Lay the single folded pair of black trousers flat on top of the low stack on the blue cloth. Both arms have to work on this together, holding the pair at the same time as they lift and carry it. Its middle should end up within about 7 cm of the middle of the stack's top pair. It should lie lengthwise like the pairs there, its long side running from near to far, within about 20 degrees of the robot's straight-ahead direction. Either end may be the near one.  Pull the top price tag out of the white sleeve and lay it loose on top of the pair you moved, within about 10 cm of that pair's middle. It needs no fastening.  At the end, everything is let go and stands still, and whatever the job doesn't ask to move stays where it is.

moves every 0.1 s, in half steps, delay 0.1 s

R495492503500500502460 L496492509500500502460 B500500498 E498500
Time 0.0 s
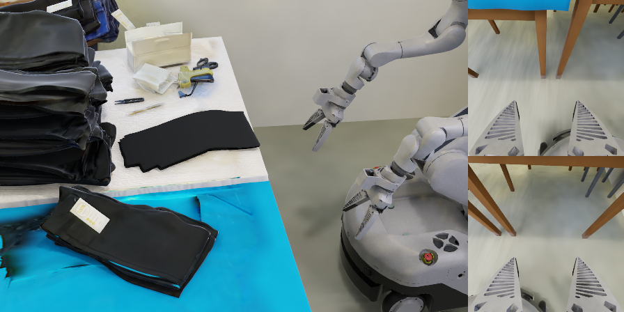C540 R570894755453588491479499598119e690793767 L597896642451587493483499599119e716793654 E500533

R493484505498498502460 L490484518499500504460
R485468511495496505475 L482468537501500506475
R482458519494494507500 L477454548500500508500
R477444522492492509500 L472442566502500511500
R472436525490492508500 L470434575501498513500
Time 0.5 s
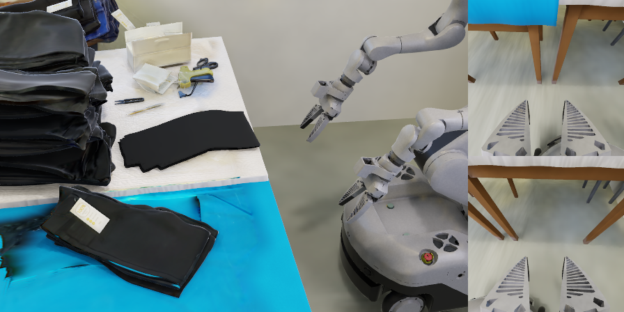C540 R566884757449584485475503597075e691793772 L591886653445583493484497599074e717793660 E500533

R470432526492492510500 L467430579501498513500
R470432524492492510500 L466430581501498513500
R470432524492490510500 L465430578501498515500
R468430524492490510500 L465430576503500515500e503498525
R468430524492490510500 L464428574501500515500e498498518
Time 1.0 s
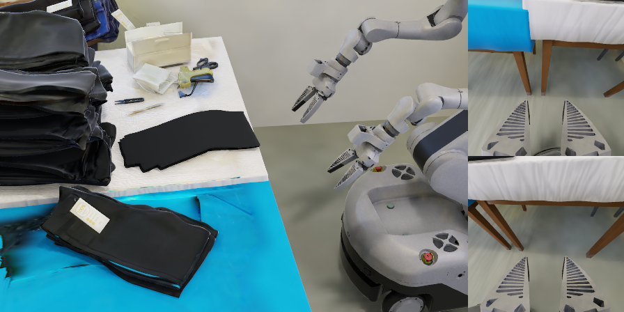C540 R557867763443578474468508594075e690793783 L582868674435576494484493598074e718792671 E500533

R468430524490492510500 L462428574501498515500
R466430524489492512500 L461428578503498515500
R467428520491490512500 L461428578503498515500
R469428520492490510500 L462428574501498515500e479500514
R467428522492490510500 L462428574501498515500e472502506
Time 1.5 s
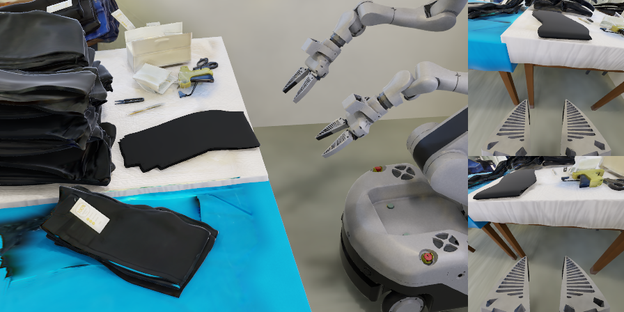C540 R550849769439569462460514590075e686791792 L572850695426567495484490598074e715791678 E500533

R461426522491490512500 L458428573501500515500
R462426523489492512500 L458426575501500515500
R462426523489492512500 L458424575501498515500
R463426521491492512500 L458424575501498515500e453500510
R467434520492492510500 L462434565501498513500e449502497
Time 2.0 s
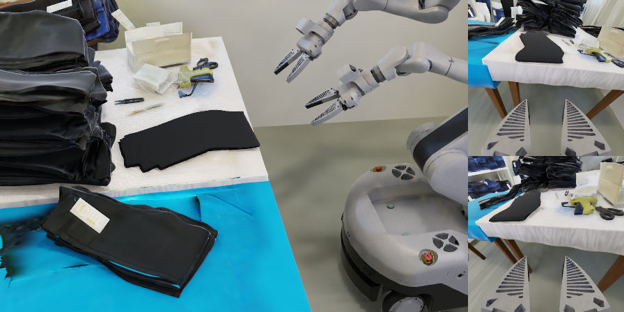C540 R541832774436559452451517586075e680789800 L563831715419558496485487598074e708790683 E500533

R470442516492492509500 L464442552499500512500
R477458513494496507500 L474458537500500508500
R484468509497498505500 L482470527501498506500
R493484503 L490484510e479504485
R495490503 L496492501e484506480
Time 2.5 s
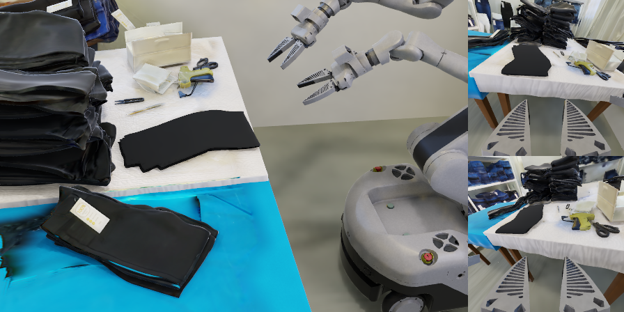C540 R537823777435554447447518583075e675787803 L558823725415553496486485598074e701790684 E500533

R496494501 L495496493
R496494501 L498496500
R498494500
R498496500
R498496500
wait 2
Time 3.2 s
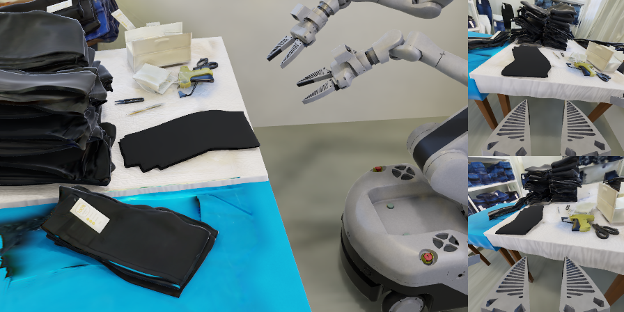C540 R536822777435554447447518583075e674787803 L558822724415552495486486598074e699791682 E500533

hold
B504502500
B509505500
B513507500
B516510500
B518511500
B519511500
B519511500
B519511500
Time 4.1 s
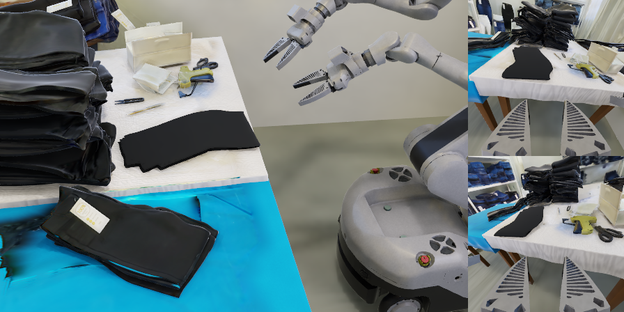C540 R532822773435554447447518583075e671787800 L554822720415552495486486598074e695791678 E500533

B519511500
B518512500
B518512500
B518512500
B519511500
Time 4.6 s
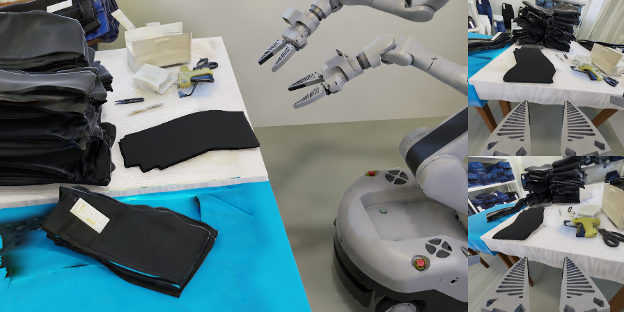C540 R528822769435554447447518583075e666787796 L549822716415552495486486598074e690791674 E500533

B519511500
B519511500
B519511500
B519512500
B519512500
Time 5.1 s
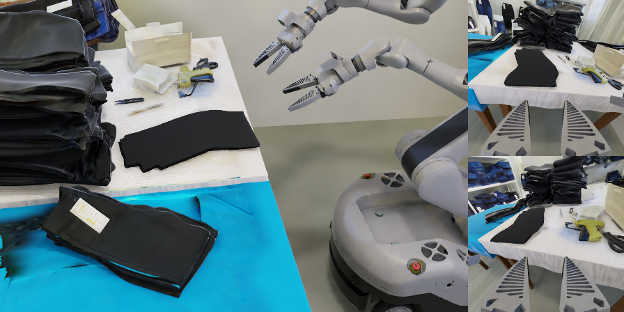C540 R523822765435554447447518583075e662787791 L544822712415552495486486598074e686791670 E500533

B519512500
B518511500
B518511500
B518511500
B518511500
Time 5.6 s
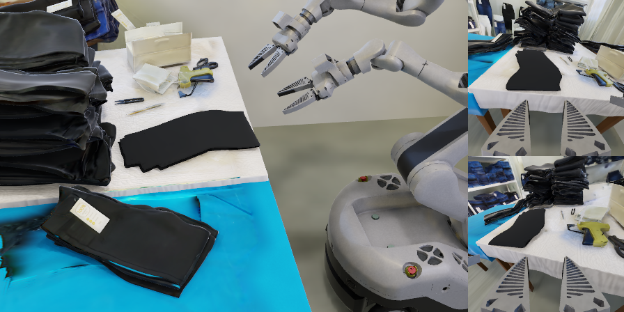C540 R519822761435554447447518583075e657787787 L540822708415552495486486598074e681791666 E500533

B519512500
B519512500
B519512500
B519511500
B519511500
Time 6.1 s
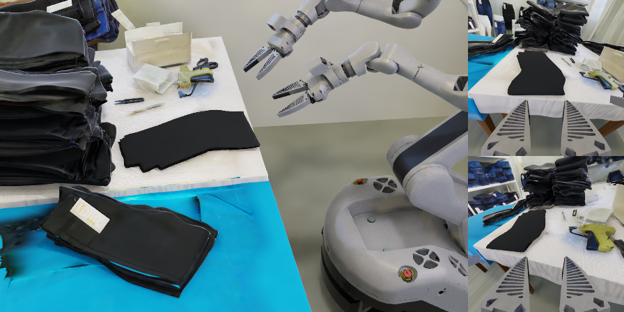C540 R514822757435554447447518583075e653787783 L535822704415552495486486598074e677791662 E500533

B519511500
B519511500
B519511500
B518512500
B518512500
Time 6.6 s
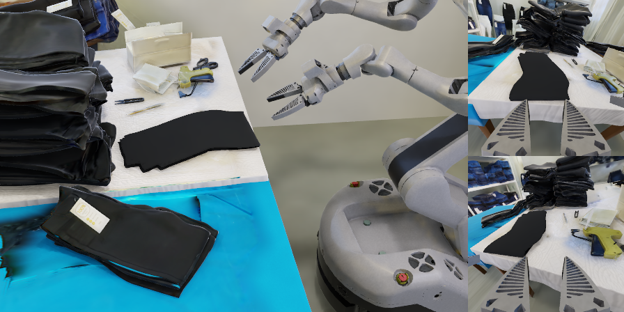C540 R509822753435554447447518583075e648787779 L531822700415552495486486598074e672791658 E500533

B518512500
B519511500
B519511500
B519511500
B519511500
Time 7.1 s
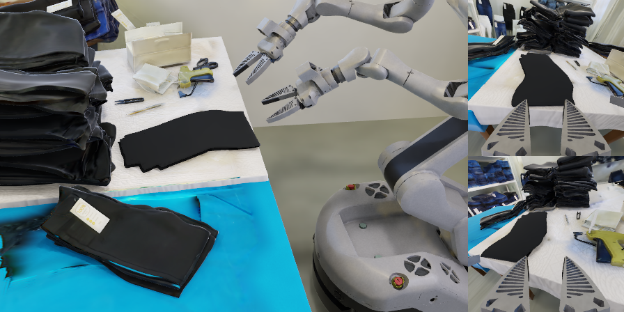C540 R505822748435554447447518583075e644787775 L526822696415552495486486598074e668791654 E500533

B519512500
B518512500
B518512500
B518511500
B519511500
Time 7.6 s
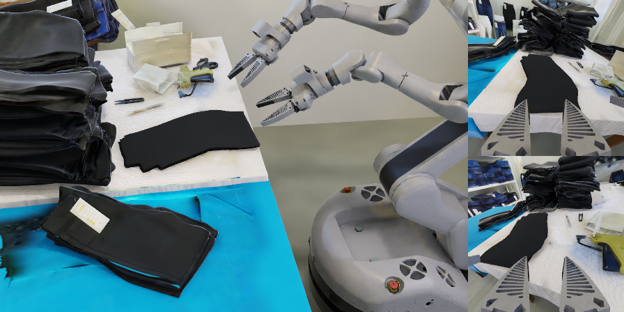C540 R501822744435554447447518583075e639787771 L522822691415552495486486598074e663791649 E500533

B519511500
B519511500
B519511500
B519512500
B519512500
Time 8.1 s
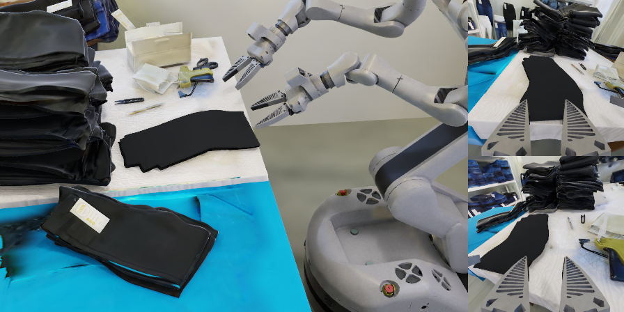C540 R496822740435554447447518583075e635787767 L517822687415552495486486598074e659791645 E500533

B519512500
B518511500
B518511500
B518511500
B518511500
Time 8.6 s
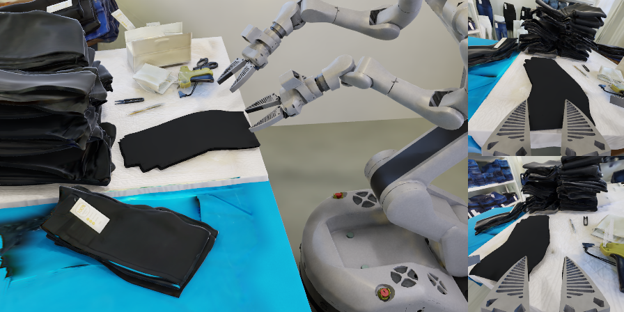C540 R492822736435554447447518583075e630787762 L513822683415552495486486598074e654791641 E500533

B519512500
B519512500
B519512500
B519511500
B519511500
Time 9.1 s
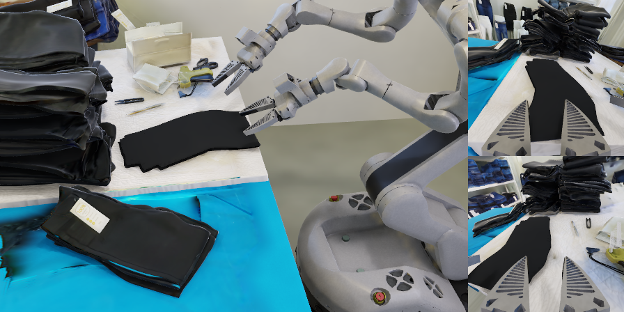C540 R487822732435554447447518583075e626787758 L508822679415552495486486598074e650791637 E500533

B519511500
B519511500
B519512500
B518512500
B518512500
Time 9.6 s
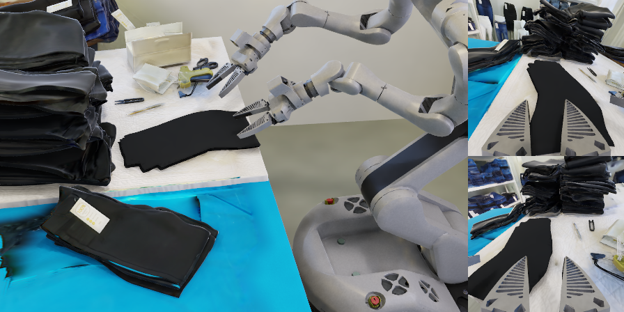C540 R482822728435554447447518583075e621787754 L504822675415552495486486598074e645791633 E500533

B518511500
B519511500
B519511500
B519511500
B519511500
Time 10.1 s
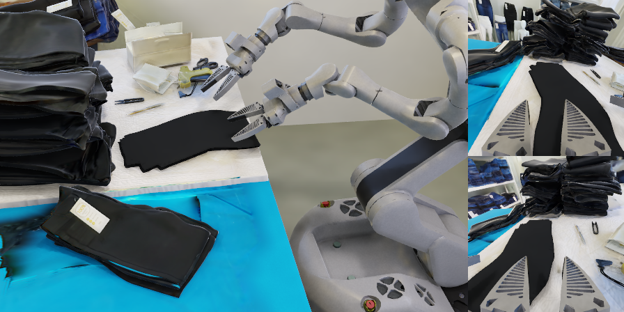C540 R478822724435554447447518583075e617787750 L499822671415552495486486598074e641791629 E500533

B519511500
B519512500
B518512500
B518512500
B518512500
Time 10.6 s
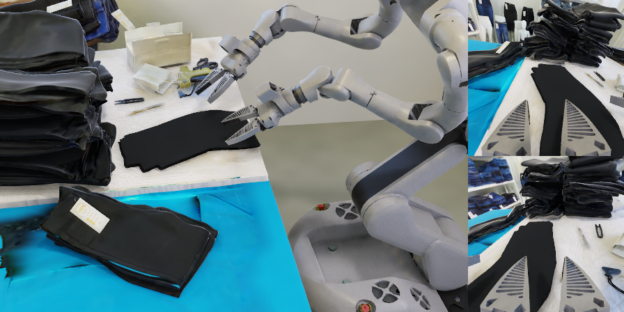C540 R473822719435554447447518583075e612787746 L495822667415552495486486598074e636791625 E500533

B519511500
B519511500
B519511500
B519511500
B519511500
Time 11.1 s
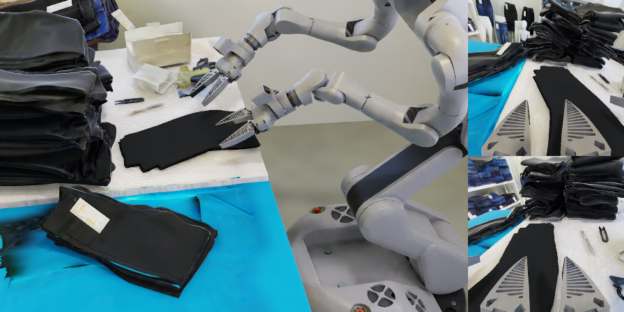C540 R469822715435554447447518583075e608787742 L490822662415552495486486598074e632791620 E500533

B519511500
B518512500
B518512500
B518512500
B514509500
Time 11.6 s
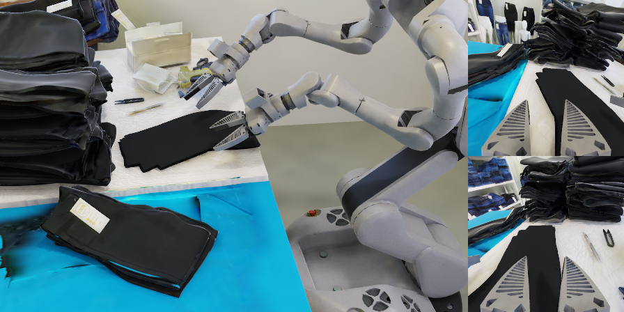C540 R465822711435554447447518583075e603787738 L486822658415552495486486598074e628791617 E500533

B510506500
B506504500
hold
hold
hold
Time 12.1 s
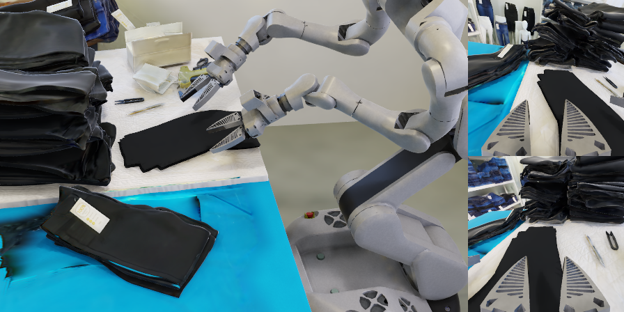C540 R463822709435554447447518583075e601787736 L484822657415552495486486598074e625791614 E500533

hold
R488510499500500500480 L486512497500500500480
R474522499500500500480 L474522497502500500480
R453540498502500500493 L455540499502502500493
R436552501 L439550497e435498468
R443550500 L447550499e436498466
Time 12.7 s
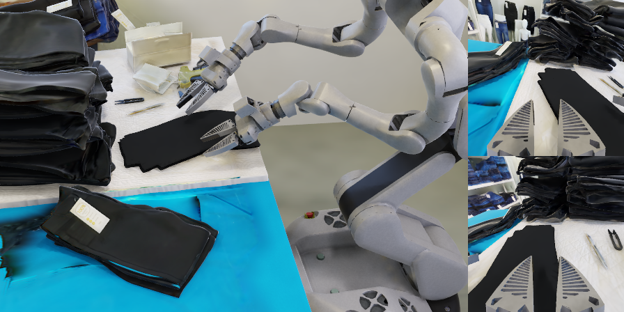C540 R455830709435554447447518583054e596787734 L477831656415553497486484598054e620790612 E500533

R457542501 L457542489
R478530499 L479530493
R490520498 L490520500
R498512498500498500460 L497512503502500500460e485500485
R501508496500498500460 L500506502500500500460e487500485
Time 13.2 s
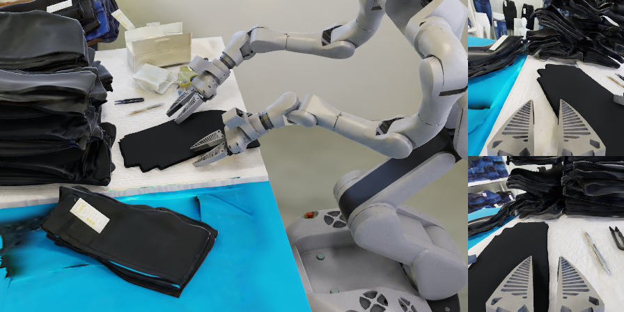C540 R449836708435553446447518583035e589787731 L471837656415552497486484598035e612790608 E500533

R500508502500500498465 L498504491498500500465
R502510502500502498489 L501508496498500498489
R502508502502502498491 L502506498498500498490
R502506502502500498491 L502506498500500498490
R501506504500500500492 L502504498500500500490
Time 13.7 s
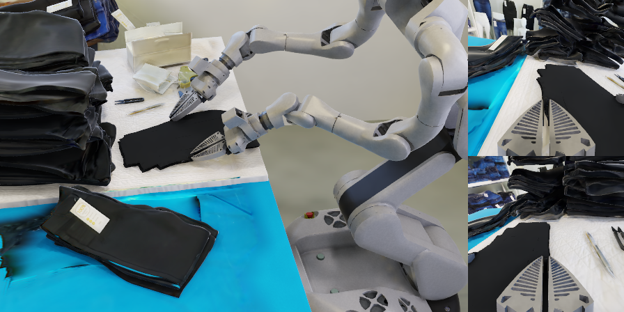C540 R449836708435554446447518583009e588787731 L471837655414552496486485598010e611790607 E500533

R501506504 L502504500
R502504502
R502504502
hold
hold
hold
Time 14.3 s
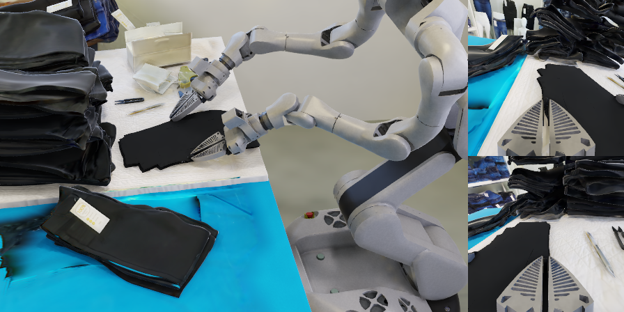C540 R449837708435553446446518582009e589787731 L471837655414552496486485598010e611790607 E500533

R502496500 L500494500
R502488498502502498492 L499488504
R506470489 L498470508498500498490
R507454479 L496452509
R507436465 L493430505e486496499
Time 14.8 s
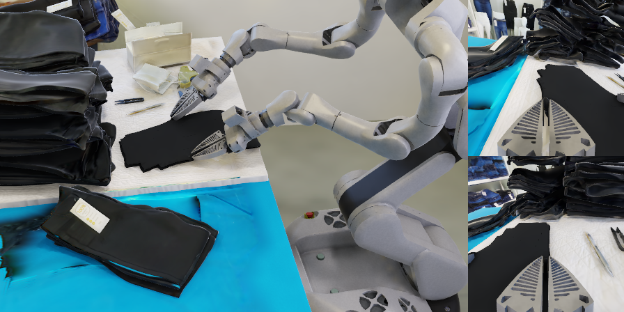C540 R450833708435555448448517584009e590787731 L471834655415553495485486598010e610790607 E500533

R512424452 L495418497e489498496
R512416445 L498414479
R509414449 L503414466
R504430460 L502434470
R500446469 L502452480
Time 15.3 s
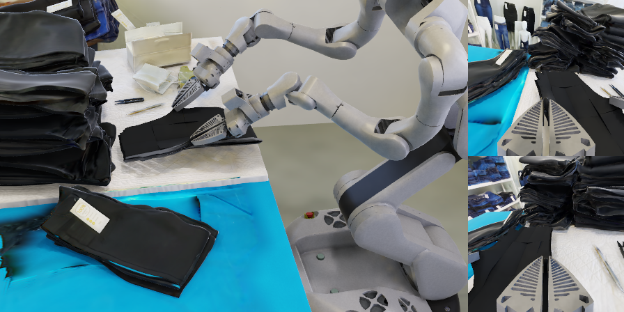C540 R453817698435556448448518584009e590787731 L472815650415553495486486598010e610790607 E500533

R500468482 L500474490
R496478489 L498488498
R495484493 L498494500
R495484493 L498494500
R497486493 L498494500
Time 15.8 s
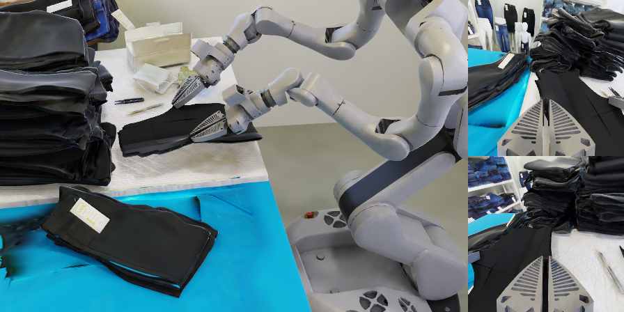C540 R453814696435556448448518584009e589787730 L472813649415553495486486598010e610790606 E500533

R497486493 L498494500
R497488495 L500494502
R497492497 L500496502
R498496498
hold
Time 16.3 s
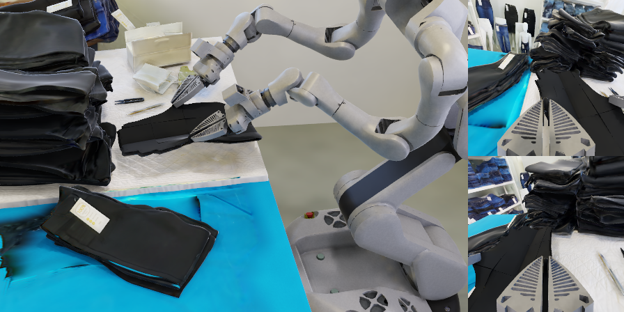C540 R453813695435555447448518583009e589788730 L472813649415553495486486598010e610790606 E500533

hold
R502494488 L500494490
R505492477500502500492 L501492478500502500490
R514488454498506500492 L504488452498506500490
R520484433498506500492 L507482436500508500490
R527478412498506500492 L512476417500508502490
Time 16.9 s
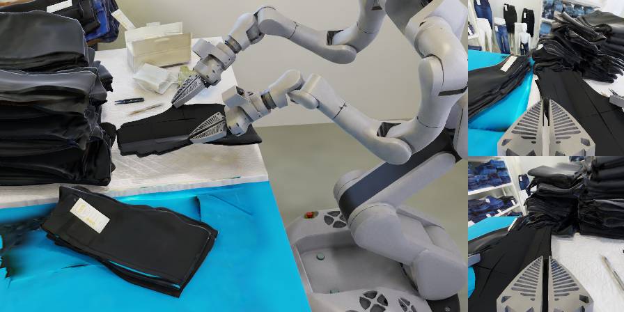C540 R454809687433554449450518585009e590789723 L472809640415552498488485598010e612791600 E500533

R529476404500508498492 L514474407498510502490
R525474399500510500492 L511476398498510500490e521504441
R523476399498510500492 L509478398498510500490e515500438
R522482396498508500492 L507484399498510502490
R520484398498508500492 L503488398498510502490
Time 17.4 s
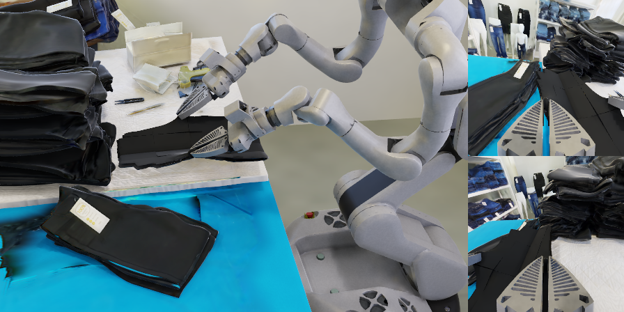C540 R461804662429554455457518589009e594792703 L474803614415552505497484599010e616791584 E500533

R518488397498510500492 L502492396498510500490
R516492397498510500492 L502492396496510499490
R514494395498508500492e521486429 L502494396496510499490
R514496397498508500492e520482435 L500496394498508500490e522456394
R511494398500508500492 L498500393498508500490e523446392
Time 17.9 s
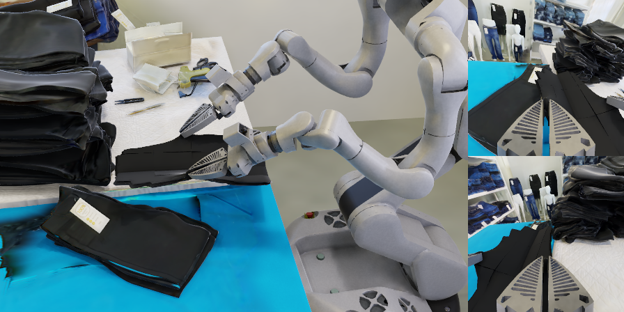C540 R465802636426554460464518591009e599789683 L475802589416552513505484599010e620785563 E500533

R507494401500510500492 L493496388496508501490
R490496412498510500492 L476496403496508501490
R475498423498510500492 L458498418498508500490
R453498443500510500492e460478467 L433498431498510500490
R436496454500510500492e441480477 L414498443498510502490e433434451
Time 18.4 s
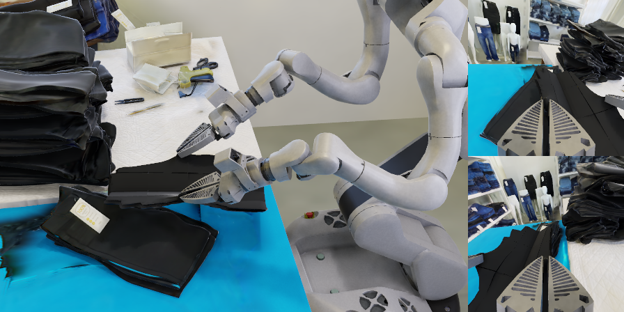C540 R462802615423554466472520594009e599782668 L467803568418553521514484598010e617772545 E500533

R419498466502512502492 L399492446497508503490
R413498469500512502492 L391488446497508503490
R416500470500512502492 L392488450497508503490
R418500472502512502492e427468489 L394486451497508503490
R434512476502508502492e434480504 L411498459499506504490
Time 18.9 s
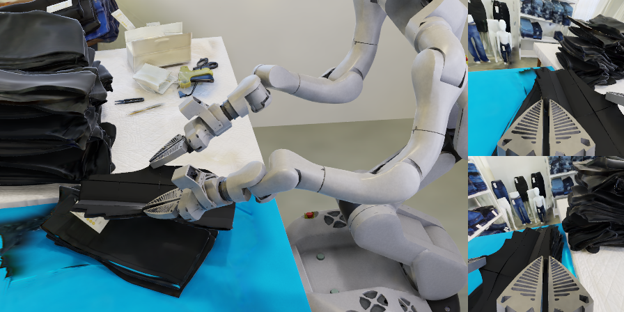C540 R442804607420554474483520596009e586776663 L443807559420554528524485596010e597758539 E500533

R441526489503506503492 L425506470501504504490
R464548496 L451532481
R480562500 L468546489499502504490
R491572504e483516531 L482558496
R496572507e484520536 L489558496
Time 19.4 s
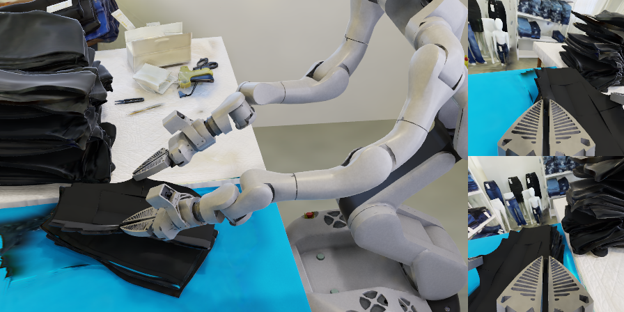C540 R434815605419554476485520597009e577774664 L433817554420552530526485595010e582750544 E500533

R496566520 L493552494
R498560518 L495548493
R501550513 L497538493
R506546511 L499530494
R508536510e495512523 L498520498
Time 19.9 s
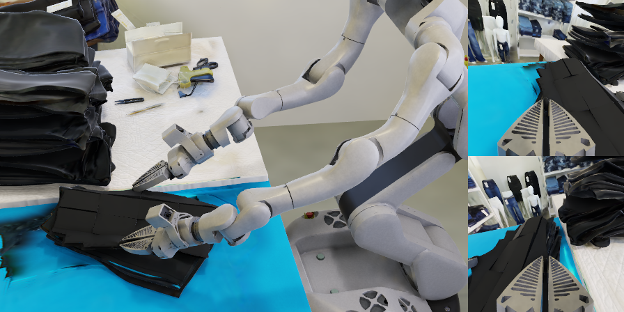C540 R432826608418553477485520597009e575776669 L432829552420552530526485595010e575749549 E500533

R509530508e493512523 L498512500
R501520515504502499528 L498502502500502500527
R500512510502502500528 L498498502498502500527
R502506502502500500520 L498498502498502502521
R504508499
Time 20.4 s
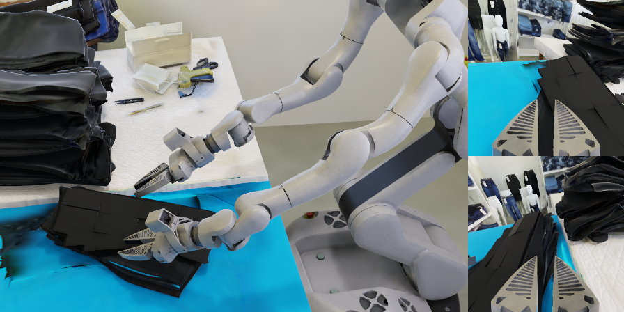C540 R433829609418553478486519597034e575777671 L431830551420551530526485595034e571746551 E500533

R506510499
R505508497
R504506499
R504504499
hold
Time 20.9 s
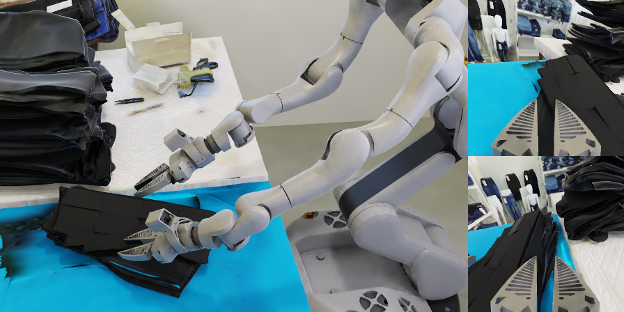C540 R433830609419554478486519597034e575778672 L431830552420552530527486595035e572746551 E500533

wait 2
R507490506 L505490497
R512480511 L509480496
R522466529 L524470485
R532458544 L535462481
R534460569502500498500 L543462481
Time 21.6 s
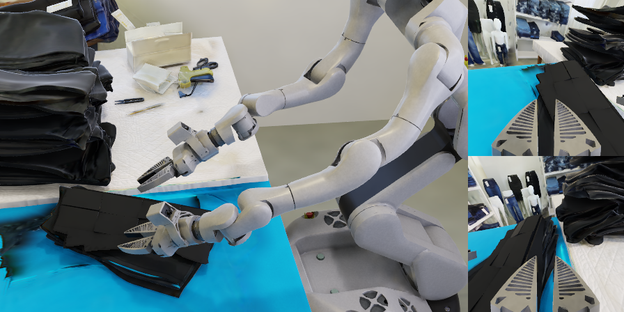C540 R437822613418553477485518597034e578782676 L434822551419550531528486595035e581750545 E500533

R537466586e526534559 L545468481
R531482607505500497500 L544482485
R522496619507500497500 L542492486
R519502623509500498500 L541498490
R522504617509498498500 L541498490
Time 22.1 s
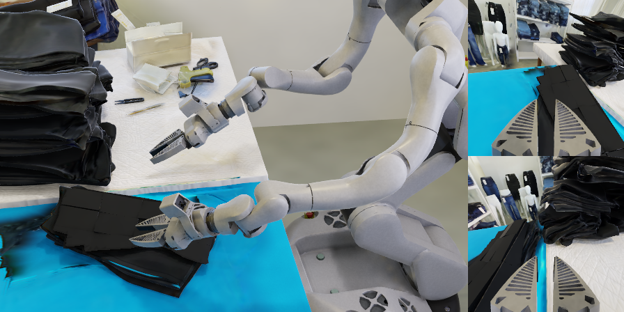C540 R444817639419555479484514598034e584789691 L443814549420551531528486595035e594753538 E500533

R522504617507496497500 L541500490
R522506617507496495500 L541502490
R522506617509498496500 L541500490
R521504615509498498500 L540500492
R523504615507496497500 L540500492
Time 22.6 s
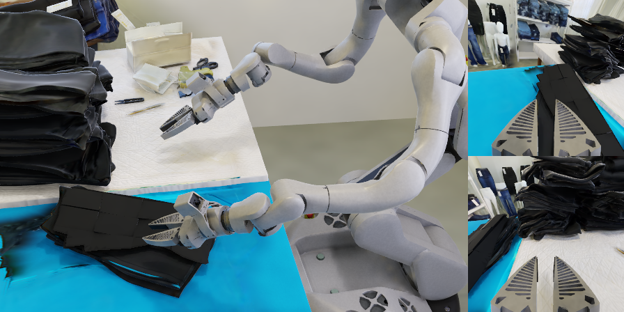C540 R448817668421558481482508598034e588791709 L451812547419551531528486595035e603755534 E500533

R522504617507496497500 L540500492
R520504617509498496500 L539500492
R521506615509498496500 L537500491
R513508613506502491540 L530502494
R508514614505506487540 L524504495
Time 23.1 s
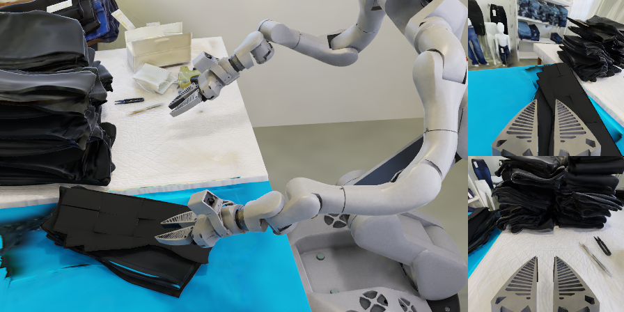C540 R452817698424563484481503598053e590789726 L459810546420551531528486595035e610755532 E500533

R500516615504510482540 L515506497
R494514615503514478536 L509506498
R486508614501514478524e435462537 L505502497
R482504615500516480509e433454545 L503502497
R480502633504518480500 L503502497
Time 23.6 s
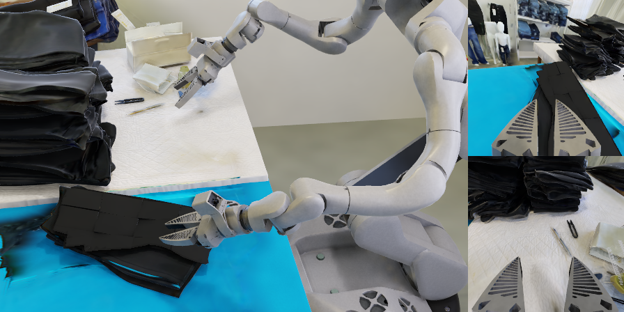C540 R452823726436577492493504600105e579782735 L461810546420551531528486595035e612755532 E500533

R482504625505516478500 L502502498
R478502622502518480500
R477502628503522484500
R476502612501522488500
R477502591500518492500e460448524
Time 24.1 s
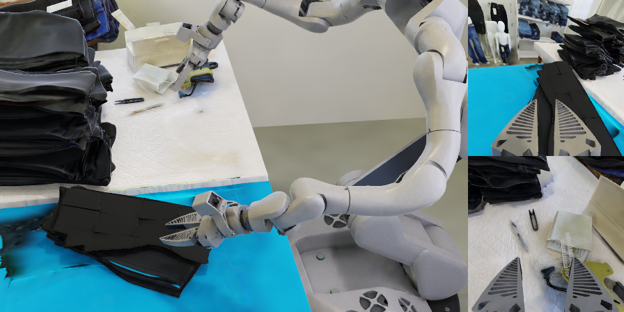C540 R449827756451587503509502600105e566769744 L461810545420551531527486595035e612755532 E500533

R480496563499514496500e474456525
R481488549500512500500
R486490528500506500500
R490492508
R491490502
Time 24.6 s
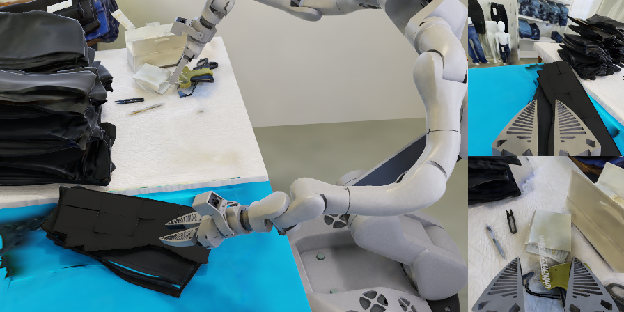C540 R447828765454589506516501599105e561763747 L461810545420551531527486595035e613755532 E500533

R496494501
R496496501
R496496501
R496496501
R496496501
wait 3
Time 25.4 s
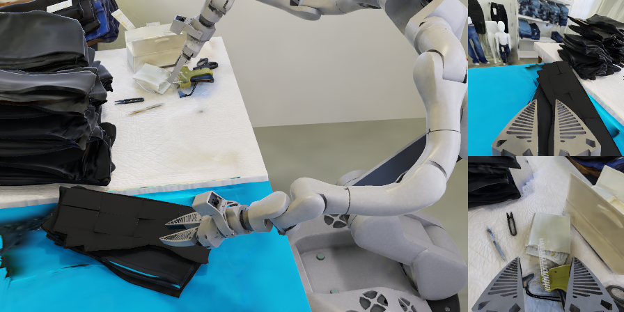C540 R446827765454588506516502599105e560762746 L461810545420551531527486595035e613755532 E500533

hold
R496502501498506500514
R492504500496512499514
R484506497492522498508
R480508496489526496500e461484473
R478508489487528495500e458476475
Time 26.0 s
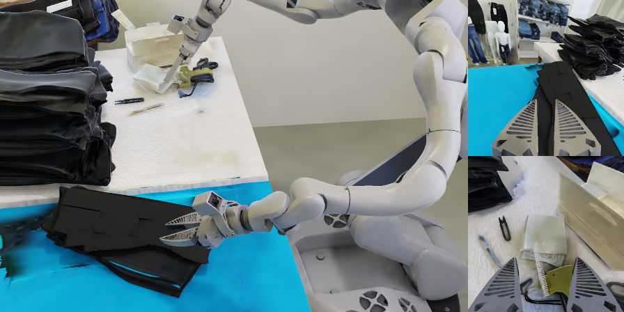C540 R444830765457590508529505596118e555761741 L461810545420551531527486595035e613755532 E500533

R473498511491530496500
R471504500489528496500
R471506494489528496500
R477502495492524498500
R481500492492516498500
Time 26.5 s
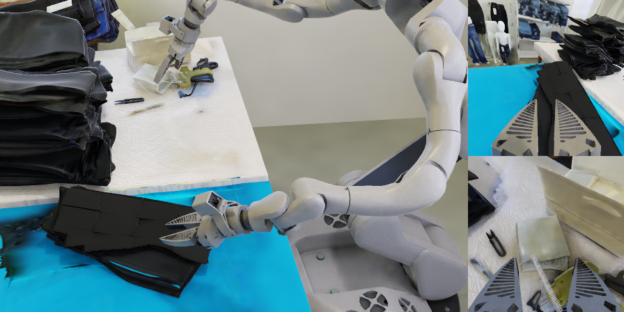C540 R439831768463592512552511585118e545755734 L461810545420551531527486595035e613755532 E500533

R491500494494508499500
R495496495e499494504
R499498496
R501498506
hold
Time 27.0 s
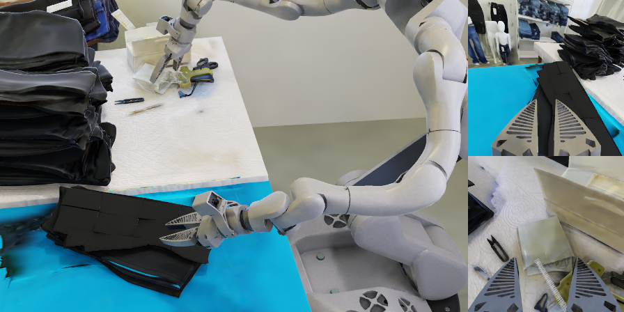C540 R438831767463592511555512582118e543753732 L461810545420551531527486595035e613755532 E500533

hold
hold
R500508498
R500514498
R500522498
R502526500502500498500
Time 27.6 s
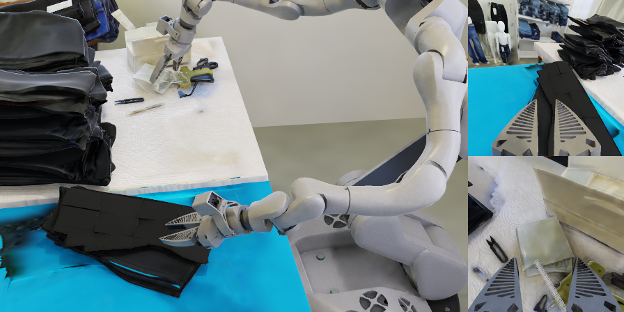C540 R437833767463592511555513582118e543753732 L461810545420551531527486595035e613755532 E500533

R502520498
R498516498
R496518499
R496510499
R495504497
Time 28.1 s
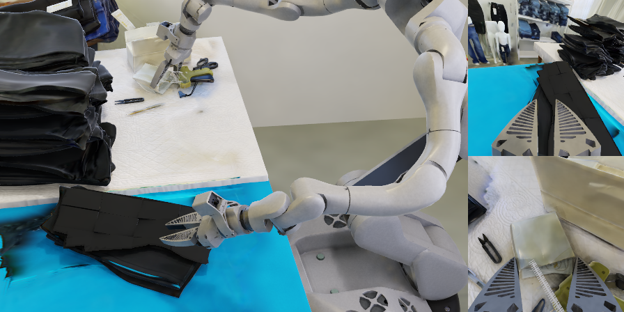C540 R437837768464593512556511582118e542753731 L461810545420551531527486595035e613755532 E500533

R497506497
R497506493
R498504489
R501504488
R501502488
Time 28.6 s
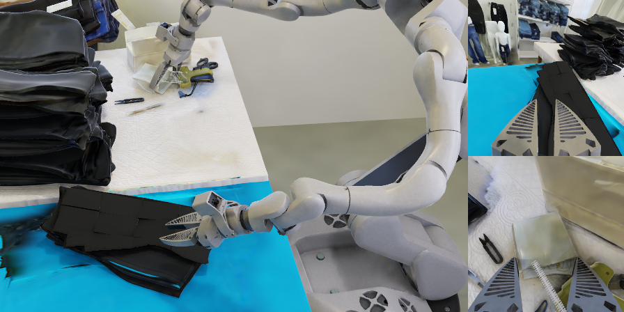C540 R436837767464592512556511582119e542753731 L461810545420551531527486595035e613755532 E500533

R503504486
R502504490
R504506493
R504504491
R504504489
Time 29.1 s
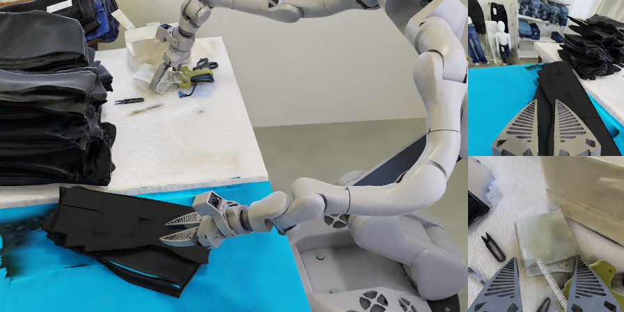C540 R437837765464592512556511582119e543754730 L461810545420551531527486595035e613755532 E500533

R504504491e508506510
R504504493e508504510
R505502505
R504502499
R505504495
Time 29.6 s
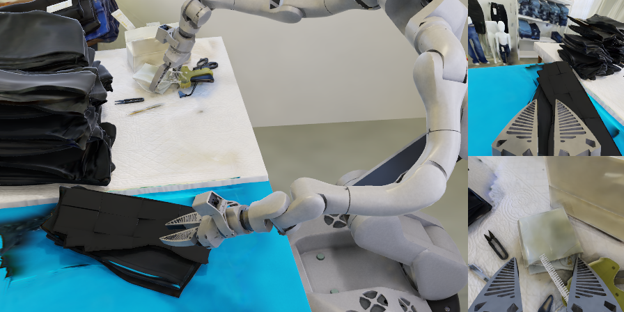C540 R437838763464592512555511582119e544756731 L461810545420551531527486595035e613755532 E500533

R506504493
R504504493
R504504493
R504504493
R504504491
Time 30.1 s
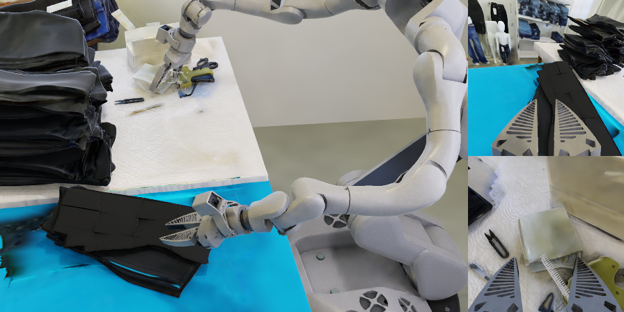C540 R437837762464592512556511582119e545757731 L461810545420551531527486595035e613755532 E500533

R502504490
R502504492
R501504494
R503504497
R503504497
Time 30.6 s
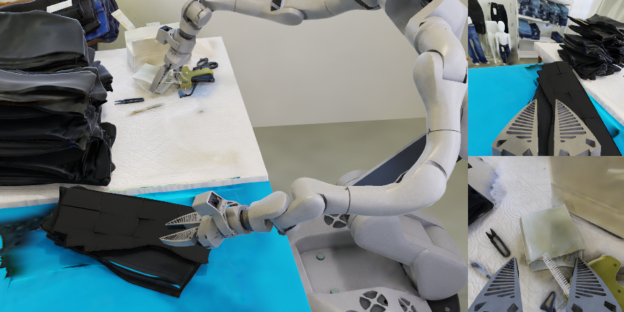C540 R438838761464592512556511582119e545757731 L461810545420551531527486595035e613755532 E500533

R503504497
R503502497
R500502498
hold
hold
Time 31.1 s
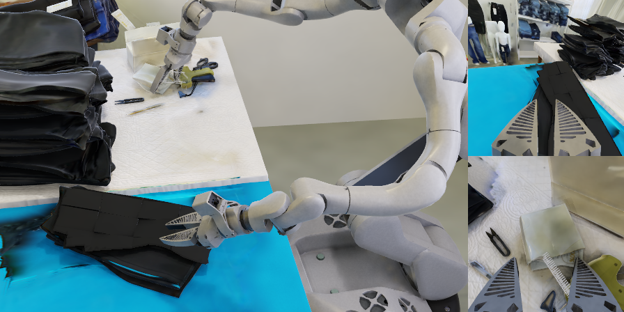C540 R438838761464593512556511582119e545757731 L461810545420551531527486595035e613755532 E500533

hold
hold
hold
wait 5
R502494502
R501490504498498500500
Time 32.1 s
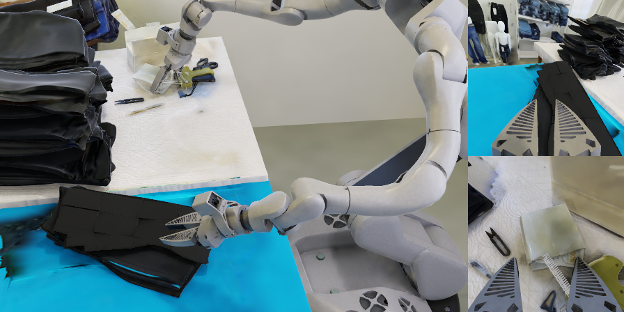C540 R438838761464592512556511582119e545757731 L461810545420551531527486595035e613755532 E500533

R502488511
R502488519
R502492527
R503496533
R502496529
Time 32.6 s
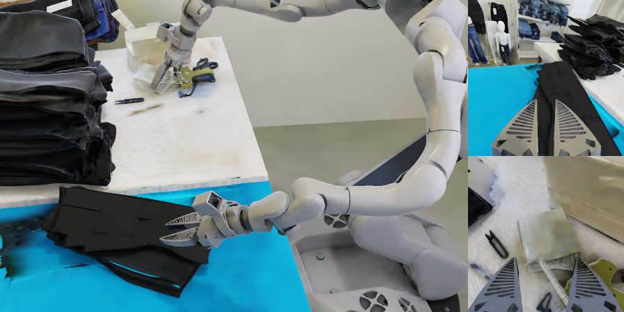C540 R438836765464593510555512583119e544755733 L461810545420551531527486595035e613755532 E500533

R501496525
R501496515
R503496507
R503498503
hold
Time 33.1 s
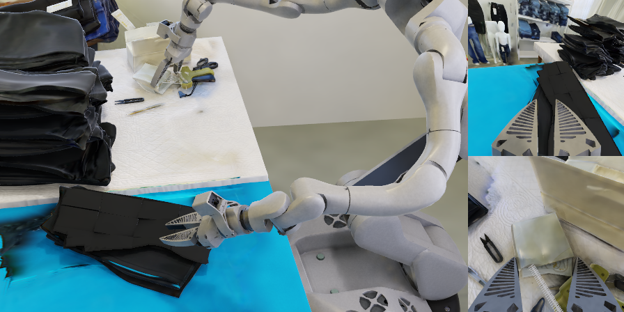C540 R438836768464593511555512583119e543753734 L461810545420551531527486595035e613755532 E500533

R503500503
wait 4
R500506498498500502500
R500508498495500503500
R498512498495500503500
R496512499495502503500
R498510498
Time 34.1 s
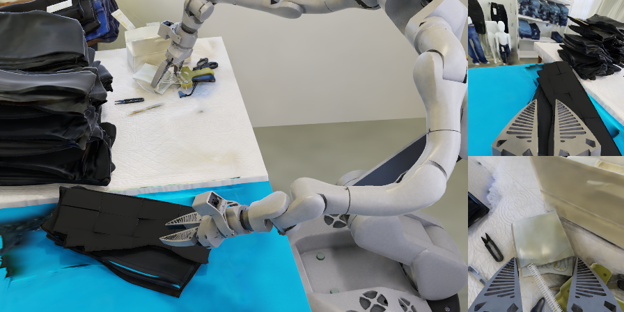C540 R438837767462592507555516582119e544753734 L461810545420551531527486595035e613755532 E500533

R499508496
R496504489
R495502487
R495500487
R499500487
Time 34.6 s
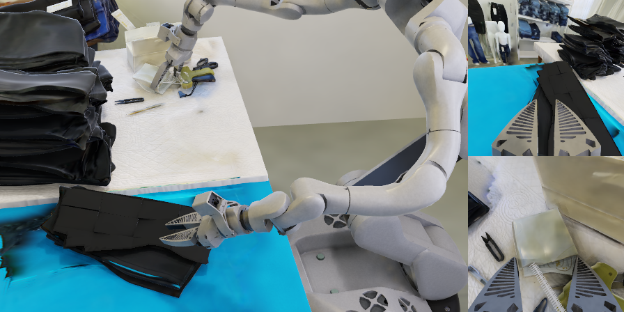C540 R437838766462592508555516582119e544754734 L461810545420551531527486595035e613755532 E500533

R501500488
R502502490
R502502490
R504500493
R504502493
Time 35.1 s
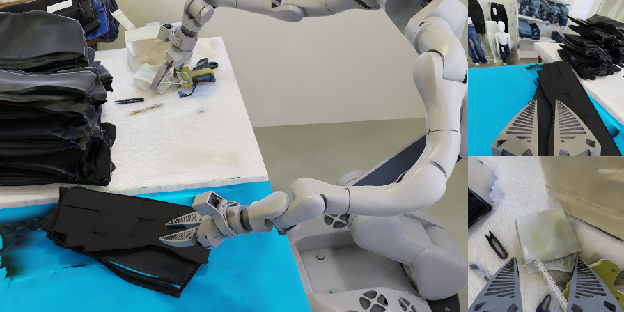C540 R438838764462592508555516582119e546756734 L461810545420551531527486595035e613755532 E500533

R504502493
R502502492
R500502492e507504508
R498502491e507502508
R499498504
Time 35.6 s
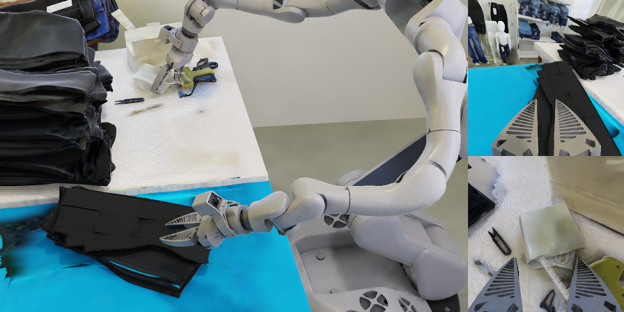C540 R438838762462592507555516582119e547757734 L461810545420551531527486595035e613755532 E500533

R498498500
hold
R499502496
R497502493
R498502491
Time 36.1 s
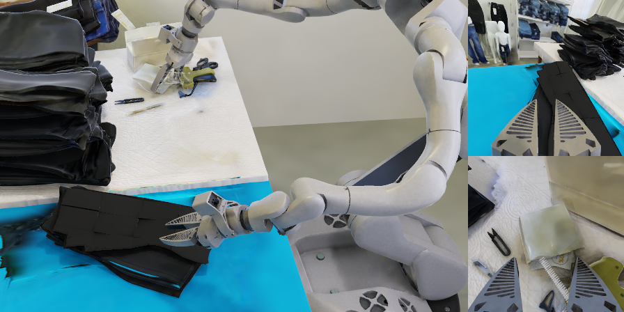C540 R438838761462592507555516582119e547757735 L461810545420551531527486595035e613755532 E500533

R498500491
R497500493
R497500495
hold
hold
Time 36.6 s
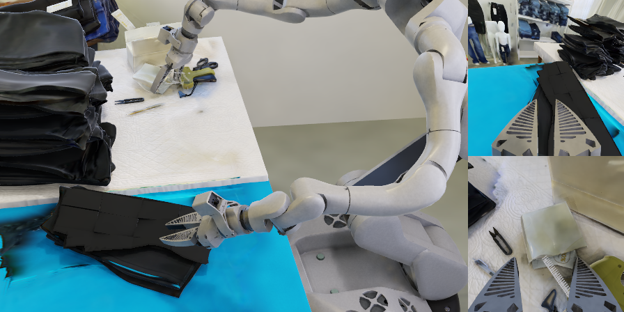C540 R438838760462592507555516582119e547758734 L461810545420551531527486595035e613755532 E500533

hold
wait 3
R498502502502504498500
R497504503505510497500
R496502501505506497500
R494502499505504497500
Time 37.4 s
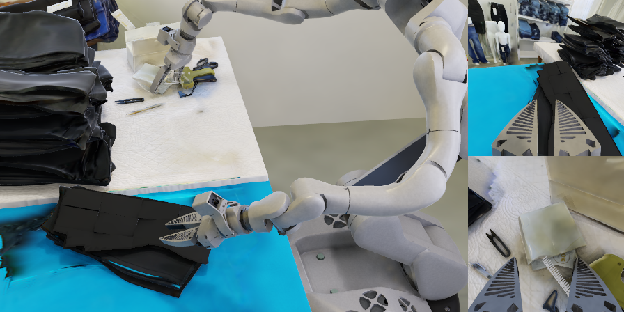C540 R438839761464593511559513580119e545757732 L461810545420551531527486595035e613755532 E500533

R496500501505508497500
R494500501505510497500
R494502501505508497500
R496500501504504499500
R496498501505506497500
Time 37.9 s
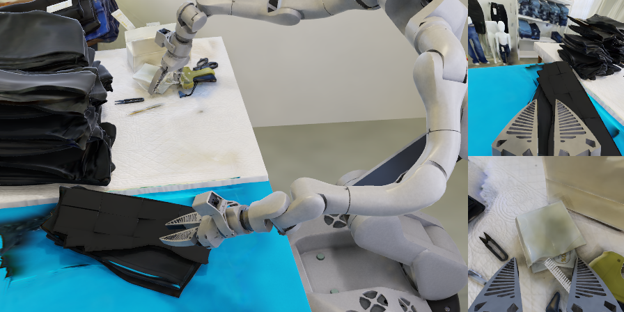C540 R437839761467593516564509576119e542755727 L461810545420551531527486595035e613755532 E500533

R495502503505508495500
R492500500505508497500
R492498500505508497500
R496498501504506499500
R492496498504506499500
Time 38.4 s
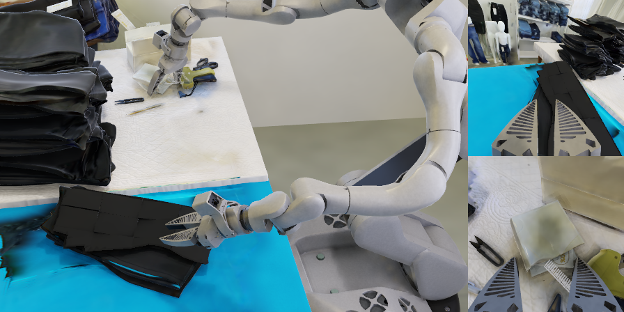C540 R437840762472593523569503572119e538751722 L461810546420551531527486595035e612755532 E500533

R494502501505508497500
R493498496502506498500
R500500500500500500500 B500500500
R500500500500500500500
R505504505
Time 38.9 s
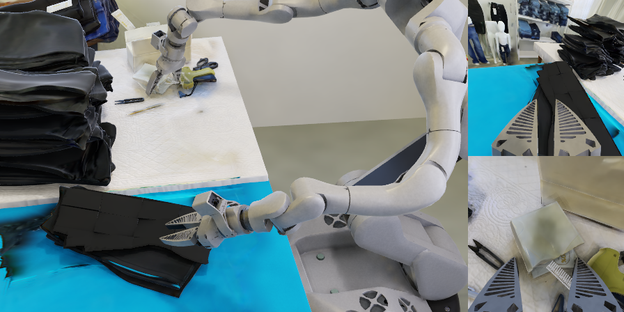C540 R437840761474593525572501570119e536749719 L461810546420551531527486595035e613755532 E500533

R505502505
hold
hold
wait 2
R498500502
R498498502
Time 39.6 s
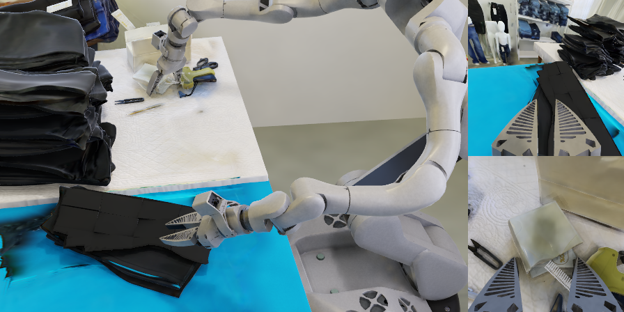C540 R437841762475593526572500569119e536749719 L461810546420551531527486595035e613755532 E500533

R495494497
R497494497
R498498498500500500495
R498498498500500500495
R498500498500500500494
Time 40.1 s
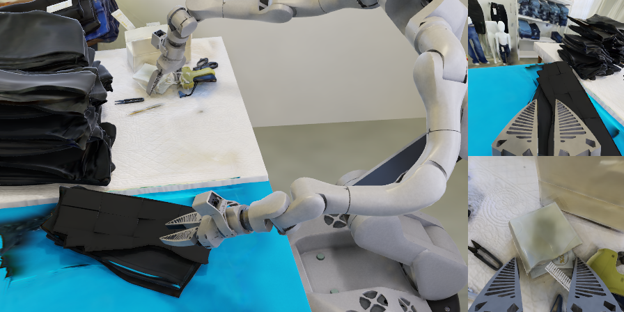C540 R437840762475593526572500569114e536748719 L461810546420551531527486595035e613755532 E500533

R498500498500500500494
R500500500500500500494
R500498500500500500494
R500498500500500500494
R500500500500500500494
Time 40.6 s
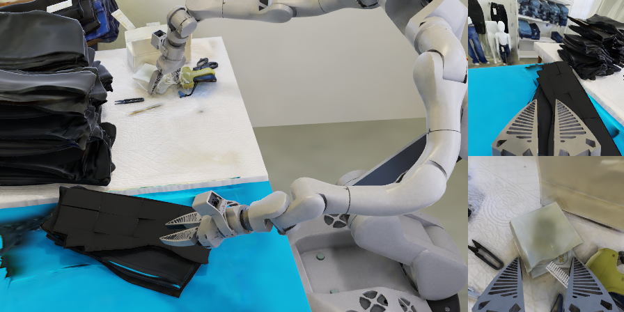C540 R437840762475593526572500569102e535748719 L461810546420551531527486595035e613755532 E500533

R500500500500500500494
R500500500500500500494
R500500500500500500494
R500500500500500500494
R500500500500500500495
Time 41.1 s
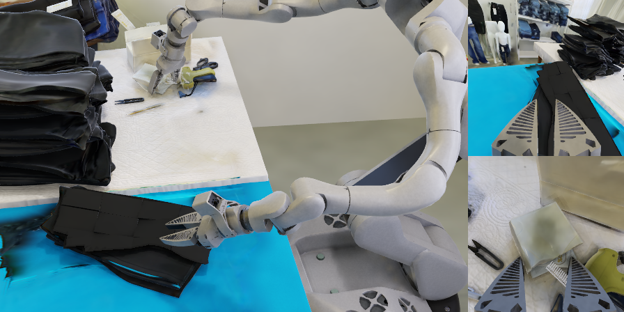C540 R437840762475593526572500569097e535748719 L461810546420551531527486595035e613755532 E500533

R500500500500500500495
R500500500500500500507
hold
hold
hold
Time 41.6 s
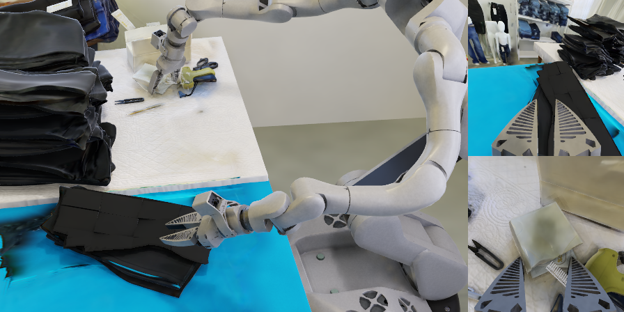C540 R437840762475593526572500569097e536749719 L461810546420551531527486595035e613755532 E500533

R502500498500496500500
R503500497500492500500
R509502494500486500500
R510500490500482500500
R514504493500480498500e521524525
R512504490500478498500
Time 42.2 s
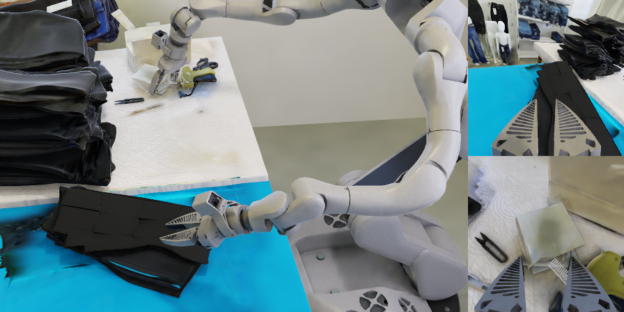C540 R437839760472593523563500578097e540753724 L461810546420551531527486595035e613755532 E500533

R511500488500476500500
R513502488500476500500
R514502491498474500500
R515502489498474500500
R518502492500474498500
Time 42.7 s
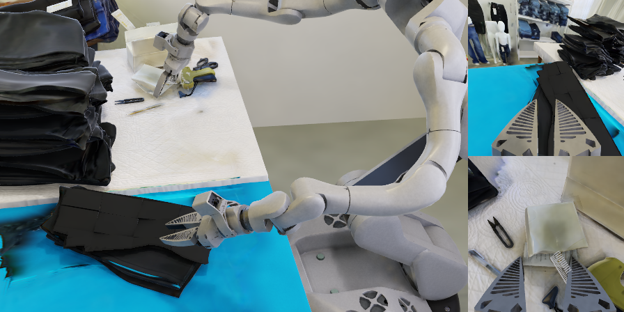C540 R439839757467593515545501589097e545757731 L461810546420551531527486595035e613755532 E500533

R521504490502474498500
R522500494502474500500
R526502493502474500500
R528496492502476500500
R530488486503476503500
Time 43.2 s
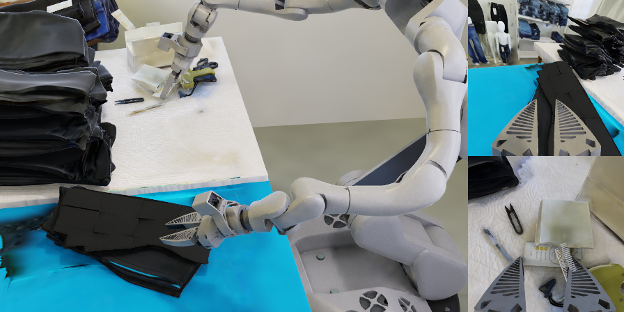C540 R443838754464593508525501597097e552758740 L461810546420551531527486595035e613755532 E500533

R529474478503478507500e556502565
R531464472502480511500e566496573
R530454474507482516500
R535452458506484520500
R539470453503486515500
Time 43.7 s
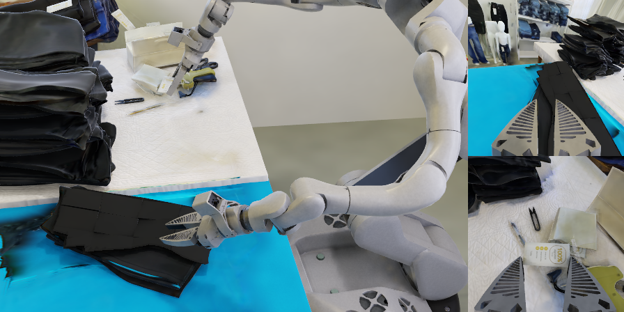C540 R447825744450587502508502600097e565759753 L461810546420551531527486595035e613755532 E500533

R537486461504488509500
R523498478503494503500
R514504493
R507502497e505494507
R505502495
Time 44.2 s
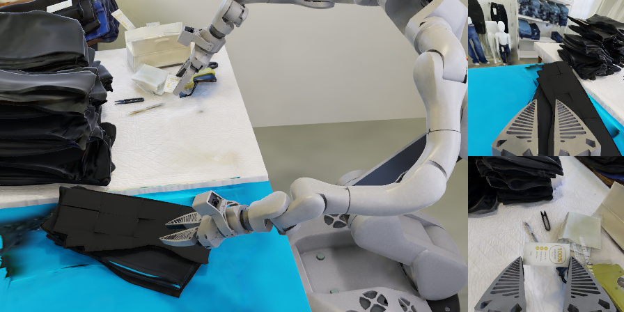C540 R451823740447585502504501600097e573759758 L461810546420551531527486595035e613755532 E500533

R503502497
R503500495
R503500497
R503502497
hold
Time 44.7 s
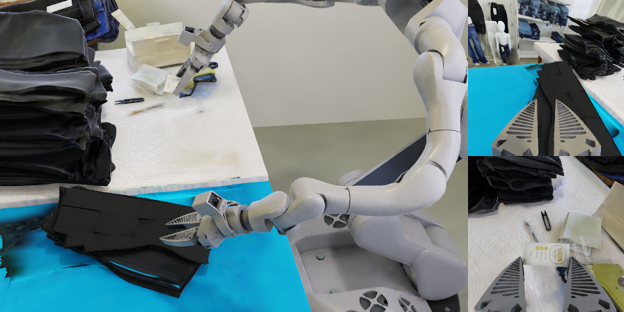C540 R451823740447585502504500600097e573759759 L461810546420551531527486595035e613755532 E500533

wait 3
R501498486500498502500
R500494473500494502500
R495488448497490503500
R493484425497486505500
R491476400499482506500
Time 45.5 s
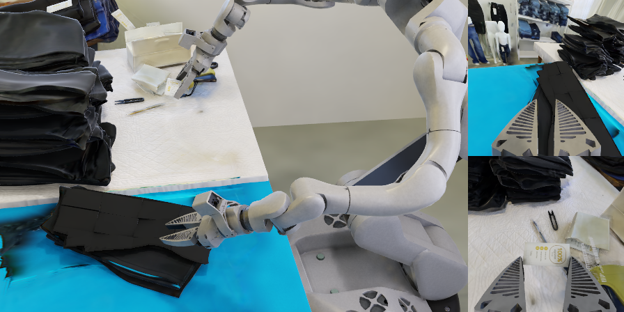C540 R452823730446584497497501600097e572760757 L461810546420551531527486595035e613755532 E500533

R489472387498480508500
R484464384498478510500
R486466385498478508500
R484468382498480508500
R482468384498482508500
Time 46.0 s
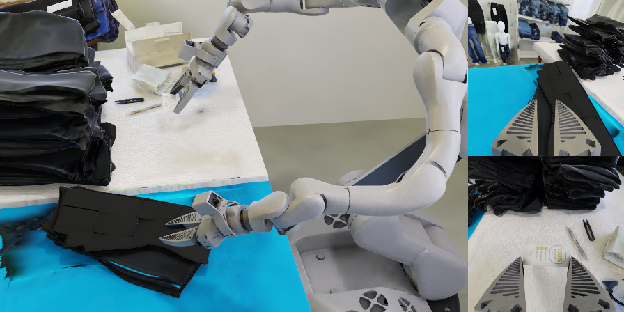C540 R451818701444581486478502598096e566764750 L461810546420551531527486595035e612755532 E500533

R484474380499484506500
R484476380499486506500
R484478380499486504500e456504446
R486484383499488504500e455498443
R482476384497490504500
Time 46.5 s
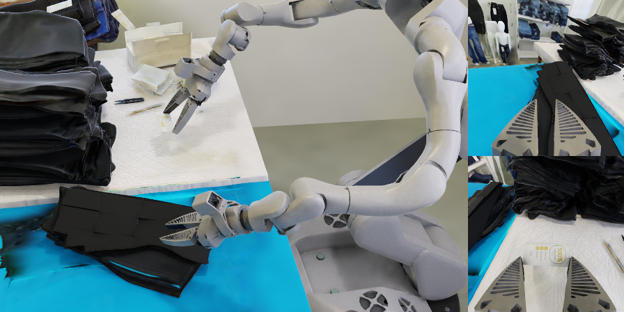C540 R451817671445581478465501594096e557767736 L461810546420551531527486595035e612755532 E500533

R482480382497490504500
R484482380500488502500
R487484379500488502500
R485482378500488502500
R489484377500488502500e462478427
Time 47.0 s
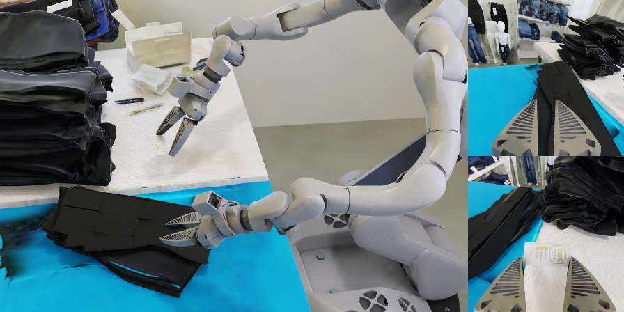C540 R449817642448581473455502589096e548766718 L461810546420551531527486595035e612755532 E500533

R490482375498486502500e467472426
R483478378497488504500
R487482377500488502500
R492484374498488502500
R486486381497490504500
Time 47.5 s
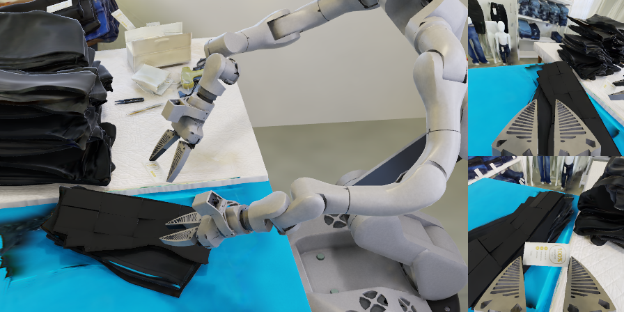C540 R448817612452581467445502584096e542760698 L461810546420551531527486595035e612755532 E500533

R487494387498492502500
R485502397
R481508404
R484516421
R485516436
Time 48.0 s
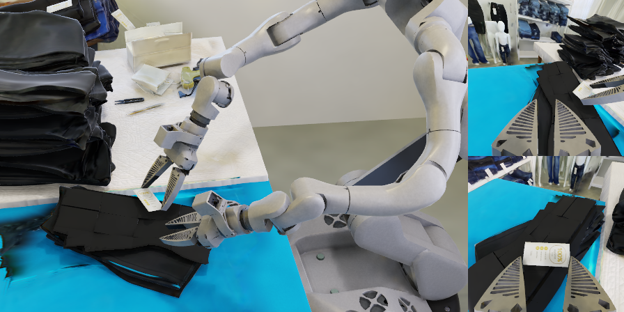C540 R446823589453581465442502582096e542752678 L461810546420551531527486595035e612755532 E500533

R488516459
R492514472
R493510484
R495504493
R495496497500498502514
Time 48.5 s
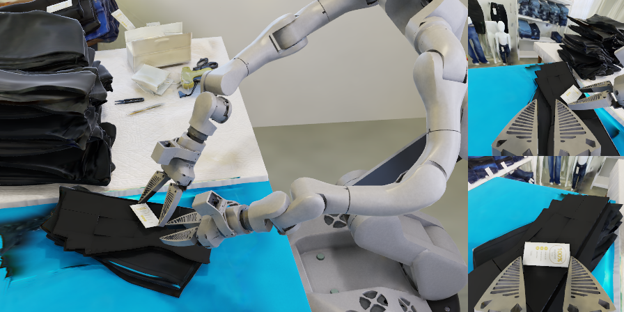C540 R444828583453581465443502582096e545748668 L461810546420551531527486595035e612755532 E500533

R496494497500498502514
R494494501502500502509
R493496505
R493496503
R491494502
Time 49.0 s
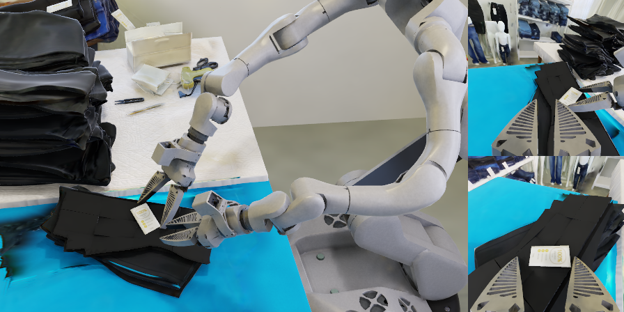C540 R445828582453581464442502581109e545748668 L461810546420551531527486595035e612755532 E500533

R493494503
R496496501
hold
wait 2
R502488502
R505478505
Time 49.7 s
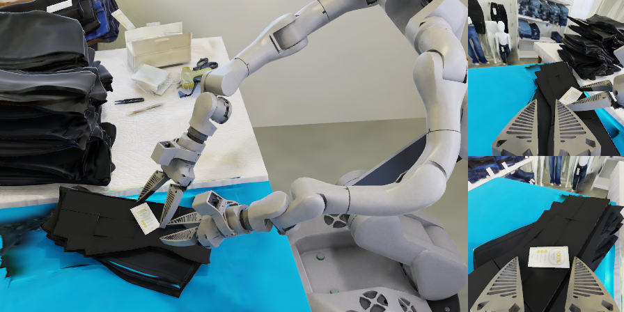C540 R443826583452580465442501581109e545749670 L461810546420551531527486595035e612755532 E500533

R521466515498500500500
R534454524496498499500
R546454544493496505500
R555456561492494511500
R562470572489494512500
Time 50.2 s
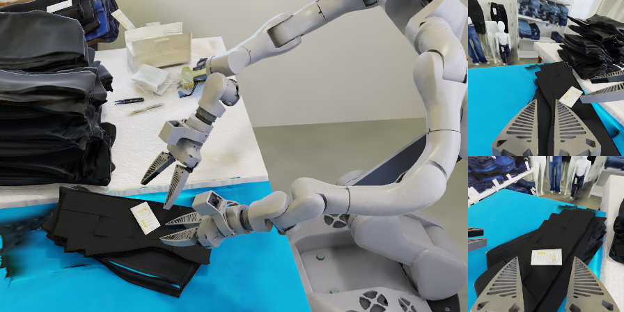C540 R450811589448575460440502580109e543757686 L461810546420551531527486595035e612755532 E500533

R562474574489494514500
R549488557492496509500e542556582
R537496538495496505500e534538550
R525506518
R515510507
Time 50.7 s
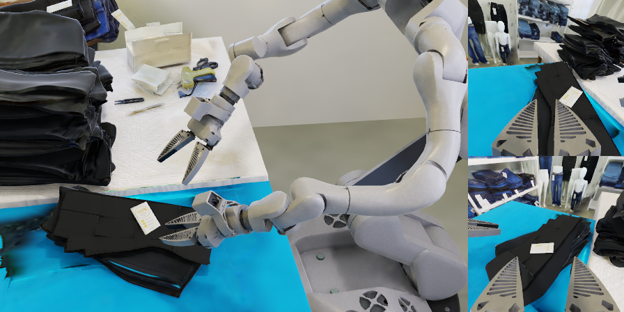C540 R460805602443567453438501578109e549770705 L461810546420551531527486595035e612755532 E500533

R508506500
R506504499
R506504499
R507504497
R504504499
hold
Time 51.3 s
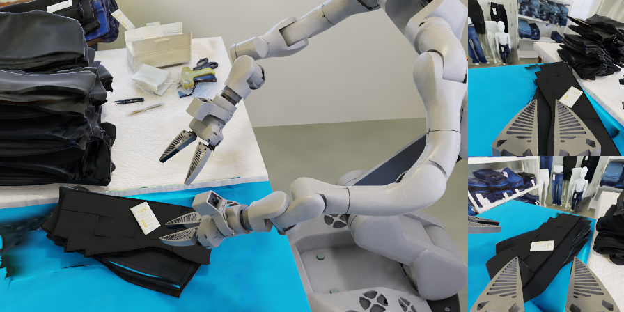C540 R460806602443568453437502578109e550770706 L461810546420551531527486595035e612755532 E500533

hold
hold
hold
hold
hold
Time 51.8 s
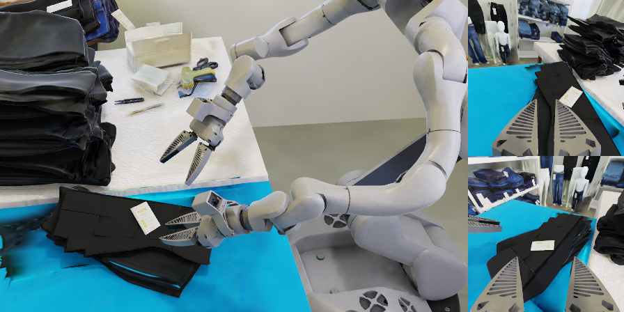C540 R460806602443568453437502578109e550770707 L461810546420551531527486595035e612755532 E500533

hold
hold
hold
hold
hold
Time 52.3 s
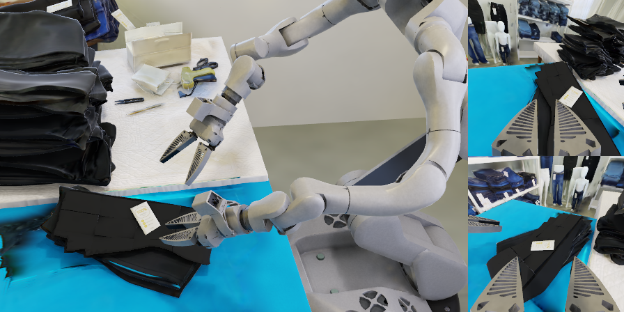C540 R460806602443568453437502578109e550770707 L461810546420551531527486595035e612755532 E500533

hold
hold
hold
hold
hold
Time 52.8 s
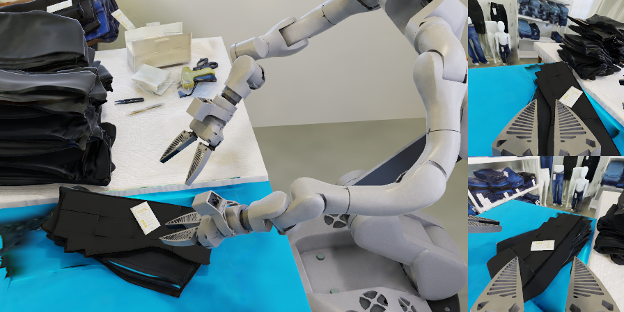C540 R460806602443568453437502578109e550770707 L461810546420551531527486595035e612755532 E500533

done
